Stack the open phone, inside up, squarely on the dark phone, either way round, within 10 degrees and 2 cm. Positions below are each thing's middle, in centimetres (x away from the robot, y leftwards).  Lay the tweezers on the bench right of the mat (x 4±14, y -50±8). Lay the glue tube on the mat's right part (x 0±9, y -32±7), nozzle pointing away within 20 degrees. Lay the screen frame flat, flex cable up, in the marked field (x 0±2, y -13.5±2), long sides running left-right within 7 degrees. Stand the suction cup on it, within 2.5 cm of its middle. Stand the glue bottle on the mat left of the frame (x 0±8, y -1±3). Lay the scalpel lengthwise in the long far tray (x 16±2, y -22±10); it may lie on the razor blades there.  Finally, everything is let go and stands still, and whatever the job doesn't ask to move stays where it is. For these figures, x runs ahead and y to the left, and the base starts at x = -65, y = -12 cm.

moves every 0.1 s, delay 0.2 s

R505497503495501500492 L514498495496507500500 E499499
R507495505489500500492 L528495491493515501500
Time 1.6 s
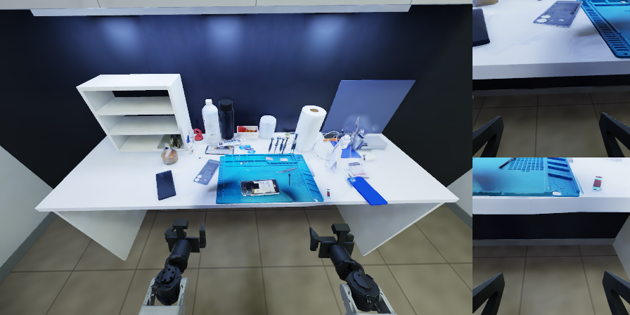C542 R582659320503538593600497498089e574647162 L457656324502534594600501498089e459648165 E500542

R509489509488500501485 L535491488491519502500
R508484511490500501485 L533490488492519503500
R508488510489500500485 L533491489492518504500
R507490509488500500485 L534491490492519504500
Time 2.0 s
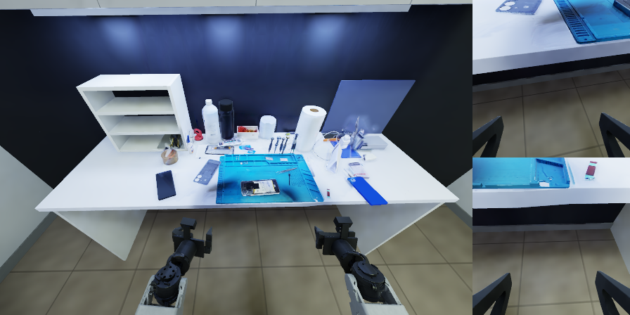C542 R586659321505552585600497496072e575649168 L467656320519545587598499479089e452648166 E500542

R508491508488500500485 L534489491493519505500
R506490508494500500485 L518492496497511504500
R508493505490499499485e630472529 L519492496497511504500
R511496504485499499485e640462542 L527494491494515505500
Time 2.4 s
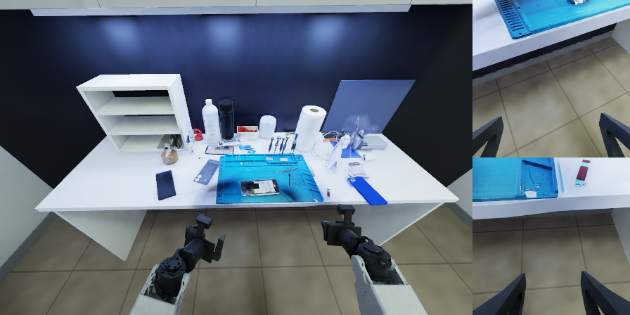C542 R589655325505562579600499495047e583652178 L480653316537556574590499456089e438648172 E500542

R514494505480499499485e643453556 L536492488493520506500
R517492507477500499489e646443569 L528488493495518508500
R517494504479500498495e633442564 L516493496497512506500e391458573
R520494503475500497500e623439568 L524496489493516508500e384444595
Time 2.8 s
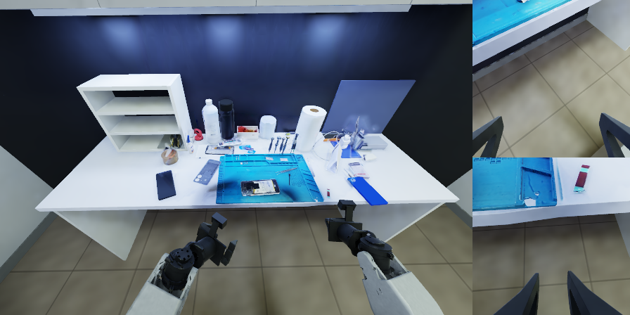C542 R589653326503565576600501495024e604648182 L491651312547563562580498441089e426647182 E500542

R524494502472500497500e616435570 L531496485491521511500e383430620
R527493503472499498500e623407574 L537495482490525514500e395415634
R526493502475501496500e648360589 L525498485491521514500e409419621
R529495501473502496500e656321611 L527503483490524517500e418414636
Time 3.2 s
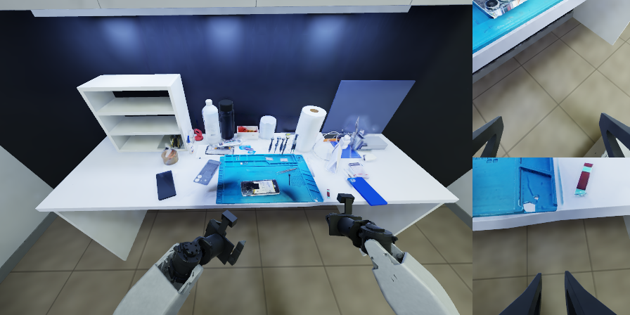C542 R590652328501573568600503495021e623641192 L500648310553564555573498432089e408641197 E500542

R534498499469503496500e646312616 L531506478488528520500e426404654
R546500498465505495500e633307617 L535508477488531523500e438394672
R561499497462508493500e621302614 L540508474487535526500e450379690
R572500493464511492500e607312599 L531510476488531525500e454379678
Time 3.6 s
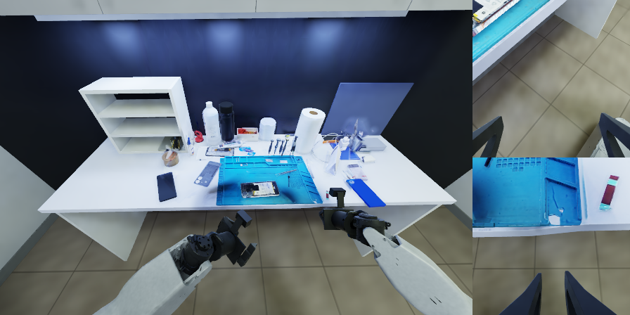C542 R582651332493577564600507503021e638630206 L509646309559566546563498422089e397635216 E500542

R579502489465514491500e597322584 L520512478489528525500e456378666
R587504486467516490500e588331570 L510515481489525525500e458378655
R594504485469518489500e580340557 L502517483490521525500e460378644
R598503485471519489500e573350546 L494518486491518524500e461379633
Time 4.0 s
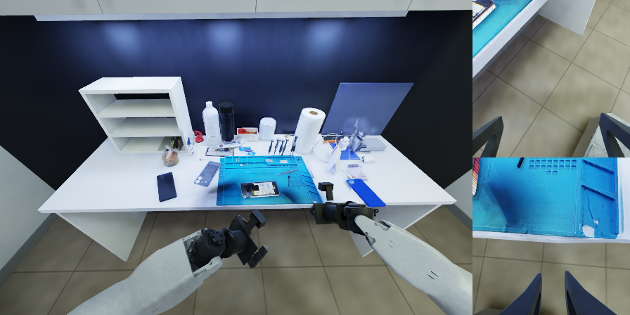C542 R574650335487581558599508510021e648619220 L518643307563568538553497415089e394630231 E500542

R599503484474520489500e565361536 L488519489492515523500e463380623
R598503484476520490500e558372527 L482519492493513522500e465382613
R596501485479520490500e552384519 L478520495493510521500e467385604
R592500486481520491500e545395513 L474519498494508520500e470388595
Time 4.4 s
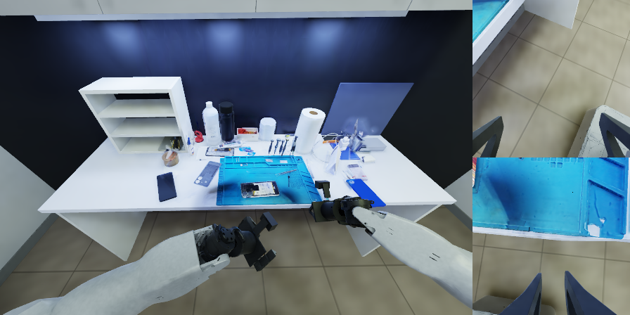C542 R574650335488585551599507511021e656607229 L524643303564571530545497411089e392623244 E500542

R586499487484519492500e539407507 L471519501495506519500e472393585
R579498488487518493500e533419503 L469518503495504518500e474398576
R570497490489516494500e528431500 L468516505496502516500e477405567
R564494493486514495500e522440503 L481513502496508519500e492413575
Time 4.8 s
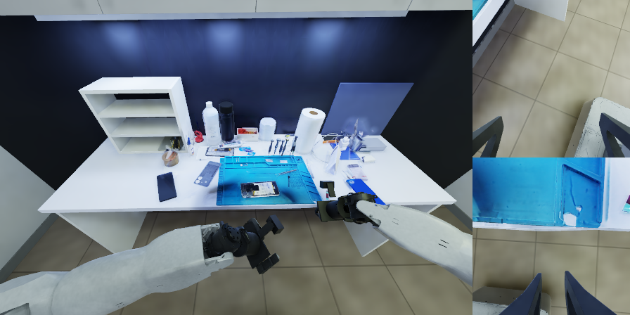C542 R581652334493590543600505507021e662595234 L526644301562574525539498408089e389614255 E500542

R556492497484512496500e517443510 L492509500496513520500e506419581
R546491500486510497500e513450511 L496506500496513519500e511425577
R539490501486508498500e510453515 L504504499497516519500e520430578
R535490502485507499500e508454517 L510501497497517518500e528434577
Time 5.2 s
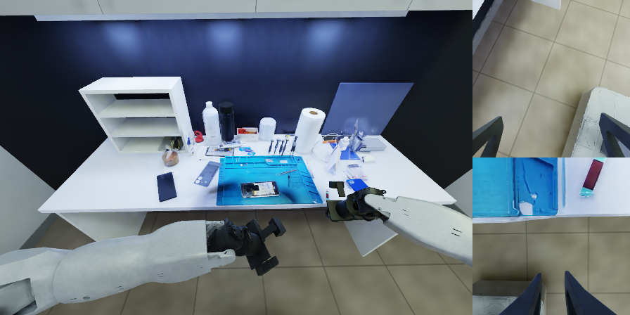C542 R591652332499593536600502500021e666584236 L525646300558579520534498406089e388605265 E500542

R531489503486507500500e507455518 L513500497498518518500e532438574
R530488504486506499500e505457518 L514499497498517516500e534440569
R527488504487505500500e504460517 L513497498499516514500e533445562
R524488504488505500500e504465515 L512497499500514512500e531450554
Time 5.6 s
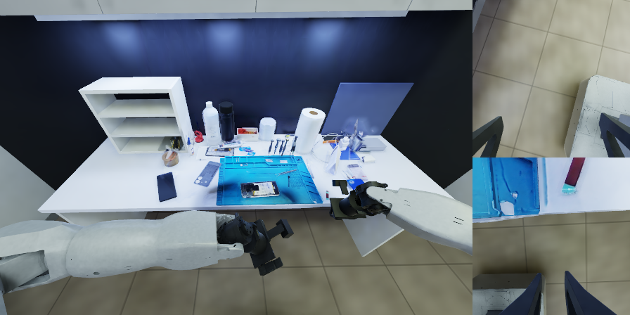C542 R594652332500596529600501496021e667578239 L528646298553584512526498403089e392596277 E500542

R523488505489504500500e503472510 L512496500501512510500e528457545
R520489505490504500500e501472511 L511496501501510508500e526460535
R518489506492503500500e499473511 L511495502501508506500e523466525
R513489507494502500500 L509492503501505503500
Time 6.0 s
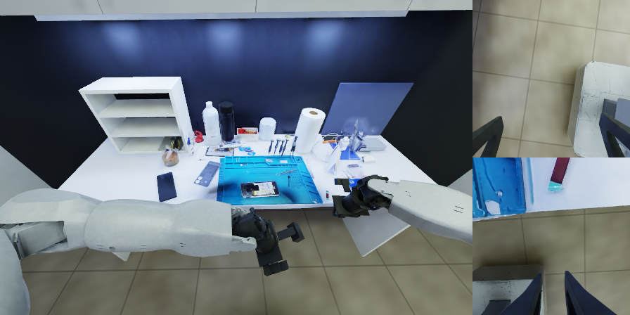C542 R597651332500598521600501494021e667572242 L531647296545589505513499401089e399585289 E500542

R506490507 L505493503
R500496500 L499498501
R499502494
R500505494
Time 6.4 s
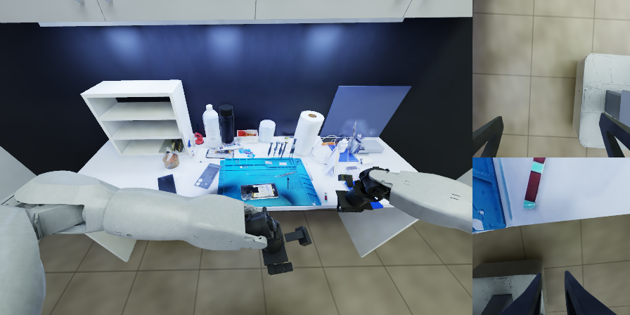C543 R602650335501599516599501490021e665569243 L534648296541591502505500400089e405579297 E500542

R500503495 L498501500
R500501497 L498501500
R500500498
hold
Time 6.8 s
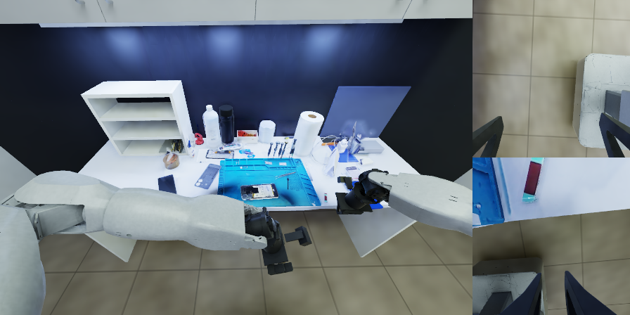C543 R602652333501599515600501490021e665570243 L534648296541591502505500400089e405579297 E500542

hold
hold
hold
E501589
E501589
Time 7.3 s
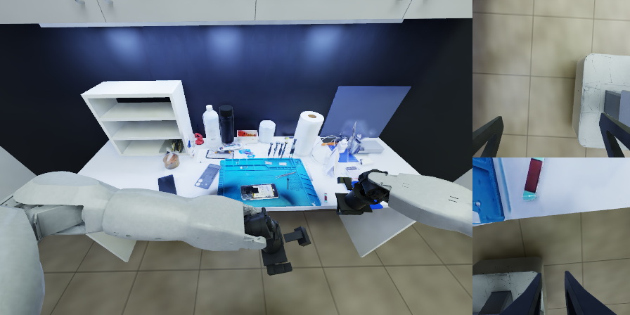C543 R601652333501599514600501491021e665570243 L533648296541591502506500400089e405579296 E500544

E500546
E500506
hold
hold
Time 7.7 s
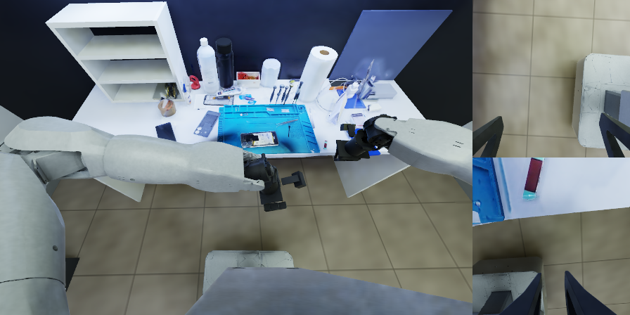C560 R603648332501599514600501491021e667566242 L535645295541591502506500400089e406575294 E500559

B505501499
B509501499
B514502500
B518503500
B519503500
B520503500
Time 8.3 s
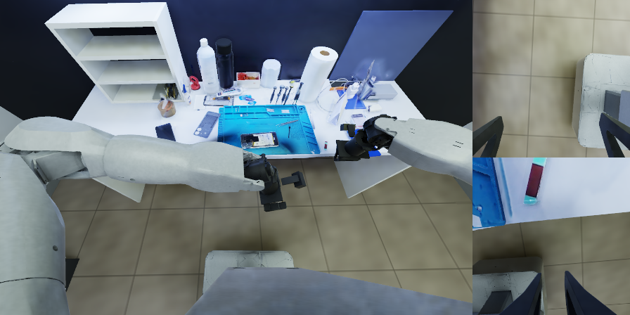C560 R603648332501599514600501491021e667566243 L535645295541591502506500400089e406575295 E500559

B520503500
B520503500
B520504500
B520504500
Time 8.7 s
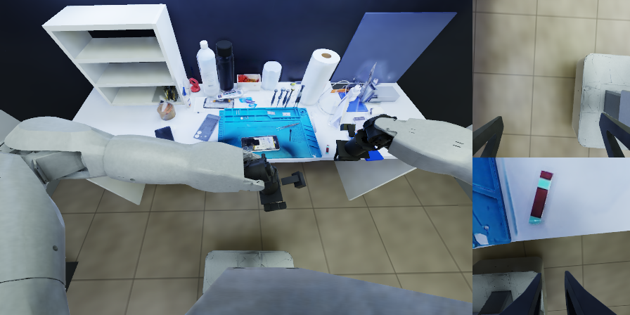C560 R600648337500599514600501493021e666566248 L533644298541591503508500400089e404575296 E500559

B520504500
B520503500
B519503500
B519503500
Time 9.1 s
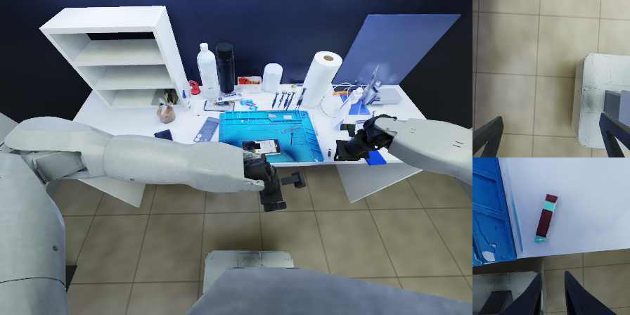C560 R600650333501599514600501492021e665568244 L532646296541591503507500400089e403577295 E500559

B519503500
B520503500
B520503500
B520504500
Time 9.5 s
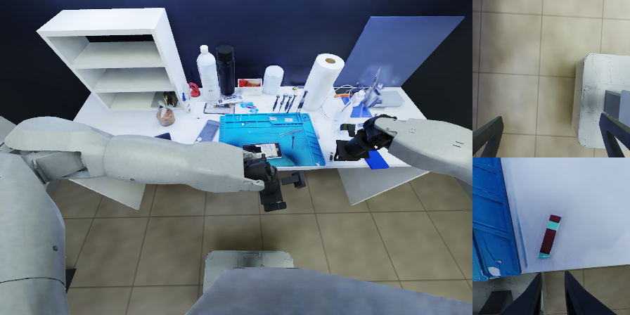C559 R601647334501599514600501491021e665565245 L533643297541591502506500400089e404574297 E500559

B520504500
B520504500
B520503500
B520503500
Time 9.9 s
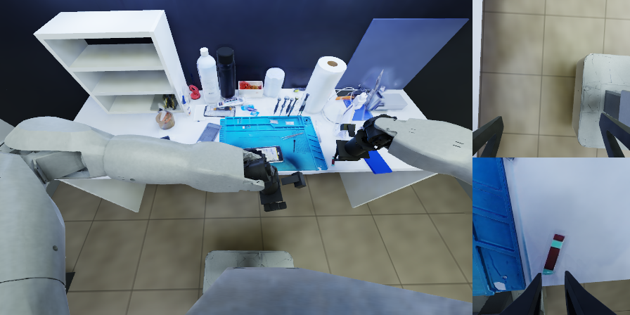C559 R600646337500599514600501492021e665564248 L532643300541591503507500400089e404574298 E500559

B519503500
B519503500
B519503500
B520503500
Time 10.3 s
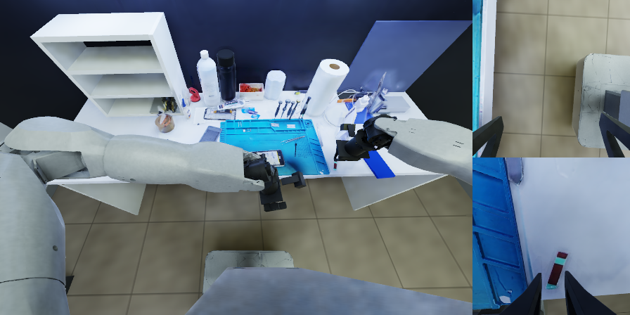C559 R603649338500599514600501493021e669567250 L536646299541591503508500400089e407577296 E500559

B520504500
B520504500
B520504500
B520503500
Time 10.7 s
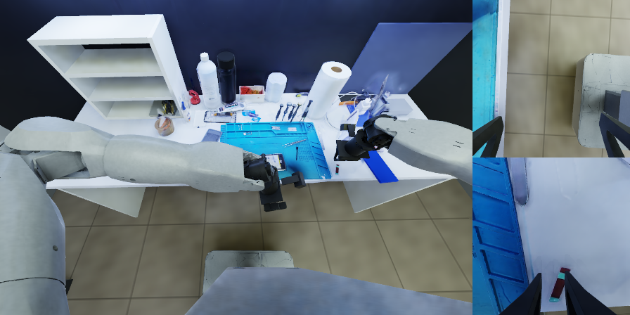C560 R600649333500599514600501492021e665567245 L532646296541591503507500400089e403576294 E500559

B520503500
B520503500
B519503500
B519503500
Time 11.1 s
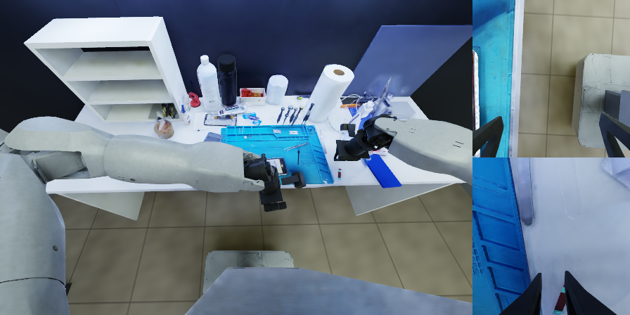C559 R601646338500599514600501492021e667563250 L534642300541591503507500400089e405573299 E500559

B519503500
B520504500
B520504500
B520504500
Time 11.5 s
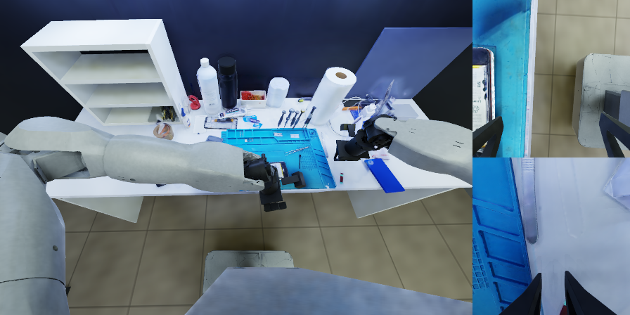C560 R600647333501599514600501491021e665565244 L532643296541591502506500400089e403574295 E500559

B520503500
B520503500
B520503500
B520503500
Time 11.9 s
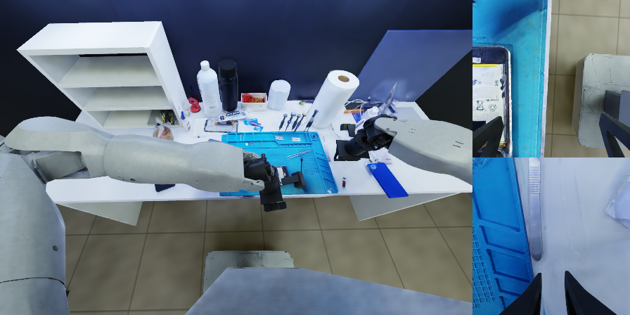C560 R603646330500599514600501492021e669564241 L536643292541591503507500400089e407574291 E500559

B519504500
B519504500
B519504500
B520503500
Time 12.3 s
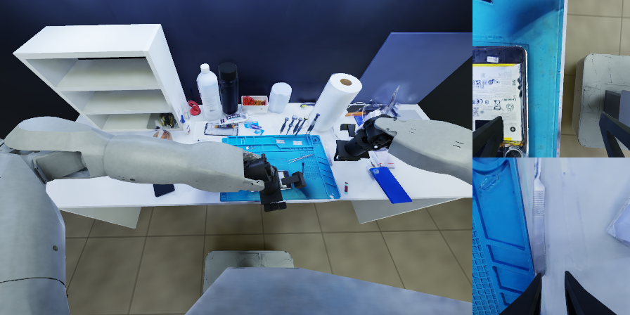C560 R600649333501599514600501492021e665567244 L533646295541591503507500400089e404576295 E500559

B520503500
B520503500
B520503500
B520503500
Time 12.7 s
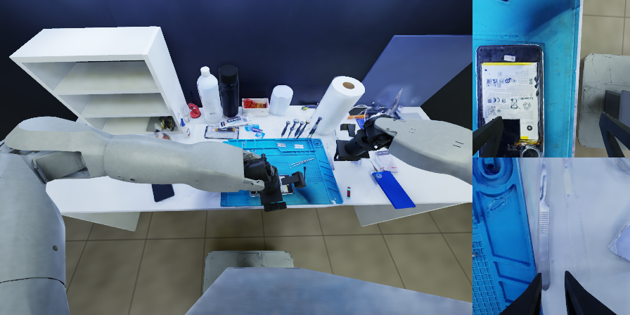C560 R602642335500599514600501493021e668560246 L535639297541591503507500400089e406570295 E500559

B520503500
B520503500
B515503500
B510502500
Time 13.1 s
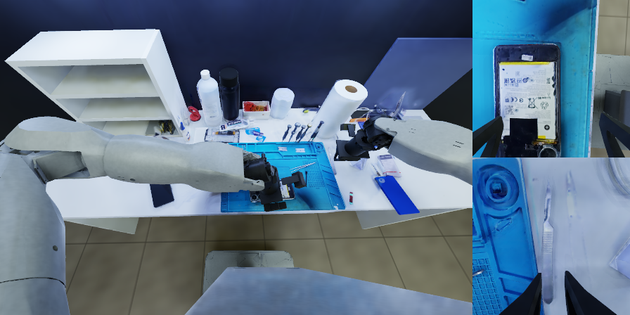C559 R601649335500599514600501492021e666567246 L533646297541591503507500400089e405577295 E500559

B505502500
hold
hold
hold
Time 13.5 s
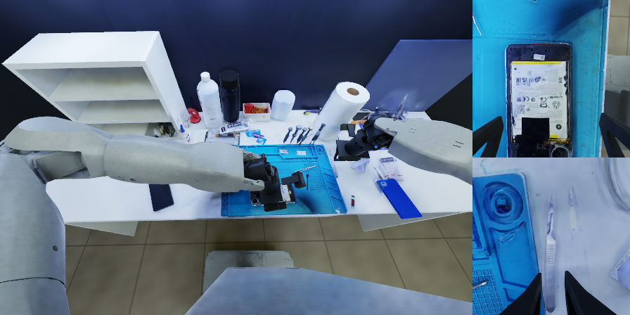C559 R599646336500599514600501494021e666564248 L532643297541591503508500400089e404574294 E500559

R500501502 L500502502
R500504503 L500504504
R499503503 L499505504500499501500
R500504503 L499505503
R499505504 L499505503
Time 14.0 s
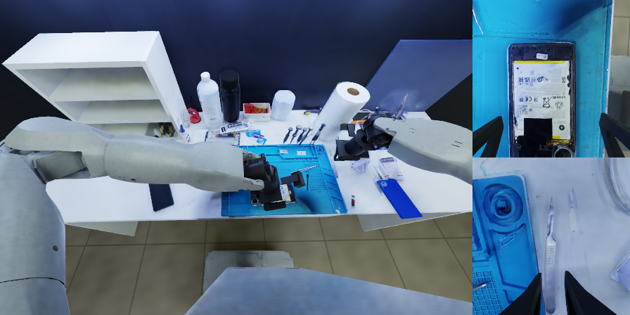C559 R600646336501599514600500493021e666564248 L532644298541591504509500400089e404574294 E500559

R500505504 L499505502
R499505503 L500506502
R499505503500499499500e498497506 L501506502e500508497
R499505503e498496505 L500506502e500509496
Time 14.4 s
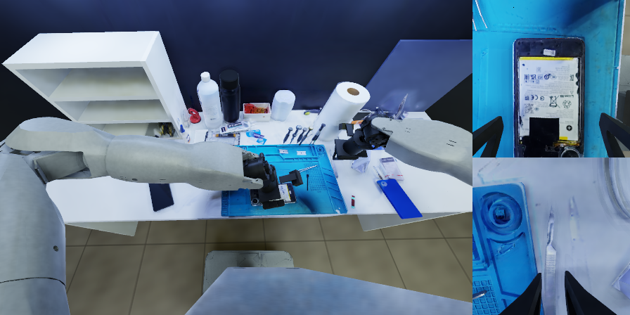C559 R600648338501599514600500493021e665565250 L531645300540591504510500400089e404574293 E500559

R499502504 L500507500
R499498509 L499508500499499501500
R500500500 L500500500500500500500
R500500500 L500500500
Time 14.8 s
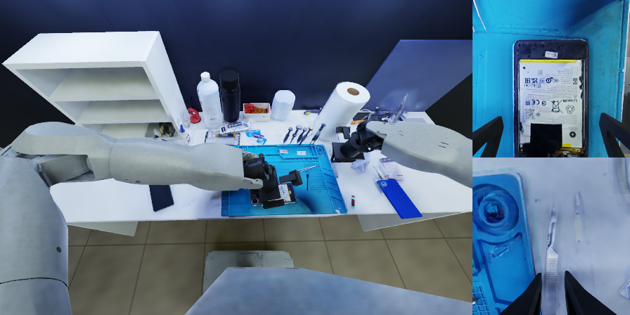C559 R599651338501599513600499495021e664565251 L532647301541591504510500400089e404576293 E500559

hold
hold
hold
hold
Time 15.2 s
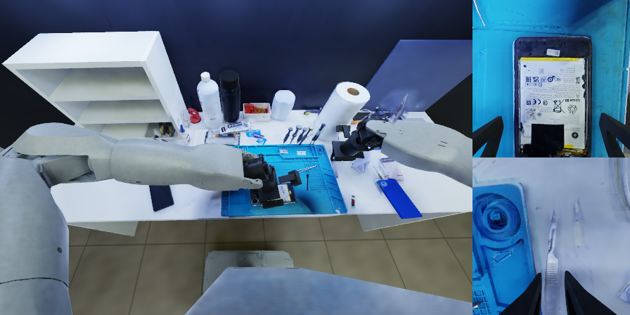C559 R599651338501599514600499495021e664565251 L532648300541591504510500400089e404577292 E500559

R500499502 L500502500
R501499504 L499504500
R501501503 L499505500
R500502502500500501500 L500505499
R499502501 L500504500
R500502501 L500504499e500509496
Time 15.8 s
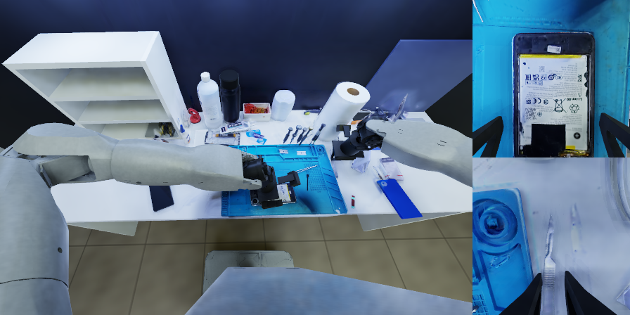C559 R600652339501599514600500494021e664565252 L531650301540591504510500400089e404577292 E500559

R500503500 L501503498e500509496
R499504499 L500503497
R500505499 L499503498
R499505499
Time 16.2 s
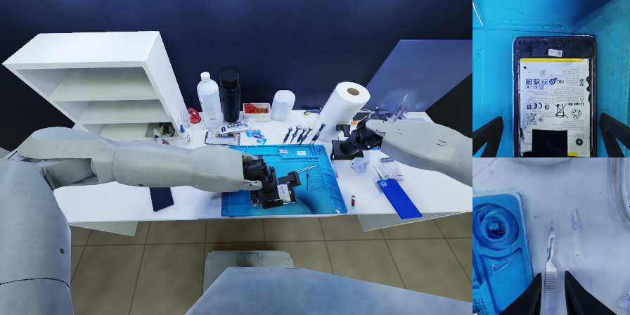C559 R600652340501599515600500494021e664565252 L532651301542591505509501400089e404579292 E500559

R499505500 L499502499
R499505499 L499502499
R500500500 L500500500
hold
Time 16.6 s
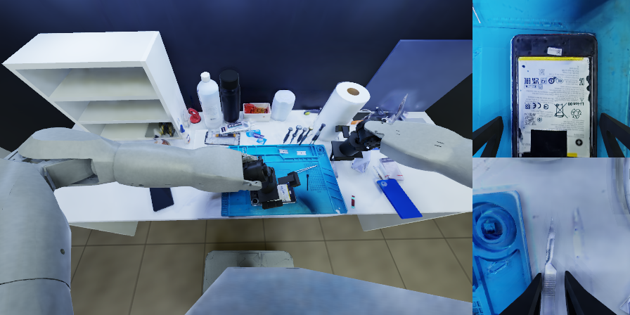C559 R600653340501599514600500495021e664566252 L532651301541591504509500400089e404579291 E500559

R500500499
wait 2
R500501499
R500501499500500500492 L500500499500500500492
R500501499500500500492 L500500499500500500492
R501501499500500499489 L500500499500500500485
R502501499500500499491 L500499500500500500485
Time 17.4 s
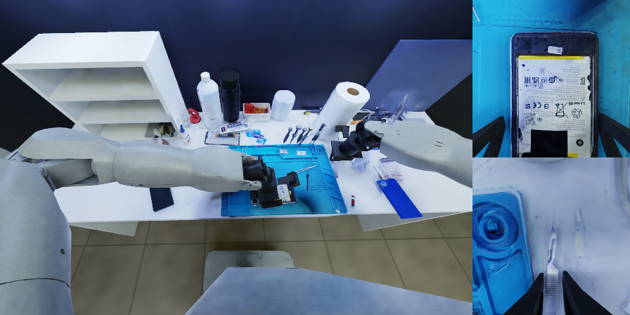C559 R599653340499599514600501495015e664566252 L532651301541591504510500400083e404579291 E500559

R502501499500500499492 L500499500500500500487
R502501499500500499495 L500499500500500500492
R501500500500500500495 L500499500500500500492
R502490499 L498488500500499500492
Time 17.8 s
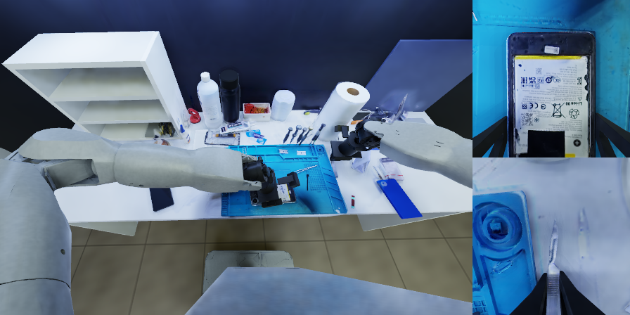C559 R599653340499599515600501495011e664566252 L532652301541591504510500400077e404579291 E500559

R501480499 L495477501500498500490
R499471496500494500490 L482479503501491500490
R495466494500488501490 L470486503501486499490
R492467495500484501490 L461496502500483499490
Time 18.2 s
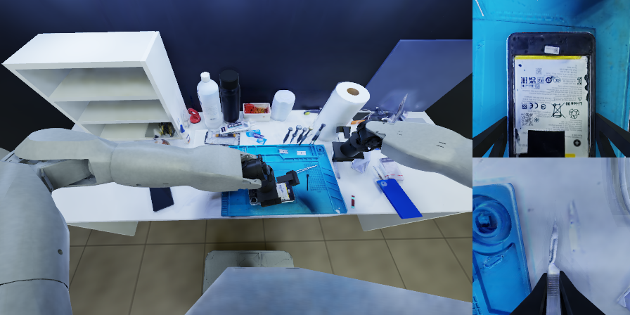C559 R600652338501599513600499496011e664565251 L530648301540592505513500401077e401579290 E500559

R490472494500483501490 L459502498498482500490
R484478493500482501490 L461501498498482500490
R480481493499482501490 L463497500500483499490
R478483496500482501490 L463496500500483499490e472487469
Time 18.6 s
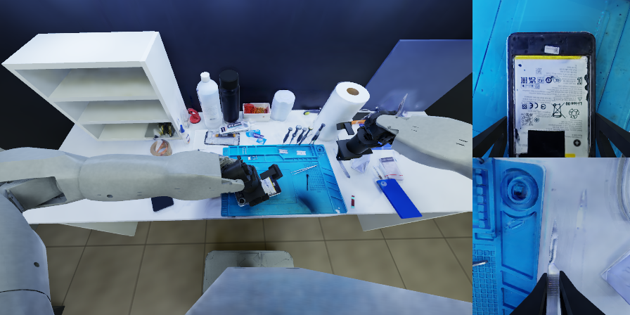C559 R598643335499599511598499517011e666561249 L515647303537592515536501407077e390581278 E500559

R473481497502481501490e495453521 L462496501500483499490e475479468
R477479502501481501490e494453522 L476495501500489500490
R470481503504480501490e491460523 L477493499499489500490
R477485503500484500490e491468521 L488492499500493499490
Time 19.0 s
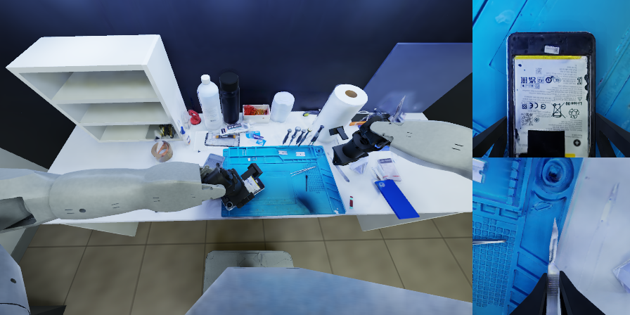C559 R595643329497600510595499531011e666556248 L503649303533591523555501416077e381580268 E500559

R476487500500488501490 L479491502501489499490
R485490499498492501490 L484492501500492499490e494482479
R494492500496495500490e492477512 L490496501499496500490e499484483
R486492499496490499490e488475517 L484496500499493500490
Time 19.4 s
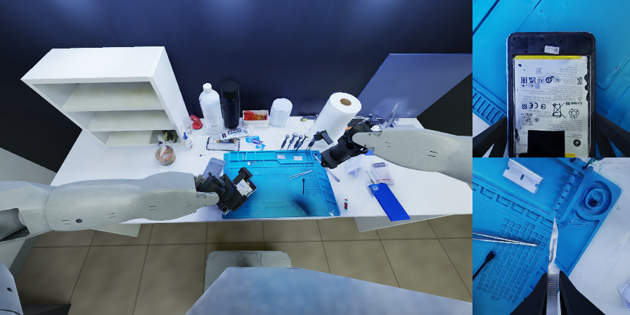C559 R587652330495599512587498549011e664558256 L497660303531591527565501424077e379586261 E500559

R474492499499485500490e485475522 L474494500500486499490e493474473
R478491498496488499490e485475521 L478492503501489500490e495474475
R476493498497488500490e483476523 L473495499499488500490
R485491501496491499490e484475519 L485495498499492500490e501475483
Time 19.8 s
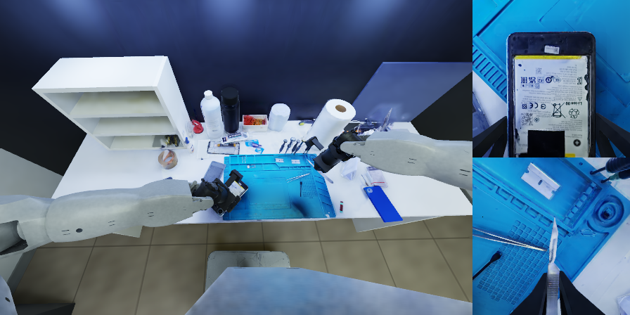C559 R583656327494599511580498559011e661557256 L490663301528591531573501431077e376584253 E500559

R480492501496488498490e481477522 L478491502500489500490e498472479
R471493501496484498490e477479525 L470491503501485500490e496469476
R464495501497481498490e471482529 L463493501500482499490e494466474
R461496501496481498490e468483531 L460495499499482500490e494464475
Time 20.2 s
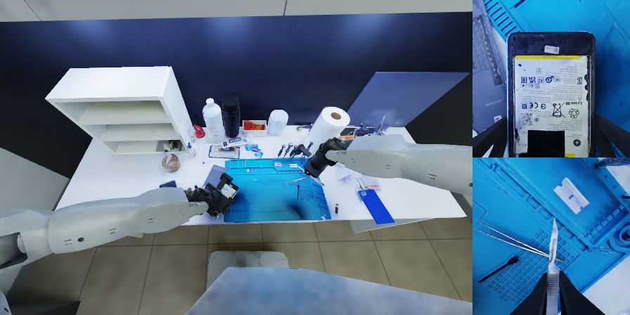C560 R577670329493599508570499572011e656567265 L482677304523591534582500443077e375591247 E500559

R462495503497482497490e470489528 L459494501500482501490
R463496505498483497490e467489528 L462492502500482500490e495471480
R462496505498482498490 L462492503500482500490e493476480
R462496506498482498490 L461494500500481500490
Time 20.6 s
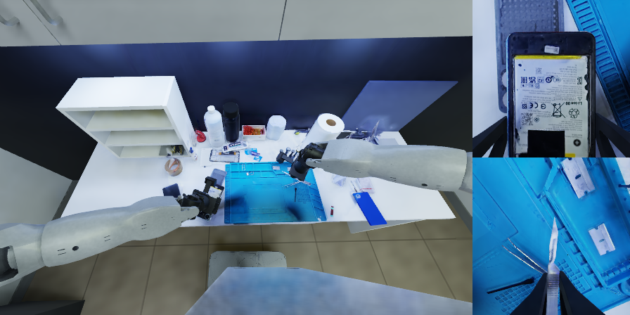C560 R564682332494600505549499587011e646575277 L467688306514591538594500466077e372592241 E500559

R463498508499482499490 L461498498499481500490
R464500510500482499490 L461497501500482500490
R464500509500483499490 L461496504501482500490
R465500511499483500490 L460496504501482501490
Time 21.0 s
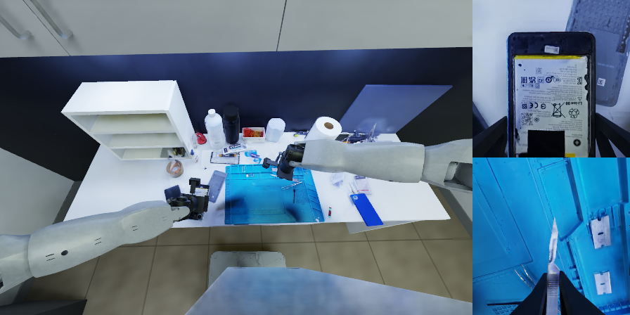C560 R552688334497600502525499597011e636580285 L454691305504592539600499491077e370590234 E500559

R466501514499483500490 L459497504501481501490
R477501524500489500490e475509512 L462497503501482500490
R486501526500495500490 L465497503501484500490
R493501519 L474497503501489501490
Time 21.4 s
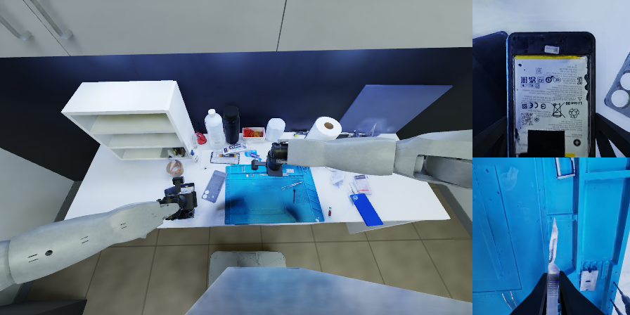C560 R541690338498600500502500600011e625583292 L439691306494592540599499516077e367586230 E500559

R498503512e493512497 L479499503501491501490
R498502512e496517493 L483500503501492500490
R497506507 L485501503500492500490
R501509500 L486500503501493500490
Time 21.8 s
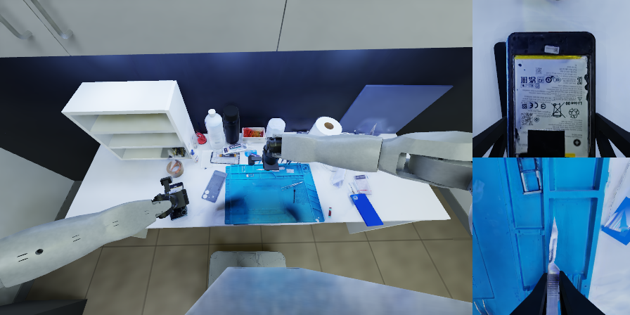C560 R538691347498600502499498600011e620587293 L429692307487591538595500532077e365583228 E500559

R499502502 L490499504501496500490
R496499503e499516491 L495500503
R496498503e499519488 L498503503
R498504500 L499505502
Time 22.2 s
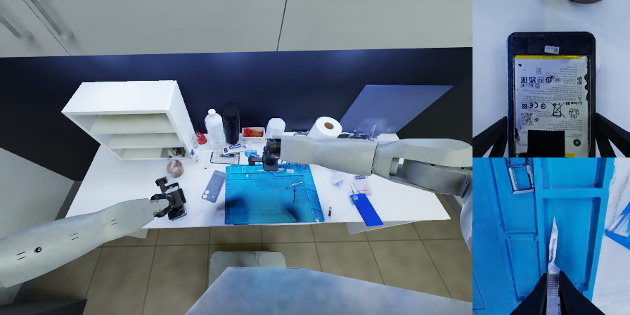C560 R539695347499600500499500600011e619591291 L425693307485592537592500539077e365583228 E500559

R502511491 L500505502
R501506495 L503504502
R498499501e499512492 L503503502
R498497502500500501514e499510492 L502501502501499500514
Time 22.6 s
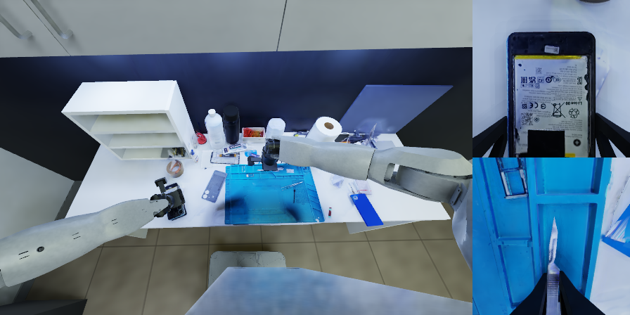C560 R539697347499600500499500600011e618597289 L424695307484592537592500539077e365584228 E500559

R498500499500500501509 L501499502501499500514
R500502493498500500507 L502498501501500500511
R499497498 L501498501
R499495500
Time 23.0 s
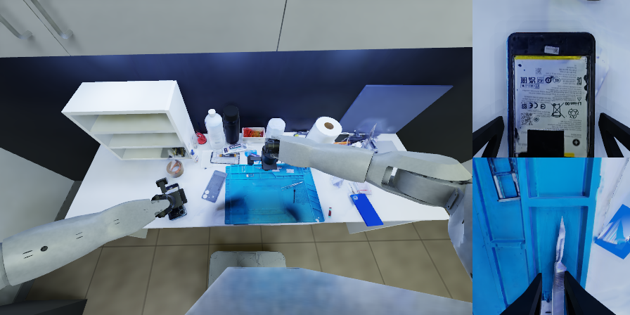C560 R538697349498600502498498600020e618599287 L424696307484591537592500539089e366585228 E500559

R498495501
R499496500
R499497499
R499498500
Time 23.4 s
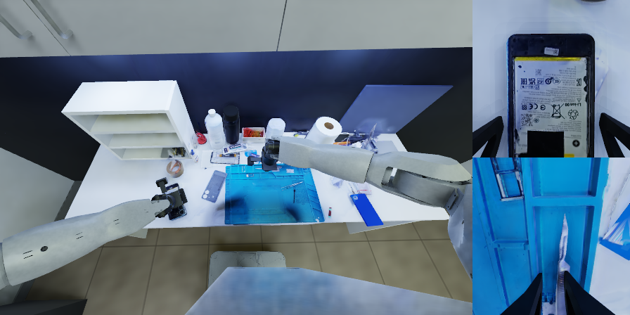C560 R538697348498600501498499600020e618600287 L424696308484591538592500539089e366585228 E500559

R500498501
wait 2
R500484500 L500485500
R500469499 L500470501
R500467488500497501506 L505471514504502501492
R502474482502494501506e520495489 L507479529509503504492
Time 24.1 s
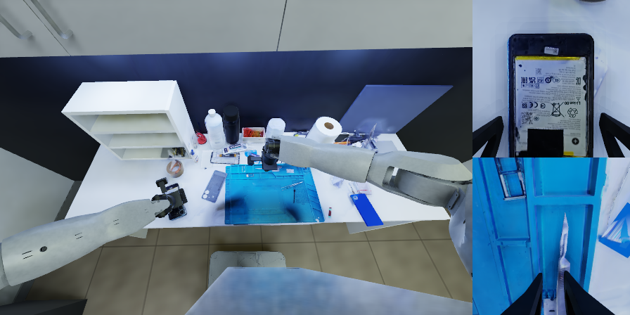C560 R538695347498600499499501600020e619599287 L425694307484591537592500540089e366584228 E500559

R512484475502493500500e526499481 L515489536511504504485
R521496468500493500500 L521495535511505503485
R533503472499493500500 L520495536512505503485
R538501482500494500500 L518496536512505504488
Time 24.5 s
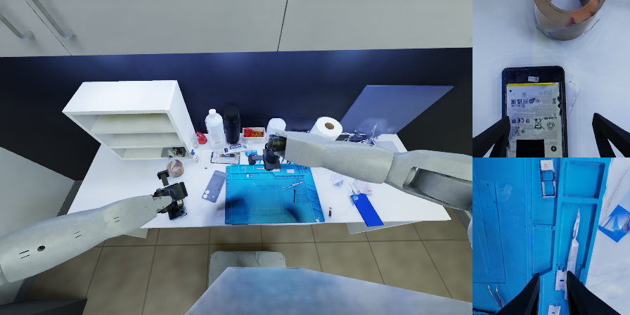C560 R539683341496600501491499600024e627595284 L428687316482586548594500535072e367585230 E500559

R540499490502495500500e530497473 L517496535511505504492
R539500492502495500500e527499472 L517496535512505503500
R537504489501495501500 L518495535513505503500
R539509485499494500500 L518496535513505503500
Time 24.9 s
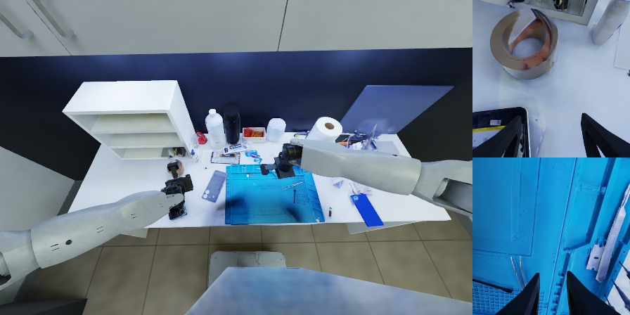C560 R552684334496600500482499598024e638593275 L435685330481575563596500528055e371592236 E500559

R537505491500494500500 L517496532512505503500
R526501499501497499500e513498483 L512496522508503501500e511514504
R519501500502497500500e509502485 L509496518507503501500e509512501
R513505498502496501500 L508499515507503501500
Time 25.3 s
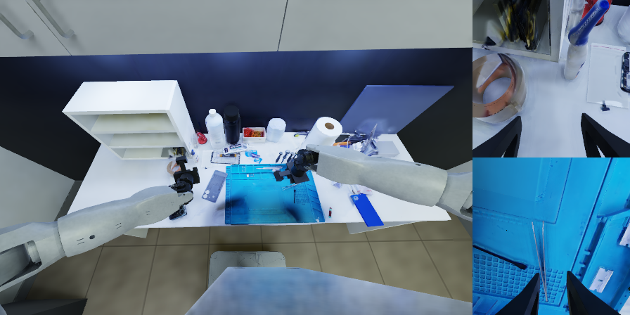C560 R566687328496600498475501597024e647591267 L441684343483562576598500522055e376598240 E500559

R514509490499495500500 L506505510505502502500
R515506495500497500500 L507503510504502501500
R511502501501498500500 L506499510504502501500
R507503502 L504498509504502501500
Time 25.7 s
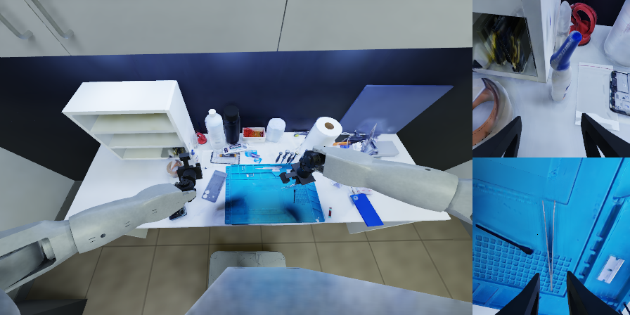C560 R571688326495600497470501595024e650591263 L444683349485555582598500518055e379602241 E500559

R502505503 L502499507503501501500
R500507503 L503498508503501500500e505507498
R499508502e497508497 L504497508504501500500e505508497
R499508501e497508496 L503500506503501500500
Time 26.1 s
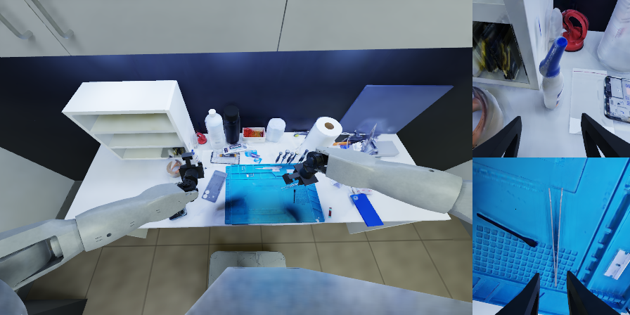C560 R574689327495600497469501595024e651591262 L446683352486550585599500516055e381604242 E500559

R499506499 L502505499
R500504499 L500502499
R499500502
R499500502
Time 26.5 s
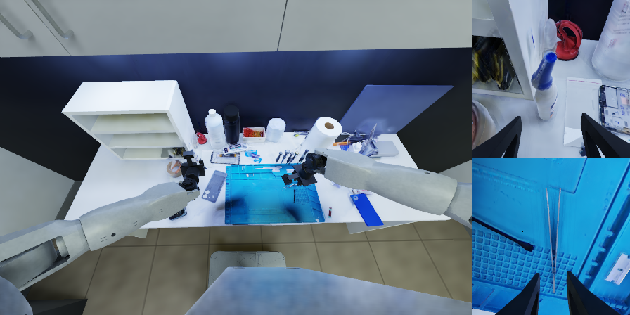C560 R574691327495600498469500595024e650593261 L447682354487547587599500515055e383606242 E500559

R499500502
R499500502
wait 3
R500501501501499500500 L499500503
R500502501 L498501506
R501503500 L497501506
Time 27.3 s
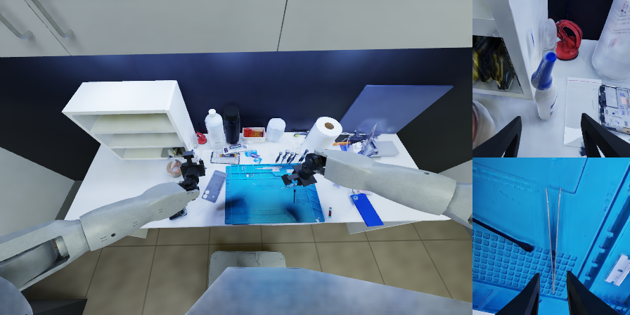C560 R574692327495600499469500595024e650593261 L447682354487547587599499515055e383606242 E500559

R501504499500499500500 L499501506
R501504500 L500500508501501501500
R501503500500499500500 L499499508
R500503500 L498499508e504505498
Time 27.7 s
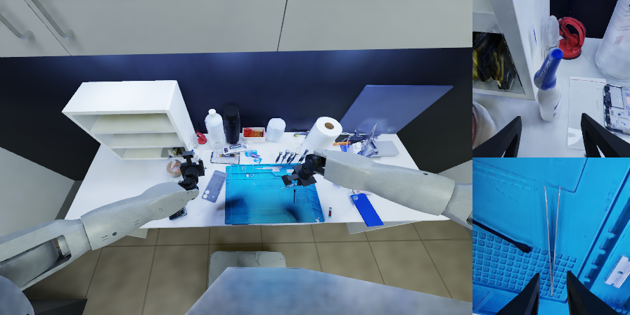C560 R574693327495600499467499595024e649593261 L446684355487547587599500515055e383607242 E500559

R500503500500499500500 L499500508e505506497
R500503500 L499503504
R500504499 L501508500
R500504500500499500500 L500506503
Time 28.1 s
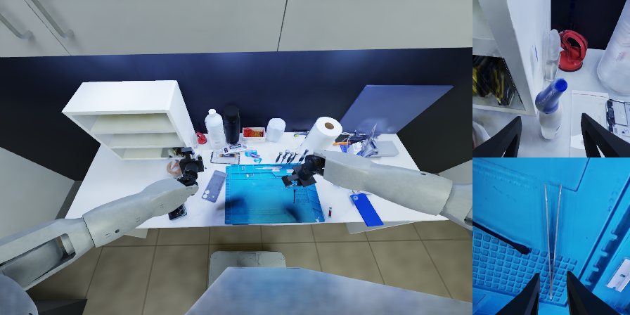C560 R574694328495600499466499594024e649594261 L444682360487545588599500515055e384608243 E500559

R501503499 L500504505
R500503499 L500502505
R500503500 L500503506
R500503500 L501502506e506506499
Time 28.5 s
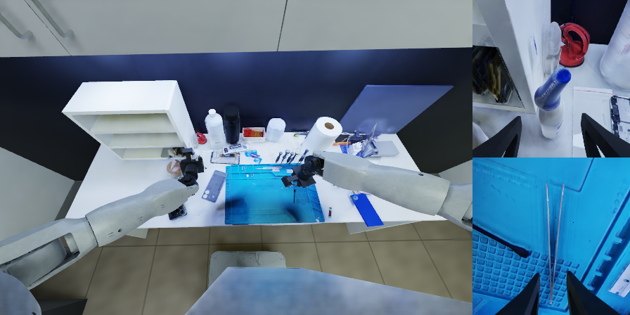C560 R574696328495600499465499594024e648594261 L444685360487546588599500514055e385609243 E500559

R500502499 L500501507e506507498
R500502499 L501502506
L501507501
R500502499 L500506502
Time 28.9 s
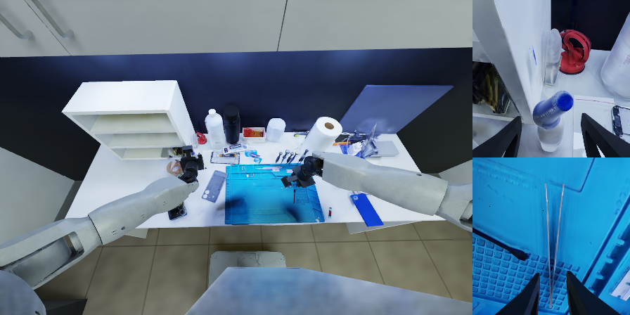C560 R574697328495600499465499594024e648595261 L444685364487545588599499515055e387611243 E500559

R500502499 L500505505
L500503505
R500502500 L501501503
R500503500 L502499502
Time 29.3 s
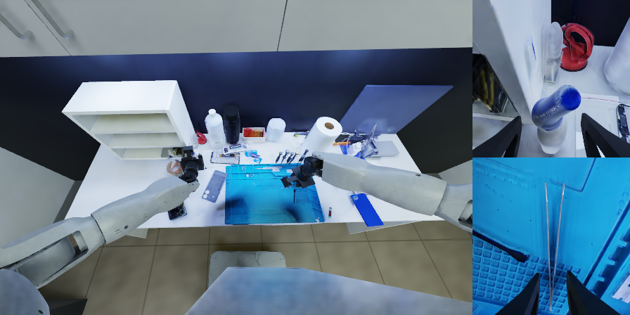C560 R574698328495600499465499594024e648595261 L443688365487546588599500515055e388612243 E500559

R499504500 L501498502
R499504499 L501498501
R500500500 L500500500
hold
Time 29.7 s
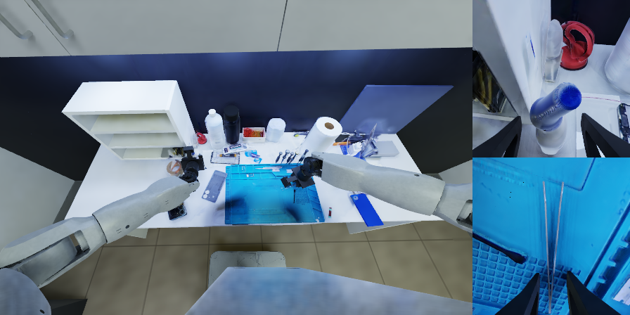C560 R574699328495600499466499594025e648596262 L444688365487546588599500515055e389613244 E500559

R500500499
R500500499
hold
R500499500
hold
R501499500500500500492 L501500500500500500492
R500499500500500500492 L500499500500500500492
R500499500500500500486 L500499500500500500485
R499499502501500500489 L500499500500500500485
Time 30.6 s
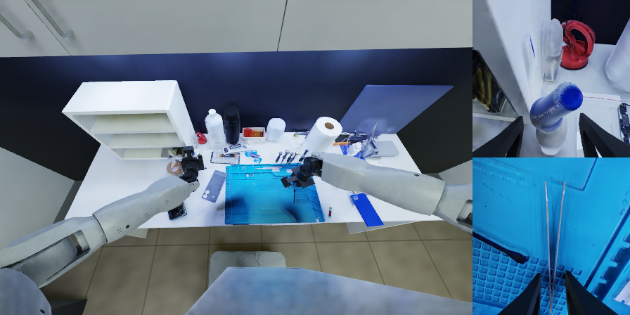C560 R575699328495600498465500594020e648596262 L444688365487546588599500515049e389613244 E500559

R499498503501500500491 L500499500500500500485
R499499504502500500494 L500499500500500500485
R499499504501500500495 L500499499500500500485
R499499503501500500495 L500499500500500500486
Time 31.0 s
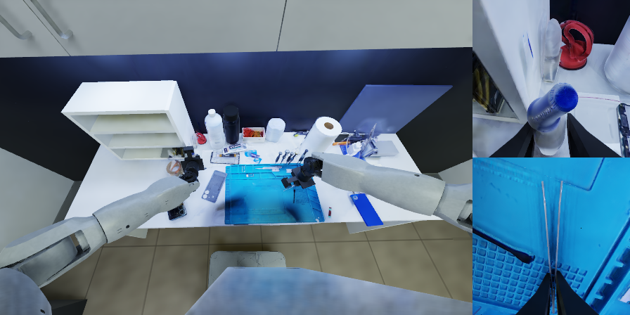C560 R575699327495600497465501594006e648596261 L444688365487546588599500515027e389613244 E500559

R500499503 L500499500500500500492
R500499503 L500499500500500500492
R500490502 L505490496500502500492
R500482502 L509480492500504500490
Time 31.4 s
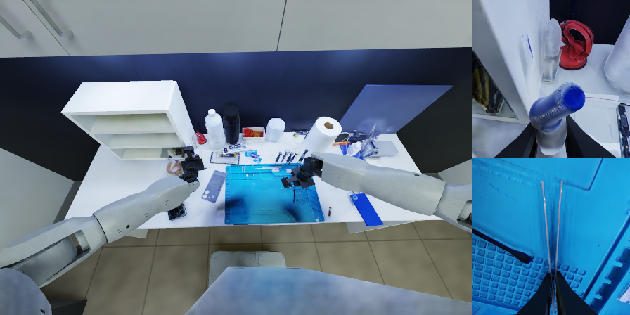C560 R575699327495600498465500594006e648595261 L444688365487546588599500515024e388612244 E500559

R510482497500502500495 L517480484500507500490
R519484494499504500495 L521484481501510500490
R528491490499505499495 L525490476500512500490e491496485
R532496488499505499495 L527492474500512500490e492497484
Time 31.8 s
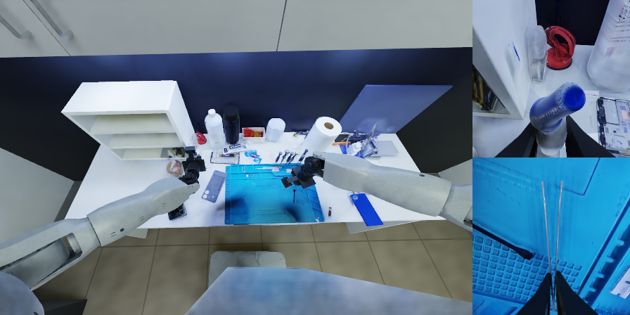C560 R574695327494600500465498594006e650594260 L449683361493546588600500508024e386610242 E500559

R530497488499505499495 L525496472499511500490
R528498485498504499495 L525499472499513501490
R526497485498504500495 L524496475500513501490
R527497486498504500495e513493479 L524494476500514500490
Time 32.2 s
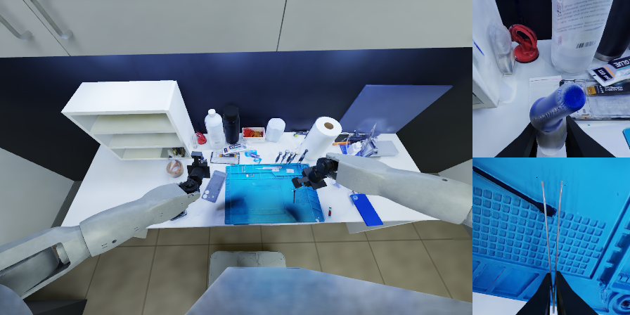C560 R586694324495600501471498596006e656590254 L460681352509546588600500490024e383609238 E500559

R529497486498504500495e513493479 L525496475500515500490
R529500483498504499495 L525498474500515500490
R528500482498503499495 L525499475500515501490e496497492
R527498484498503500495 L526499476500517500490e497498492
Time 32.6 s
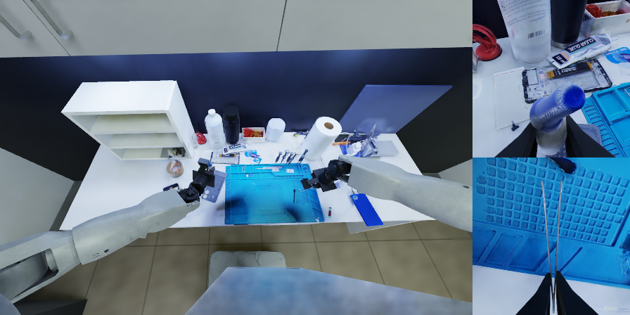C560 R596693321495600502476497597006e660587247 L471680342527546585595500470024e380606236 E500559

R527497486498503500495 L526501475500517500490
R529497486498504499495 L524503474499517501490
R528497486498503499495 L524502475500518501490
R527497485498503500495 L525500477500519500490
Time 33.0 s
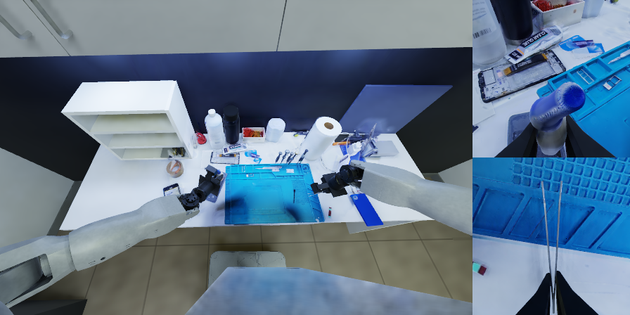C560 R606693316495600501479498598006e664583241 L482681332546546576585500448024e379605234 E500559

R527497486498503500495 L525498480501519500490
R527498486498503500495 L524497482501518500490
R524498488499503500495 L521497484501516500490
R518498490 L515498489501511500490
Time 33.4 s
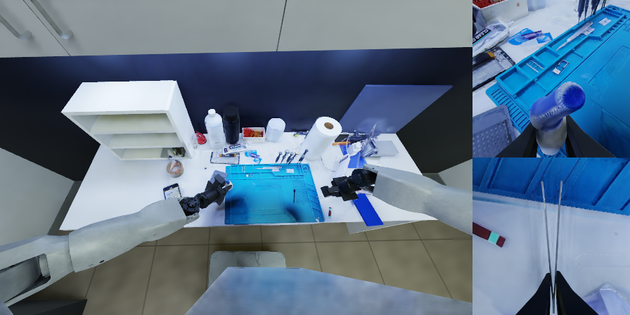C560 R615693312495600501482498598006e668579236 L493682321565546560568500426024e379604235 E500559

R511502492 L513499491501509500490e504504501
R505505495 L513500492501508500490
R502505496 L511502492500507500490
R501504497 L509504491499506500490
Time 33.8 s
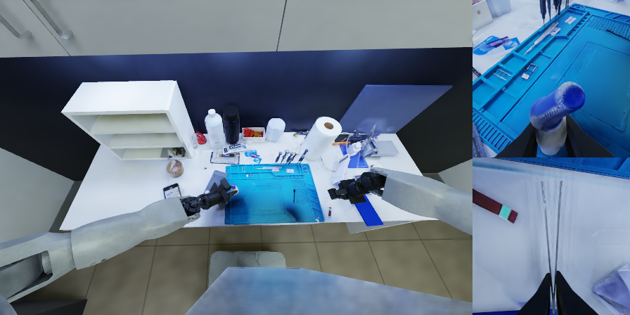C560 R621694309495600502484498599006e669576232 L499681315575546548554501416024e379605236 E500559

R501502497 L506503494500504500490
R501502496 L503503500
R500502497 L501504503
R499503497 L501505502
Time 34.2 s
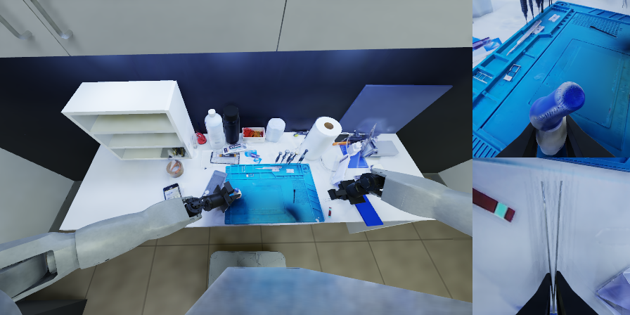C560 R622696309495600502484498599006e669577233 L502684312578546542548500412024e380606236 E500559

R499503497 L501504501
R499502497 L502504500
R500502497 L502504500
R499501497498501500517 L501502500500500500526
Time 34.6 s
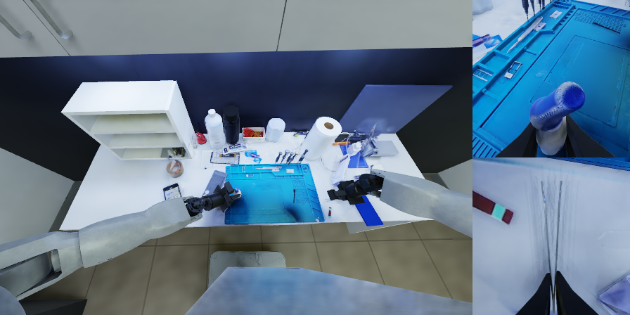C560 R622697309495600502484498599006e669578233 L502686313577547543548501412024e381607237 E500559

R499500497498501500517 L501500500500500500526
R499498497498501500514 L500499500500500500519
R500498497
R500498497
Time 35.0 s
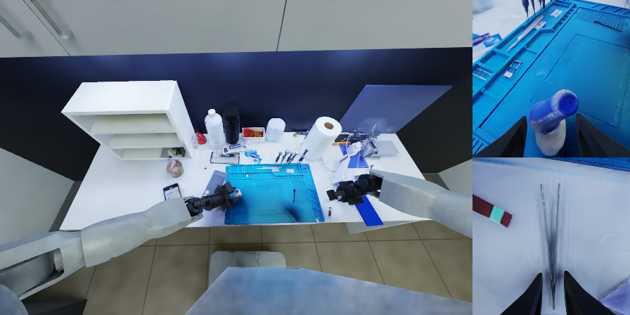C560 R622698309495600501485498599020e668578233 L502687313577547543548501412046e382607237 E500559

R500498498
R500499498
R501499499
hold
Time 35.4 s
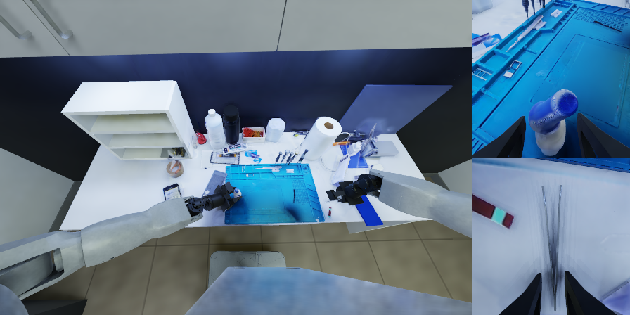C560 R622698309494600501485498599021e669578233 L502687313577547543548501412048e381607237 E500559

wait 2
R500484500 L490493493
R499470500 L479486488
R488472505502500500533 L469484489499502502492
R477481513503500500533 L465485496498503504492
R464492512502499502520 L472486512498507509492
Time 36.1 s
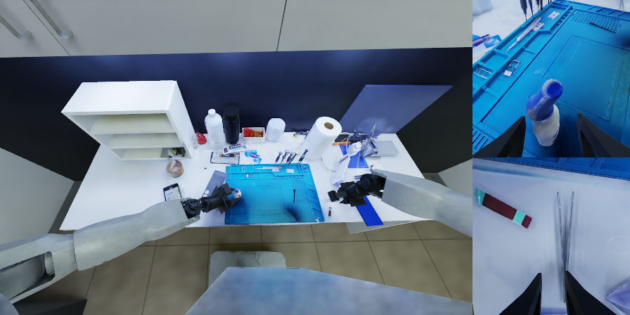C560 R621693307495600499485501599027e669577232 L499684310578547541547500412046e379604235 E500559

R457496511502498502500 L477486526498511512500
R459497512503498502500 L481483537499512513500
R461496512503499502500 L482482538499512513500
R462496512 L480487535500511515500
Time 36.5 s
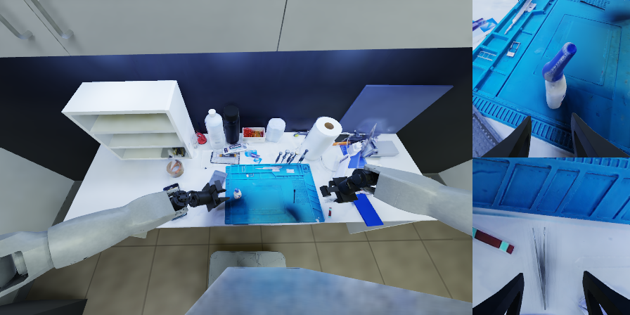C560 R609690311494600502486498599053e668579236 L489681311576558528535500406037e374596236 E500559

R462496513502499501500 L483487533500512514500e505494522
R460495516503498501500e486520514 L486487530500512514500e507496523
R460495515503499501500e485521513 L487489530501511514500
R460499511 L488489527501512514500
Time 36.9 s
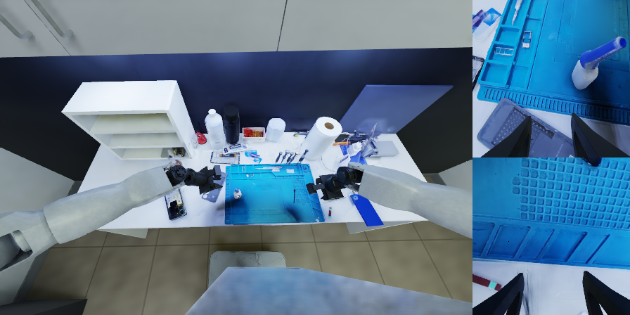C560 R595689315493600504485495599053e664584241 L482677322567573513517503401037e375592245 E500559

R461503504500499502500 L488488530502512514500
R461500510 L489487531503512514500
R462497514502499501500 L489487530504512514500
R462497516503499501500 L490487528505512513500
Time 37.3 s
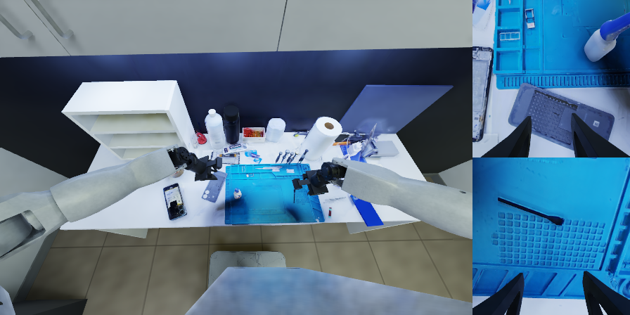C560 R581688319491599506485493599053e658591247 L476675331552585503498504400037e378590255 E500559

R462496518503499502500 L490488527505512513500
R463496518503499502500 L491489526505512513500
R464496518 L492488526506512513500
R464495519 L493488525507512513500
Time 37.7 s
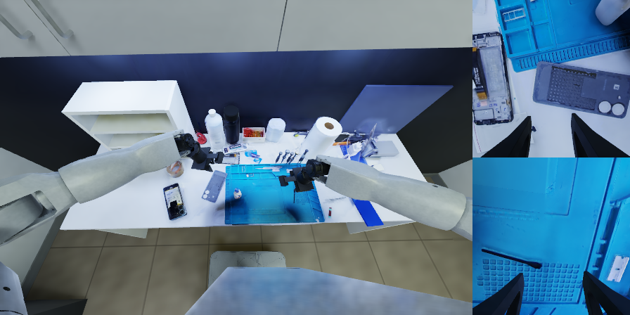C560 R567688324489599508485490598053e651597254 L471672339534594499480507402037e382587264 E500559

R463496520503499501500e475517517 L493488525507512513500
R463496522503499501500e474518516 L493488524508513512500
R463497519502499502500 L494489523508513512500e508495512
R465501516 L493489522509512512500e507497509
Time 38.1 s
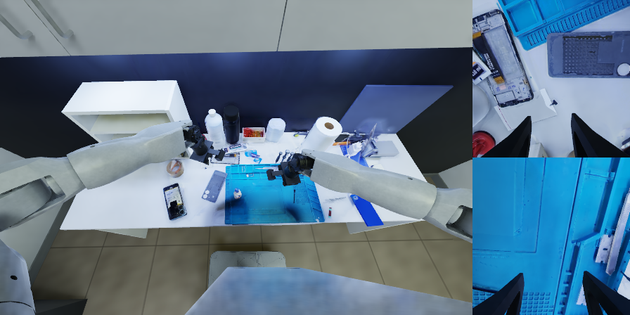C560 R554686332488599511484487598053e642603261 L467670347516599503462509408037e386583272 E500559

R466499519502499501500 L494492520509512511500
R467496524503499501500 L494494516509512510500
R466495525503499501500 L494491518510512510500
R467495527503499501500 L494489520511512510500
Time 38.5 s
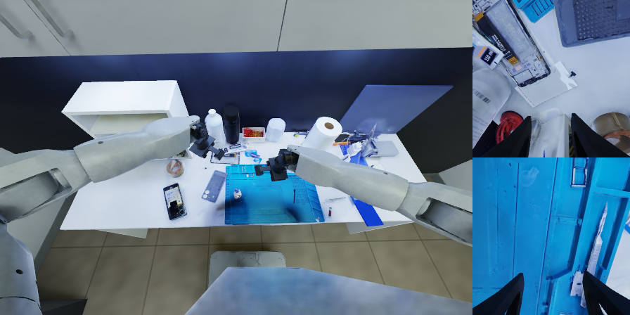C560 R541688337487598511484487598053e632608268 L463668355500599514445511418037e388582276 E500559

R467495527503500501500e469510515 L496488519511513510500e502503499
R469496528e468510514 L498490517512513509500e500507495
R469497527502499502500 L497496512511512507500
R471499526 L495502506510512508500
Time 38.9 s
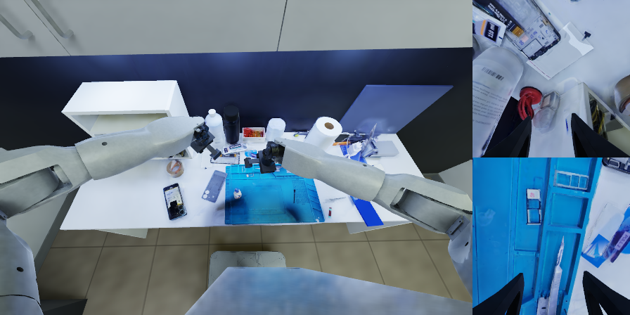C560 R529686348486598515484483597053e621611274 L459663364488594531430514431037e389581277 E500559

R472498528502499501500 L494498509512512508500
R473496532503499501500 L493493513513511506500e493506488
R474493534503499501500 L492491514513511506500e492508485
R484493523 L494497506508506503500
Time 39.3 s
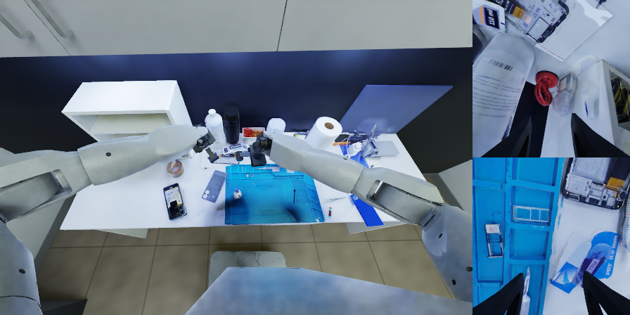C560 R520688356484598515484482597053e610613280 L459664368485586549417516447037e388582275 E500559

R487494521502500501500 L494507498505506503500
R489497521 L496503504507507502500
R490498523502500500500 L495498508509507503500
R490495514 L495499504505503502500e497507491
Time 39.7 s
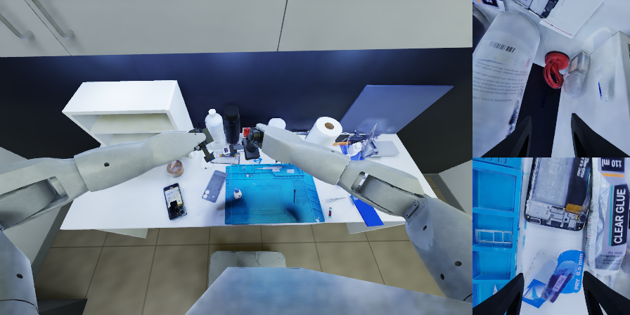C560 R513687365483597517484480597053e601613285 L457662372487578561411518459037e386584272 E500559

R490495512 L496504505502502501500e501511493
R493497513 L498510504
R494497513 L497513503
R494495511502499501500e490501502 L499508505501501500500
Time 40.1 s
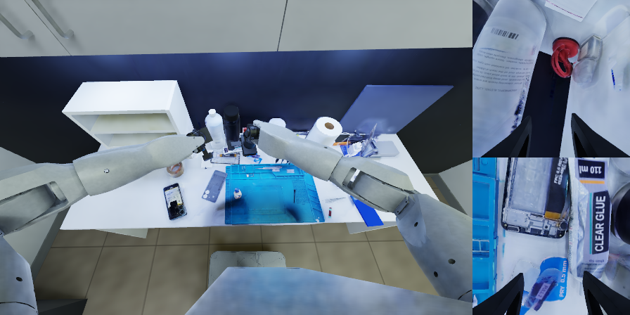C560 R510687370483597518484480597053e596612287 L456661375489573568408519465037e386586270 E500559

R494496510e491501501 L502504506
R495498509 L500505505
R496501506 L499506504
R495499507 L500506505501501500500
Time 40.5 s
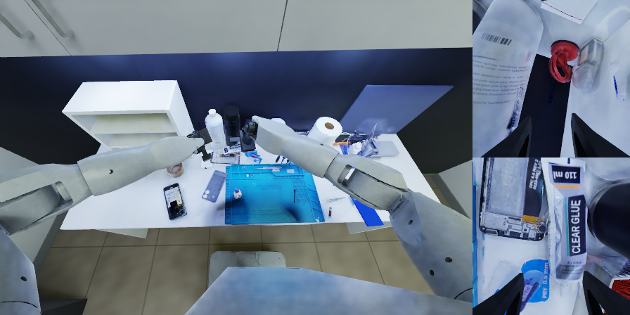C560 R508685376482596520484477596053e592612288 L455664377490572569408519466037e387588270 E500559

R496498505 L501504502e503506498
R498497503 L500502500e502505497
R500496503 L500502498
R500496503
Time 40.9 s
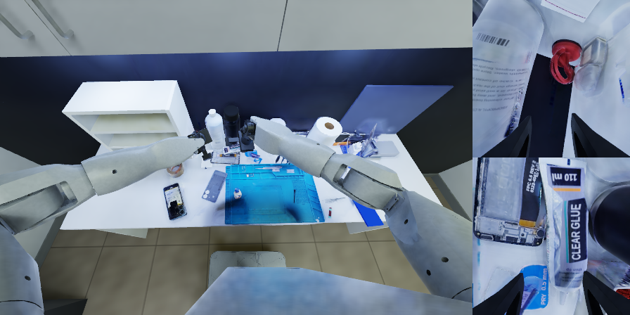C560 R507687376482597519484478596053e590612289 L455666379490571570408519467037e388589270 E500559

R499497503
R500497503
R500497501
R500498501
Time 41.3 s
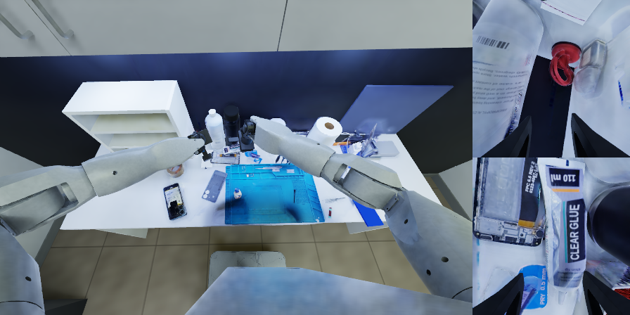C560 R507686376482597519483478596053e590612289 L456666379490571569408519467037e388590270 E500559

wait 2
R500503504503498501500 L498508506501496501500
R501506508506496501500 L496516512503493501500
R502511508505497501500 L498521515503491501500
R501513505503498500500 L500522514503492501500
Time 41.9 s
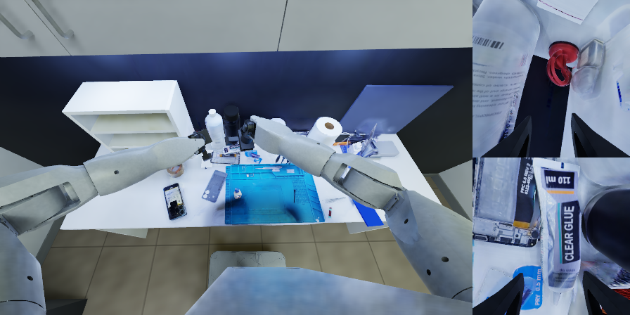C560 R507686378480596522482474595053e590612289 L454668380487571569408518464037e389591271 E500559

R499516502 L499519514502494501500
R495516500 L498517513502495500500
R493514500 L497516513502496500500
R495513501 L496515513501497500500
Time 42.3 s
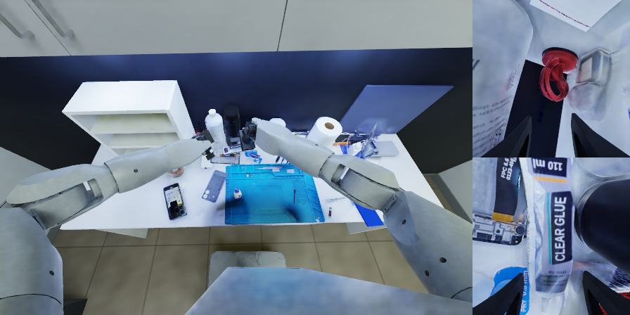C560 R508690382480595526480470593053e588613288 L453677386479568570412518456037e396597274 E500559

R497511500 L499514512
R498510500 L501513512
R498506499500499500492 L501507507
R499503498500500500492 L502502502
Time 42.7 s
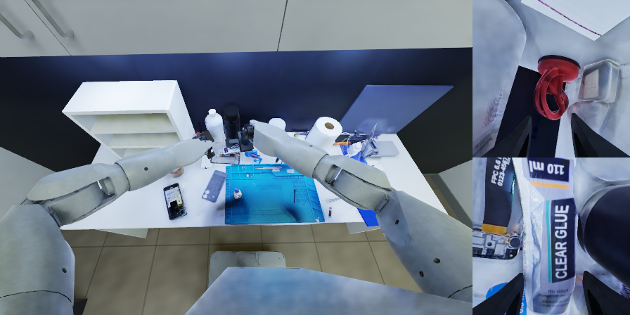C560 R506694383480594526479470593053e585614288 L451683391477567570413518454037e401600276 E500559

R499502498500500500485
R500502498500500500485
R500502498500500500492 L499498501
R500501499500500500492
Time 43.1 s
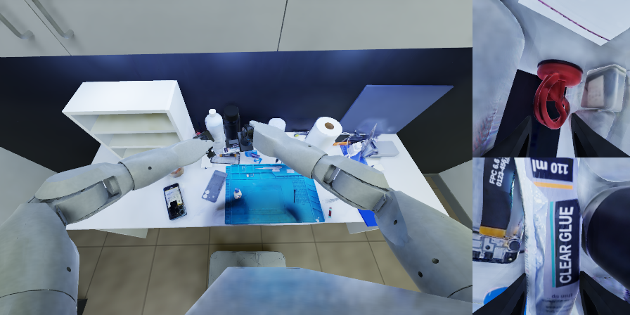C560 R506695383480594526479470593046e584614288 L451684392476567570414518453037e403601277 E500559

R501495497500500500492
R502490495
R503488496
R505489499
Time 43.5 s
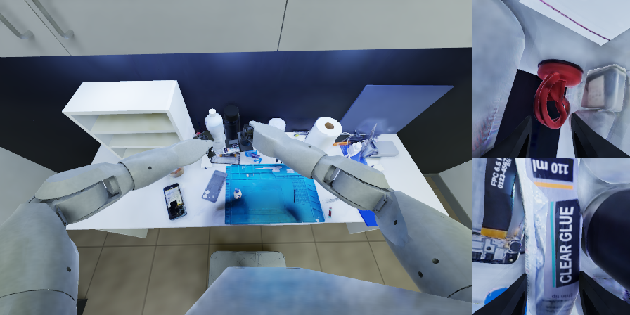C560 R505695382479594526479470593046e584614288 L451684392476567570414519453037e403601277 E500559

R504490500
R503490499
R502489500
R503489500
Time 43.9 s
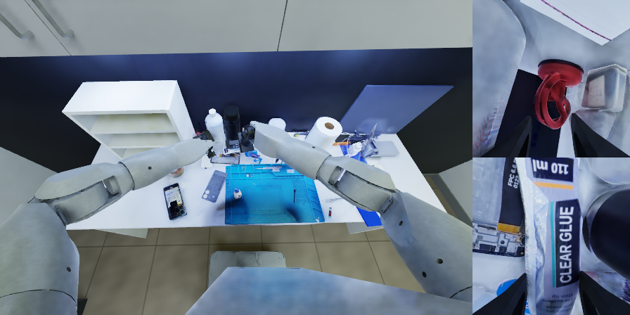C560 R507693380480594526478470593046e588614288 L451684392476567570414519453037e403601277 E500559

R503490501
R502491503
R501493504
R500494503
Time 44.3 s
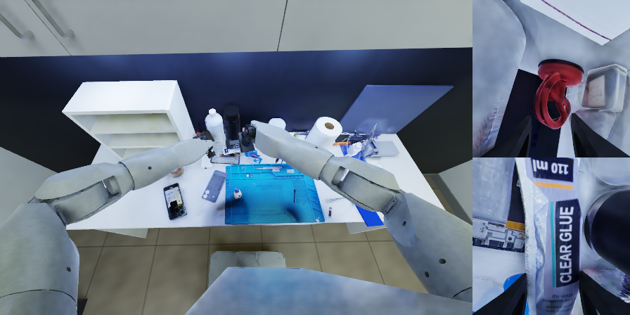C560 R507691379480595525478470593046e590614287 L451684392476567570414519453037e403601277 E500559

R500495503
R500495503
R500495503
R500496502
R500498500
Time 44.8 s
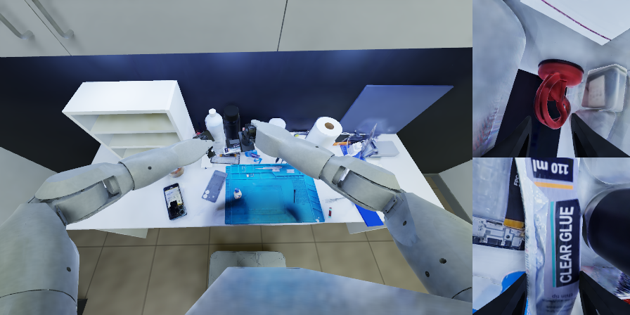C560 R507690380480594526478470593046e590613288 L451684392476567570414519453037e403601277 E500559

hold
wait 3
R509500487499495500490
R516500474500491500490 L500500501
R524500470500489500490 L500500502
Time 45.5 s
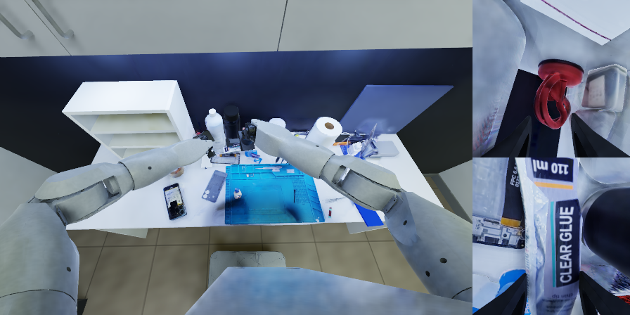C560 R507689379479594526478470593046e591613287 L451684392476567570414519453037e403601277 E500559

R530504469500489499490 L500500502
R528504468499488499490 L501501502
R525501470500488500490 L501501502
R524500471500488500490 L501501501
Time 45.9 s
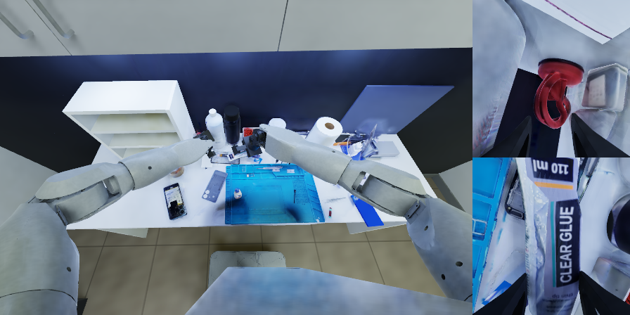C560 R515688369475594523464469588045e604612283 L451684392477567570414519453037e403601277 E500559

R525499471500487500490 L502501501
R525499471500487500490 L502502501
R527500472500487500490 L501502502501500500500
R528500473500486499490 L501502502
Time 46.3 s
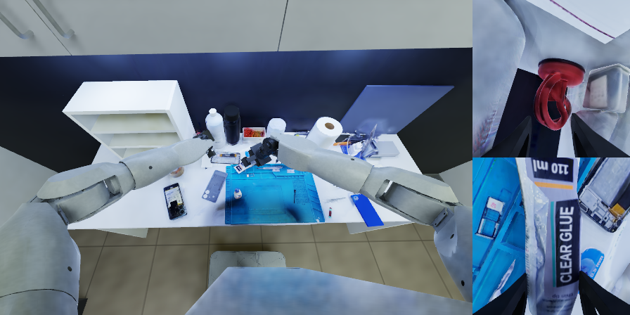C560 R523689356472594517448470580045e618610278 L451684393476567571414519453037e404601277 E500559

R528500473500486499490 L501503500
R528499473500486500490e528492481 L501502500
R529499474500486500490e528491480 L502501501
R530501474500486500490 L502502501
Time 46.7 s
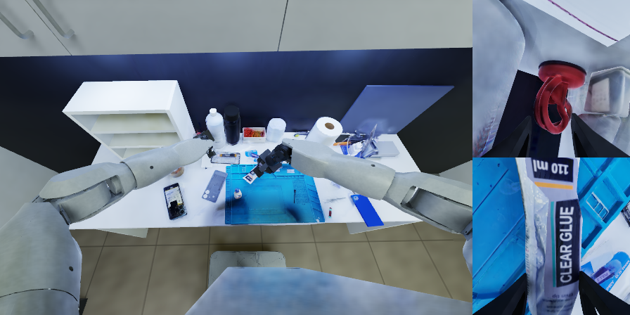C560 R533689345469595511433470568045e629606272 L451685394477567571414519453037e404601278 E500559

R531502474500486500490 L501502502
R531499477500486500490 L501502502
R532499478500486500490 L501502501
R532499479500486500490 L501502501
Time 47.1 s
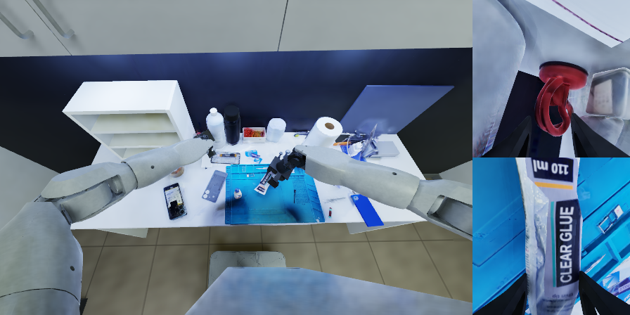C560 R544689335468594504421470553045e639602266 L451686394477567571414519453037e405602278 E500559

R533498481501487500490 L502502501
R534497482501487500490 L502502501
R533497482500487500490 L501502501
R534498482500488500490 L501502501
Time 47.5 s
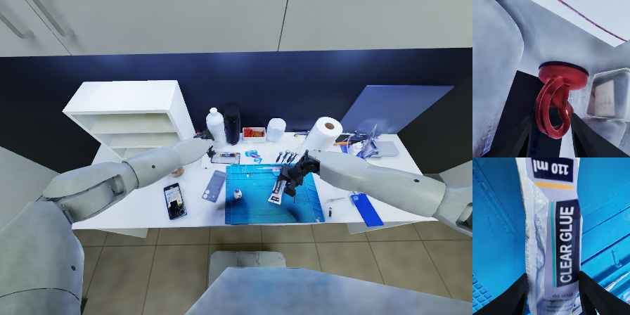C560 R555690326467594498412470536045e648597259 L451686395476566571414519453037e405602278 E500559

R534498482500489500490e518488480 L501502500
R534498482500489500490e516488480 L501502500
R521500489500494500490 L502501500
R517502487499495500490 L502501501
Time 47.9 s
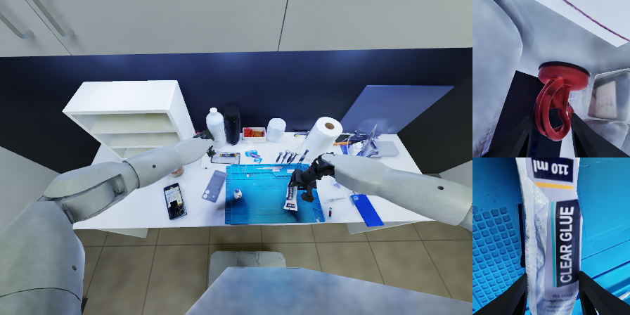C560 R568688320468594494407470519045e655592254 L451686396476566571414520453037e406602278 E500559

R515500487499493501490 L502501501
R516499487499493501490 L502502500
R517500492500496499490 L501502500
R511504495
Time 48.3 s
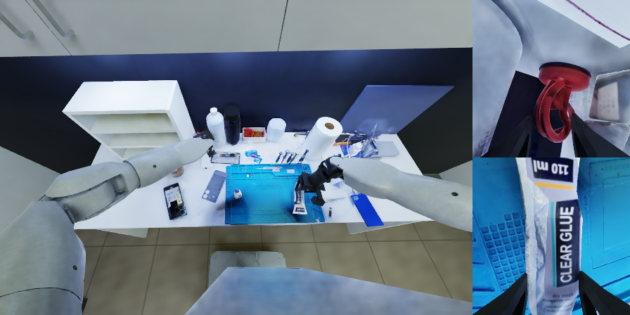C560 R575689315468594490406469511045e658589249 L451687396476566571414520453037e406602279 E500559

R505507495500498500490
R502508494
R503508495499498501490e500495505 L502501500
R502506496e500494506
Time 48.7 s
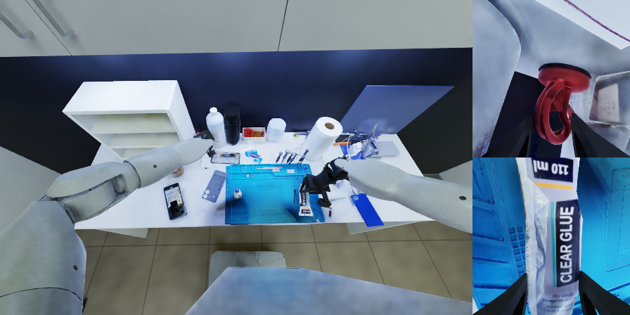C560 R579690314469595490405470507045e660587247 L450687396476566571414520453037e407602279 E500559

R503504502 L501501500
R499500510 L500500501
R497503505
R498503500500499500514 L500500501500501499492
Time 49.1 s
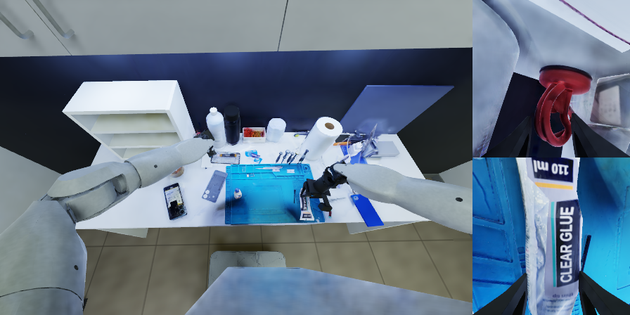C560 R581694311469594488405470506045e660587248 L451687396476566571414520453037e407603279 E500559

R498501499500500500512 L500499500500501499492
R499500499500500500508 L499499500500500500485
L498499500500500500485
L498499500500500500486
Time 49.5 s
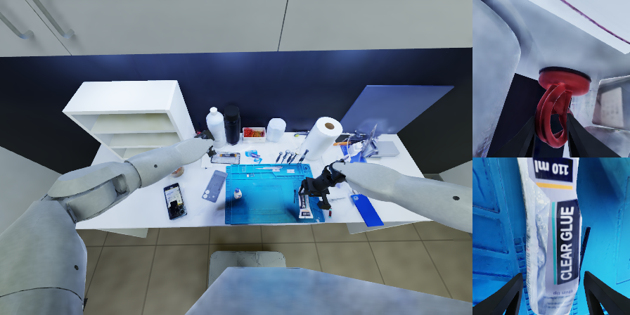C560 R580694313469594489405470506055e659587249 L451688396477566571414520454026e407603279 E500559

L499500500500500500488
L500500500500500500489
L500500499500500500489
L500500499500500500493
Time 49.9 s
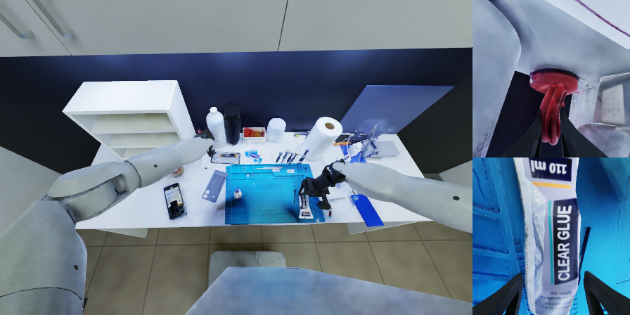C560 R580694313469594489405470506055e659587249 L451687397477566572414520454017e407603279 E500559

L500500500500500500493
L500500499500500500493
hold
hold
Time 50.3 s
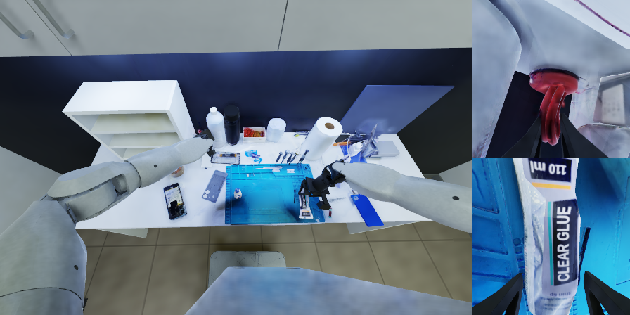C560 R580694313469594489405470506055e660587249 L451687397477566572414520454017e406602278 E500559

hold
R504485502 L501496495499504500490
R509471504 L503492491499507500490
R502469509499504500534 L503488489500510500490
R494473518500507499534 L501485491501509501490
R477484519499509498521 L500484492501509501490
R466491518498511499500 L500480495501509500490
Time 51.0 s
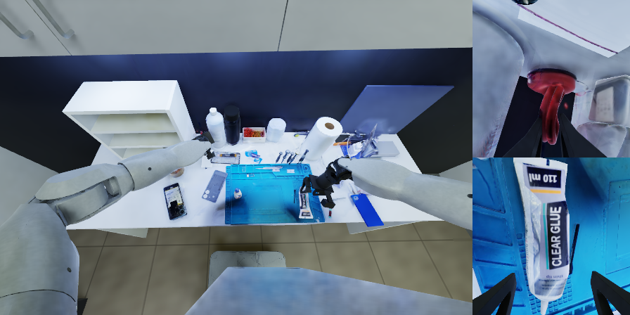C560 R581686313469594488405470509077e661584248 L453687392485567572410520462016e402601276 E500559

R461494517498511500500 L501478496502509500490
R463495518497511499500 L499478496502507501490
R465495520497511498500 L500479496502507501490
R465494521498511499500 L501480495502507500490e487493490
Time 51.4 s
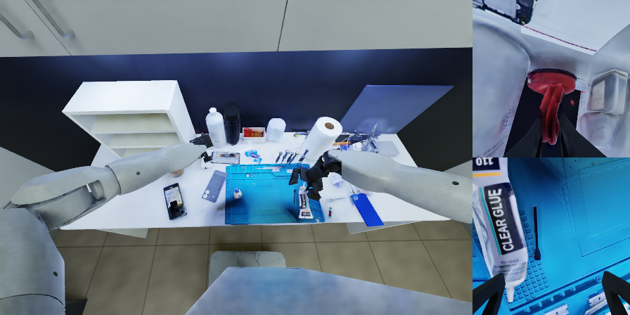C560 R569684319470595489407473525088e656588255 L454684388494568573406520474016e396597273 E500559

R463495519498512500500 L500479493502504500490e487494488
R465497518497512499500 L499478490
R466498518497512499500 L500482486501501500490
R464498519497512500500 L499482486
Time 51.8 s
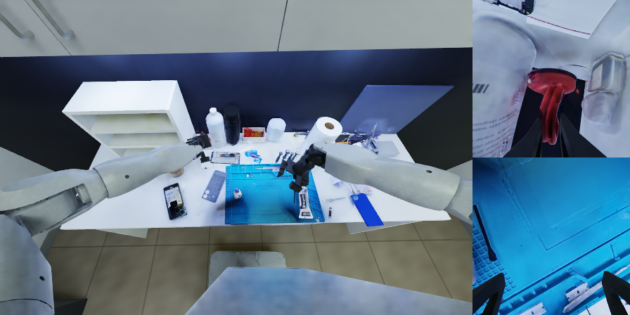C560 R556683327470595490412476541088e648593264 L455678384500567574404520482016e390595269 E500559

R464498519497512500500 L496481487
R465499518496512499500 L496481487
R464499517496512500500e470518514 L497481487
R463499518497513500500e469518513 L497481487
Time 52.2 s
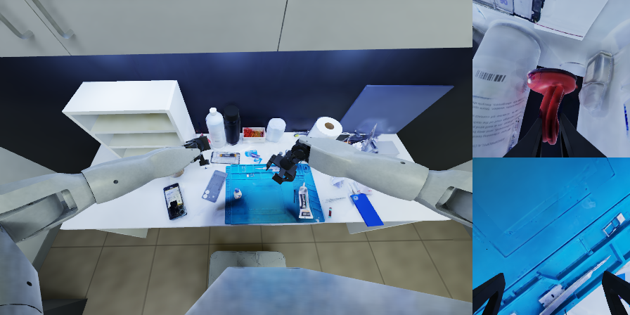C560 R544683334470595491421480557088e638598271 L455673377501568574404520483016e386592266 E500559

R464501516496513501500 L497481487
R466506511495512500500 L495485486
R465505513495513500500 L494489485
R464502516496514501500 L493494483
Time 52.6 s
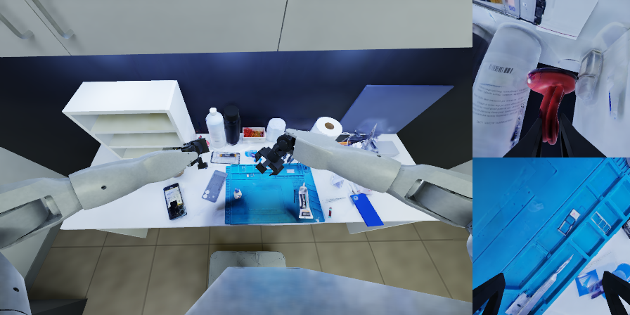C560 R531682342469595493432483572088e627604277 L455669371501567574404520483016e382589262 E500559

R463501517496514501500 L493497482
R464502515496514501500 L493497482
R464504514496514502500 L493496482e491499484
R464504514495514502500 L493496483e491499484
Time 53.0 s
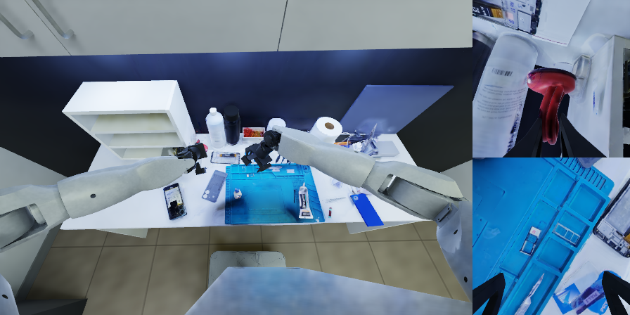C560 R518683349467594494448488585088e615608281 L454668363501567574404520483016e378588257 E500559

R465504515495514502500 L492498481
R464502516496514502500e462513503 L492498481
R463502515496515503500e462513501 L493496483
R463504513496515503500 L493496483
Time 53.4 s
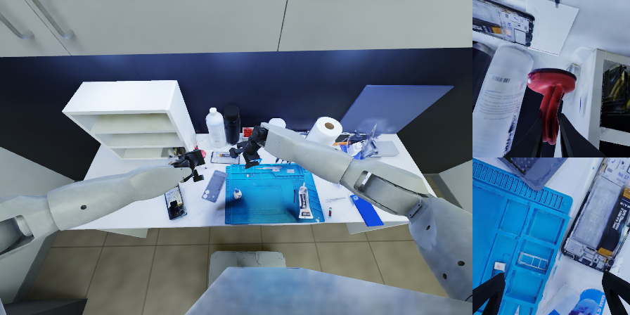C560 R505685355464593495466492594088e602612284 L452669355501567574404520483016e375587252 E500559

R465506511496514502500 L493496484
R477503506497509502500 L495496491
R479500507497508502500 L495496492
R483500509497510502500 L496495493
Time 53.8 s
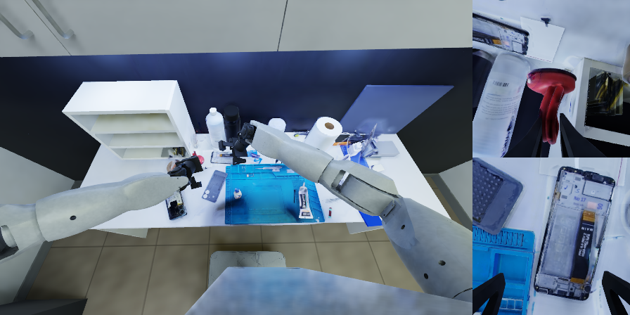C560 R493686361461592498486496599088e588616285 L450670347501568574404520483016e372586247 E500559

R483501511498510502500 L496494492
R485501503498506502500 L495495495
R488505501499504501500 L496495496
R493508502499503501500 L497494497
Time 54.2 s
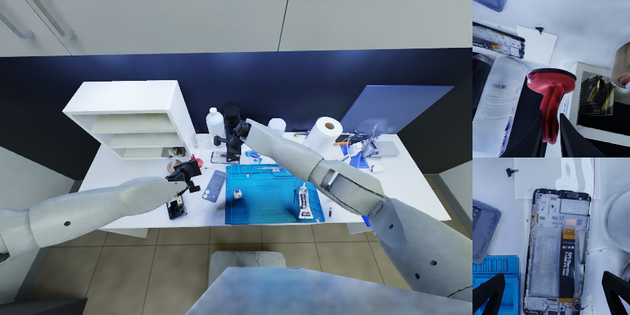C560 R487686365459591501498498600088e581617286 L449671343501568574404520483016e371585245 E500559

R496509502499503500500 L498495497
R496507501499503501500 L497495498e498501493
R495505502 L497495498e498501493
R495505501499502501500 L497496497
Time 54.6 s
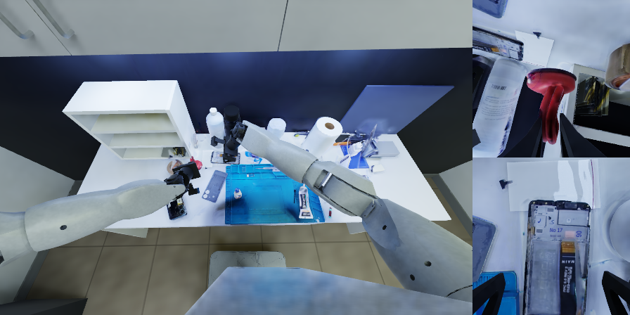C560 R483689366458591502502499600088e577618285 L448671341501567574404520483016e370584243 E500559

R495506501 L497497496
R496504501499502501500 L498495500
R497502500 L498494502
R499500500 L499494503
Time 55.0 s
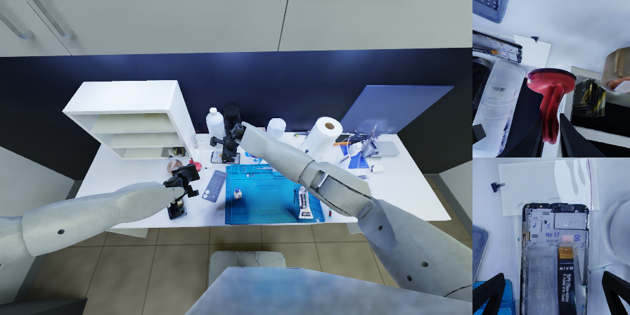C560 R482691367458591502504500600088e574619285 L448671339501568574404520483016e370585242 E500559

L499494503
L499494503
L499494504
L499495503
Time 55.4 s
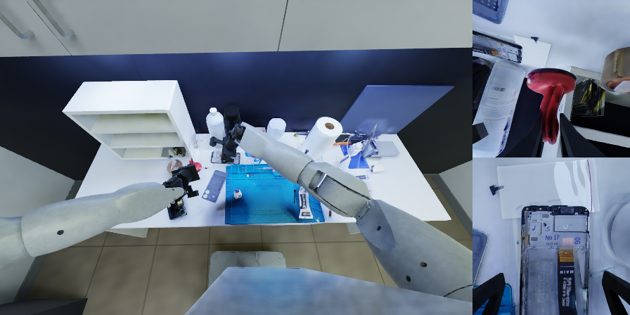C560 R481692367457590502505500600088e573619285 L448671339501567574404520483016e369585241 E500559

L499496502
L499496502
L500497502
L500498501
hold
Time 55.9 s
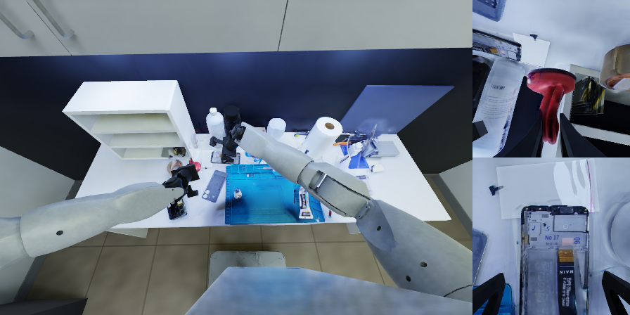C560 R481692367457590502505500600088e573619285 L447671339500567574404520483016e369585241 E500559

hold
R502502500
R502505500500499499500
R502505500
R502504500
R501504500
R501504500
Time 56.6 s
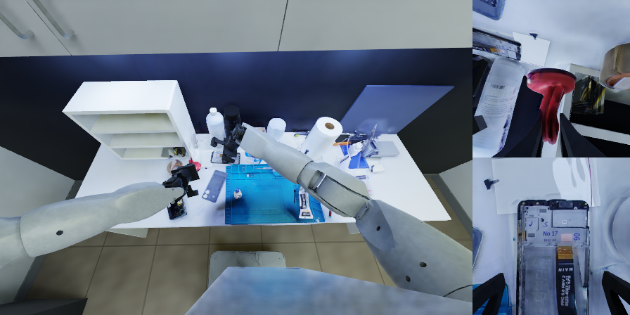C560 R483694367457590502505501600088e573619285 L447670339500567574404520483016e369585241 E500559

R501505500
R500506499501499500500
R500505499
R499505498
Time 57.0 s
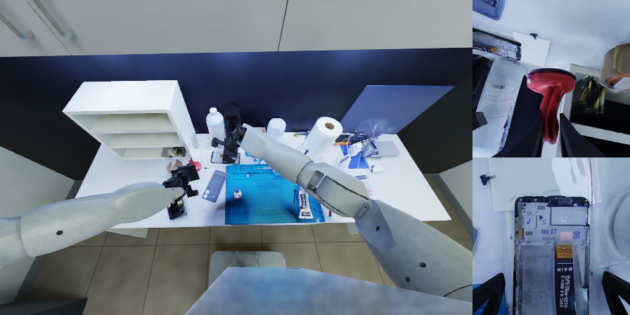C560 R483695368457590502505500600088e572619284 L447670339500567574404520483016e369585241 E500559

R500505499
R500504500
R500503500
R500503500
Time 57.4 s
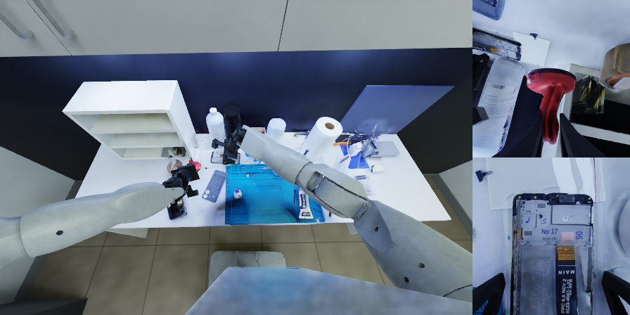C560 R483697367457590502505500600088e571620284 L447670339500567574404520483016e369585241 E500559

R499503499
R499504499
R500505499
R500500500
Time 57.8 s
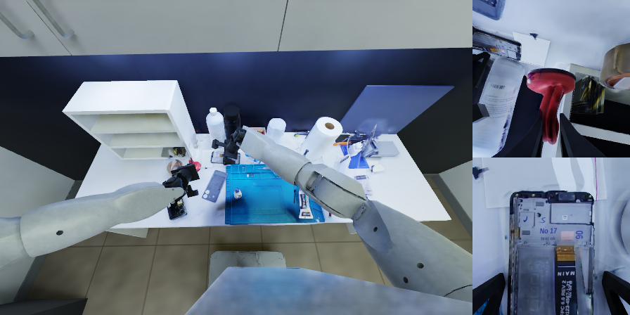C560 R483699367457590502505500600088e571620284 L447670339500567574404520483016e369585241 E500559

hold
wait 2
R500501500500500500492
R500500500500500500492
R500500500500500500485
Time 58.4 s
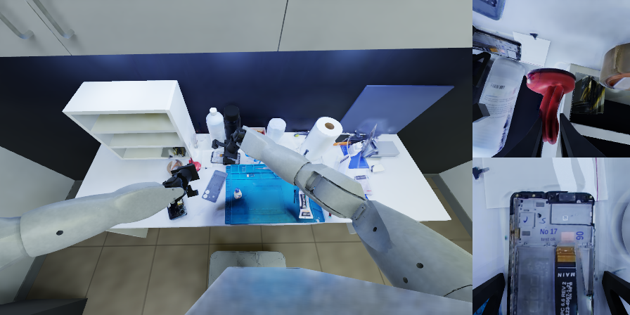C560 R483699367457590502504500600087e570620284 L447670339500567574404520483016e369585241 E500559

R501500501500500500485
R501500501500500500485
R501500501500500500486
R501500501500500500492
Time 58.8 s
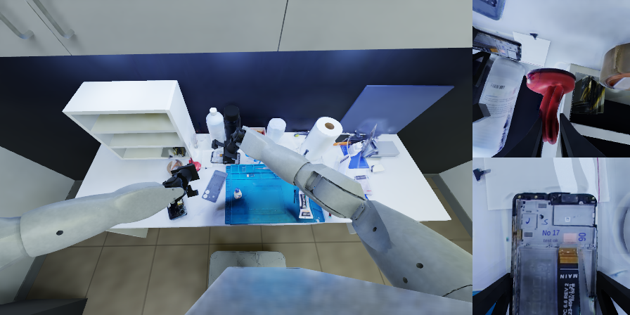C560 R482699367456590501504501600075e570620284 L447670339500567574404520483016e369585241 E500559

R501500500500500500492
R503489499500500500492 L505498495500503501490
R504477497 L510498490499506502490
R515479487 L512499486499508503490
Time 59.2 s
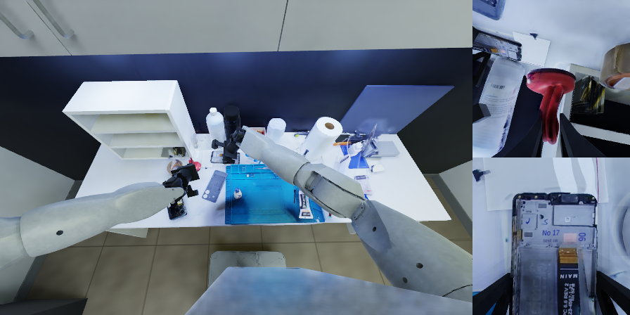C560 R482699367457590502504500600074e571620284 L448670339501566575403520483016e369585241 E500559

R524487480 L512500485499508503490
R531494476 L511498487500508502490
R534500473 L511498487500508502490
R533500474 L510498487499507503490
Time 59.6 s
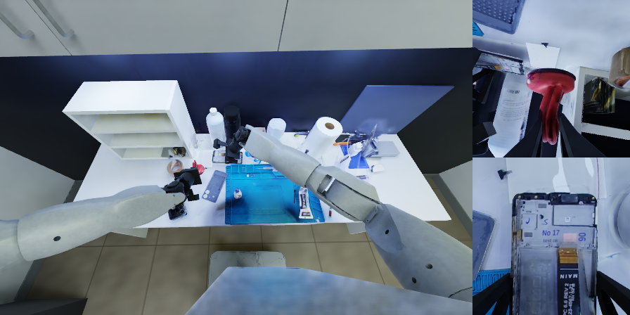C560 R487692363456590504504498600074e582621281 L452670334506567574402517493016e369584240 E500559

R530496476 L510499486499507503490
R530495477 L512498487500507502490e499502493
R531494478 L511498487500507502490e499503492
R531495478 L511502483499507502490
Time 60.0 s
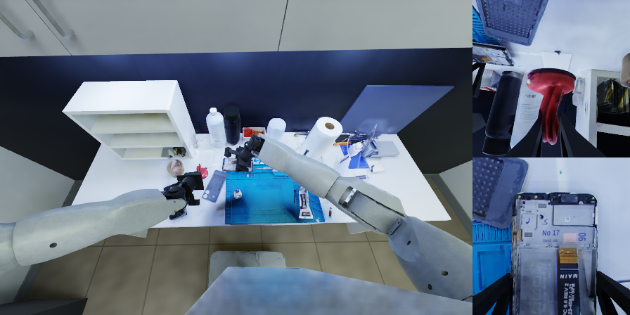C560 R501695353458591502504499600074e597624274 L457669330511567574401513503016e368584239 E500560

R532495478499499500490 L511505479498507503490
R532496476 L511501483499506503490
R529496475e531499476 L512500486500506502490
R528496473e530500474 L512500486500507502490
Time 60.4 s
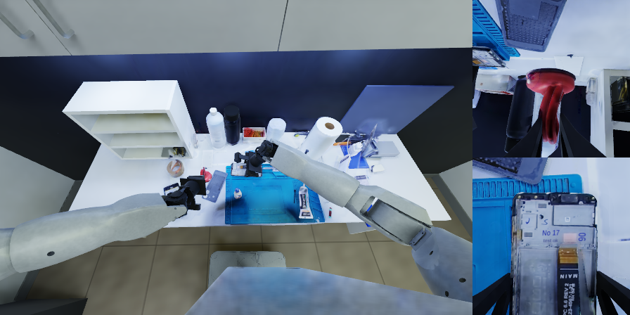C560 R512693345458591502503499600074e610624267 L462669325516567573401510512016e368584237 E500560

R527497471 L512501484499507502490
R526497470 L512501483499507502490
R522496467 L512500484499506502490e500504493
R519495467 L512501484499506502490e501505493
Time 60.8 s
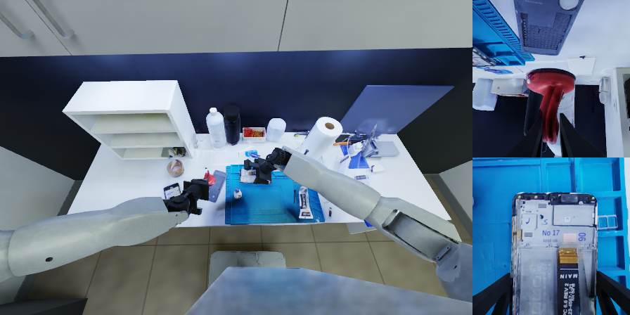C560 R523693335458591502502499600074e621624258 L467668320521567572403507521016e368585237 E500560

R516494466 L512503482499506502490
R510496463499499501490 L512504481499506502490
R506496464 L511500485500506502490
R501495475 L508500490500504501490
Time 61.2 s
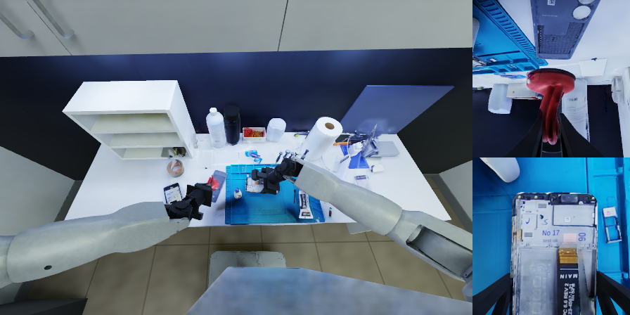C560 R530693322458591502503499600074e631622249 L471668315524567570404504529015e368586235 E500560

R498498480 L508501490499503501490
R496499483 L508501490499503501490
R496498482 L509501489499504501490
R498498486 L507501492500503500490
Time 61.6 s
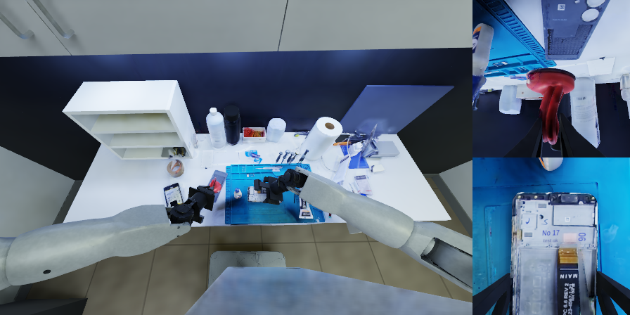C560 R531694312458591502502499600074e635622242 L474667312527567569406502534015e368586235 E500560

R499502492 L506501492500503501490e501505494
R499503498 L507501491499503501490e501505494
R498502499 L508503487498503501490
R498502500 L508504487498503501490
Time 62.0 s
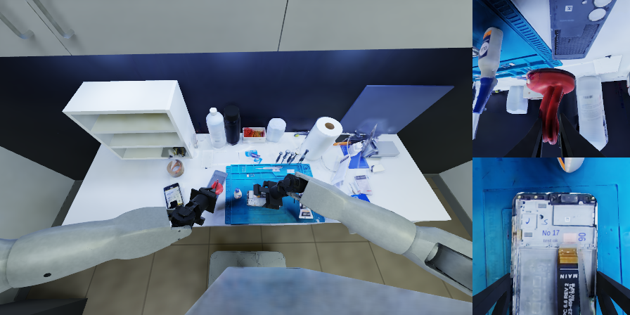C560 R531695308458591501502500600074e636622240 L476667310528566569407501537015e368587234 E500560

R497500499 L505500494
R496499500 L505500494500502500490
R497499500 L505500493500503501490
R497498500 L505501493
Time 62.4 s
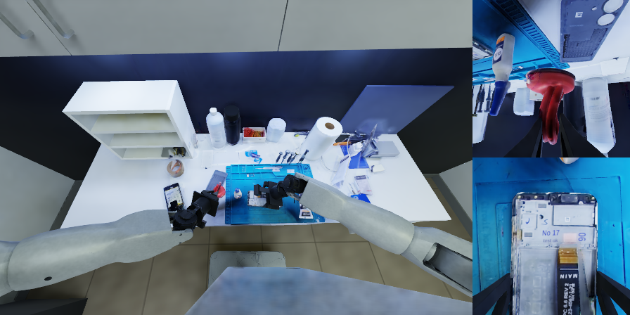C560 R532697308458591502503500600074e635623240 L478667307530567568408500540015e369588233 E500560

R497497500499499501516 L503502495
R497496500499499501516 L502501497
R497496500500499501512e497502497 L501501497
R497496499e497502497 L501501497
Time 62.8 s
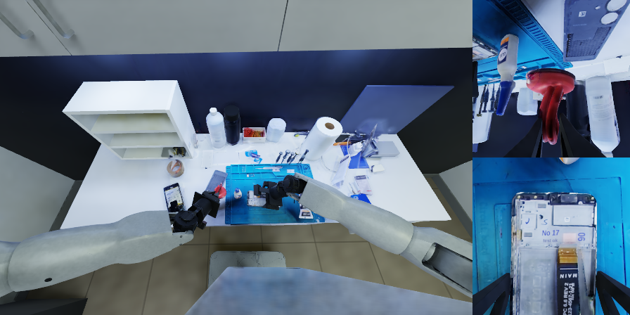C560 R531698309458591502503499600082e635623240 L479667306531567567409499542015e369588233 E500560

R497497498 L501501497
R498497498 L501501498
R499497500
R500498501
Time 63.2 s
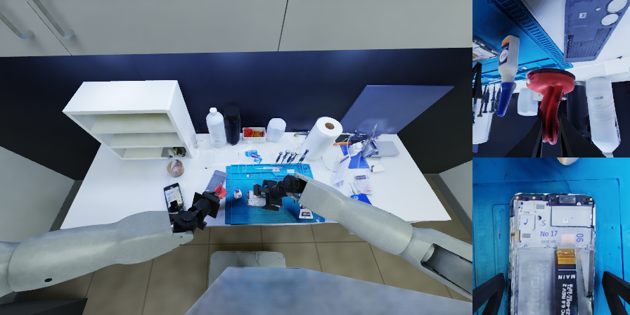C560 R531698309457590502502499600088e634624239 L479667306531567567409499542015e369588233 E500560

hold
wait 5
R500487500 L506502487
R500474500 L513504474500502500490
R508471500 L521507465499503499490
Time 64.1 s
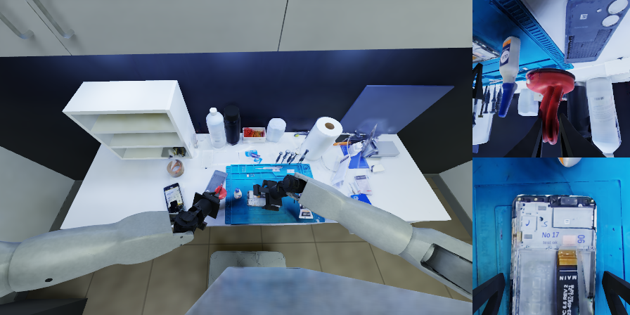C560 R531697309457590501502499600088e635623239 L479667305530567567409499542015e369589233 E500560

R520476503 L524506467499503498490
R530484504 L529505478500502499490e512523496
R534490503 L533505484500503499490e516528498
R534491501 L538506492500504499490
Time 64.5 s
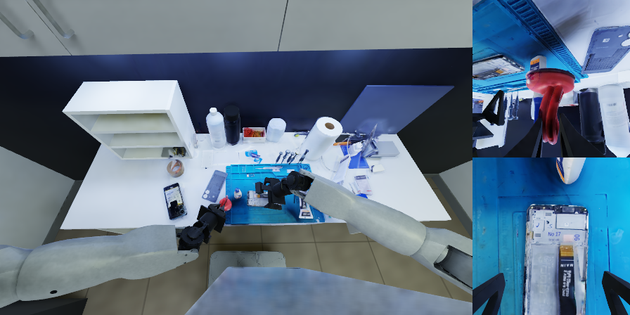C560 R533688308456590501501499600088e639620239 L486671293532568566411499545015e371594232 E500560

R534490501 L539508498499504499490
R533490500 L537506511
R534491499 L537504518501502499490
R533491499 L536502520501502499490
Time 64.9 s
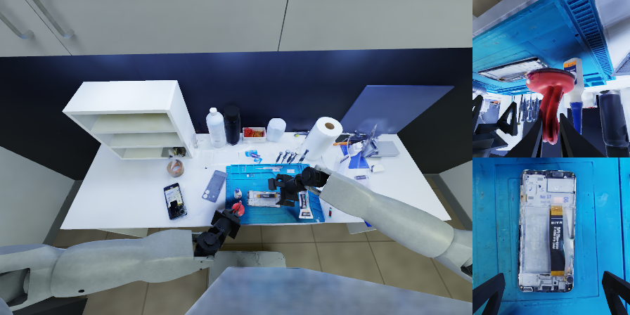C560 R546683310457590502502499600088e647613236 L500674290536568563413500550015e379605234 E500560

R533491499 L534502521501502499490
R533491500 L535503520501502499490
R533491499 L535503520
R533491500e514482488 L535503519501502500490
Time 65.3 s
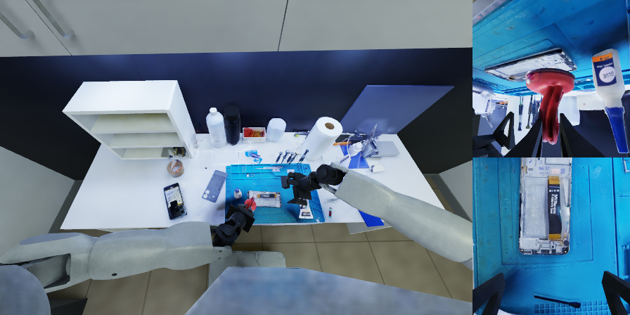C560 R557680310457590502502499600088e654606233 L514677296539568562415501552015e389614241 E500560

R532491500e513483488 L534502517
R520496497 L522500513
R518497495 L513504509
R518495497 L506509507
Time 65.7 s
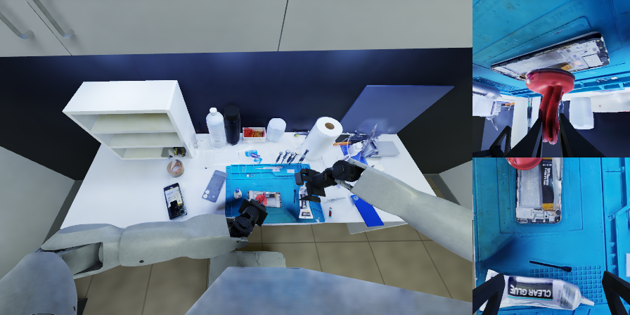C560 R569675312457590503502498600088e659599229 L526679301540568561416500554015e399621247 E500560

R519494499 L504511506
R516495501 L503505504
R511496500 L503501502
R509497498 L501500502
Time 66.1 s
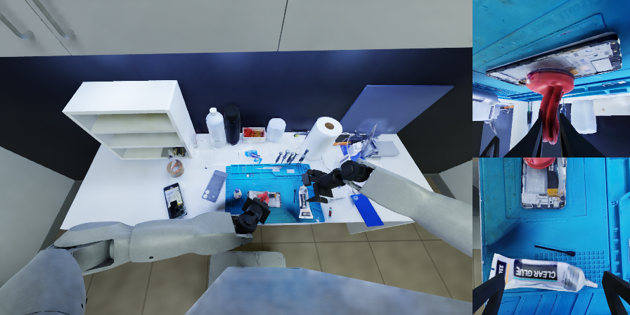C560 R575674311457590502502499600088e662595227 L528683303539568562416499554015e403623249 E500560

R510498498 L501501502
R511498499 L501501501
R510497500 L500501501
R509497500 L500501501
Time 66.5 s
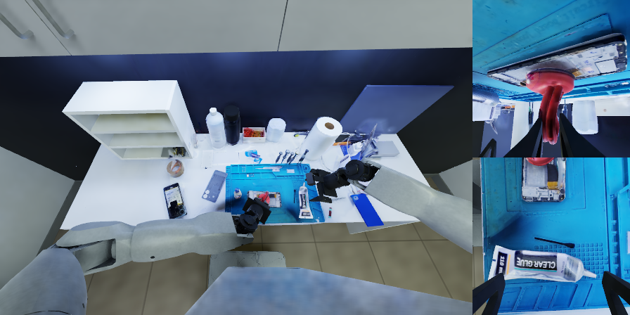C560 R578673311457590502501499600088e664593227 L529684303540568562416500554015e403623249 E500560

R510498499 L500501501
R508498499
R504499499 L500500500500501499516
L501499500500501499516
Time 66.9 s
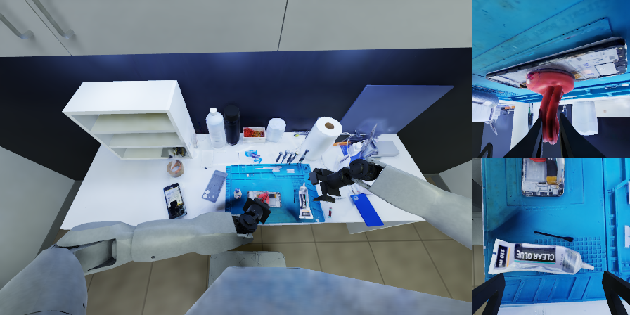C560 R580672311457590502501499600088e665591226 L529684304540568562416500554015e403623249 E500560

L499499501501500500514
L499499502
hold
hold
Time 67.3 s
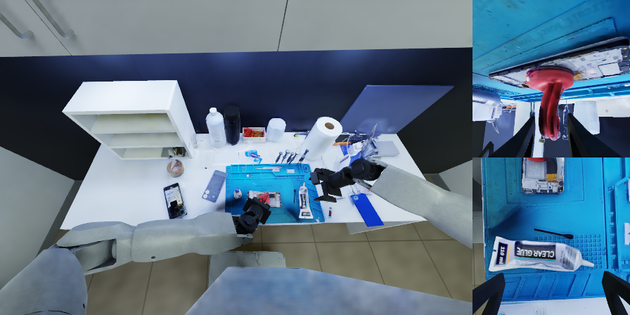C560 R581672311457590502501499600088e665590226 L529684303541567562417500555030e403623249 E500560

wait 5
L495490492
L489482484
L487474482
L488472483
L490471485
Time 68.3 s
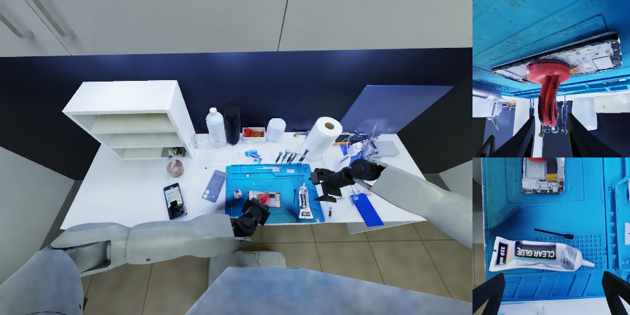C560 R581672311457590502502499600088e665590226 L527680301541567562416500555030e401622248 E500560

L492469486
L494480492
L497491498
L499498500
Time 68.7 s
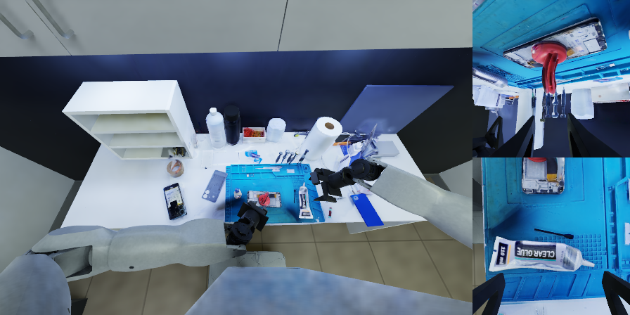C560 R581672311457590502502499600088e665590226 L524670295541567562416500555030e396618246 E500560

hold
hold
hold
hold
hold
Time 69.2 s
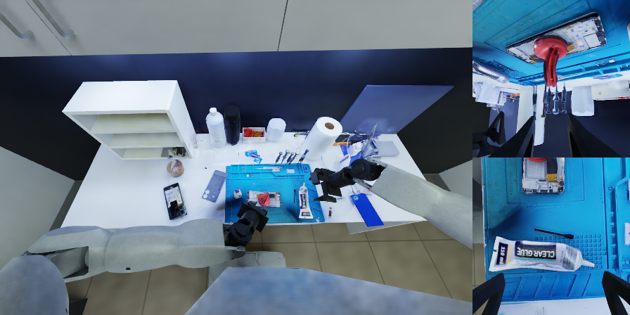C560 R581672311457590502502499600088e665590226 L524668295541567562417500555030e395618245 E500560

hold
hold
hold
hold
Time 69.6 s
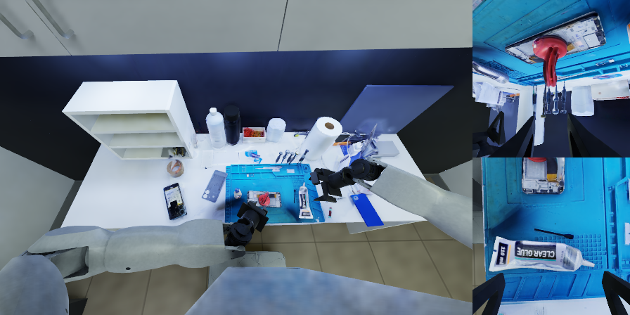C560 R581672311457590502502499600088e665590226 L524668295541567562417500555030e395618245 E500560

hold
hold
hold
hold
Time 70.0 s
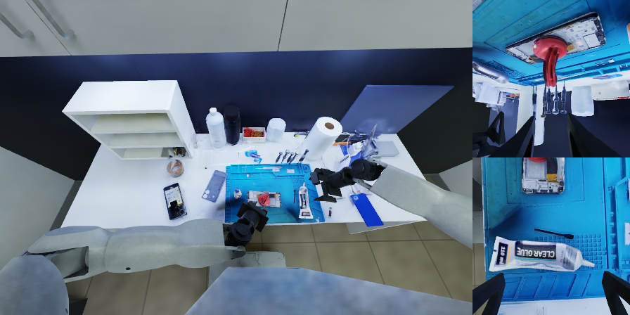C560 R581672311457590502502499600088e665590226 L524668295541567562417500555030e395618245 E500560

done
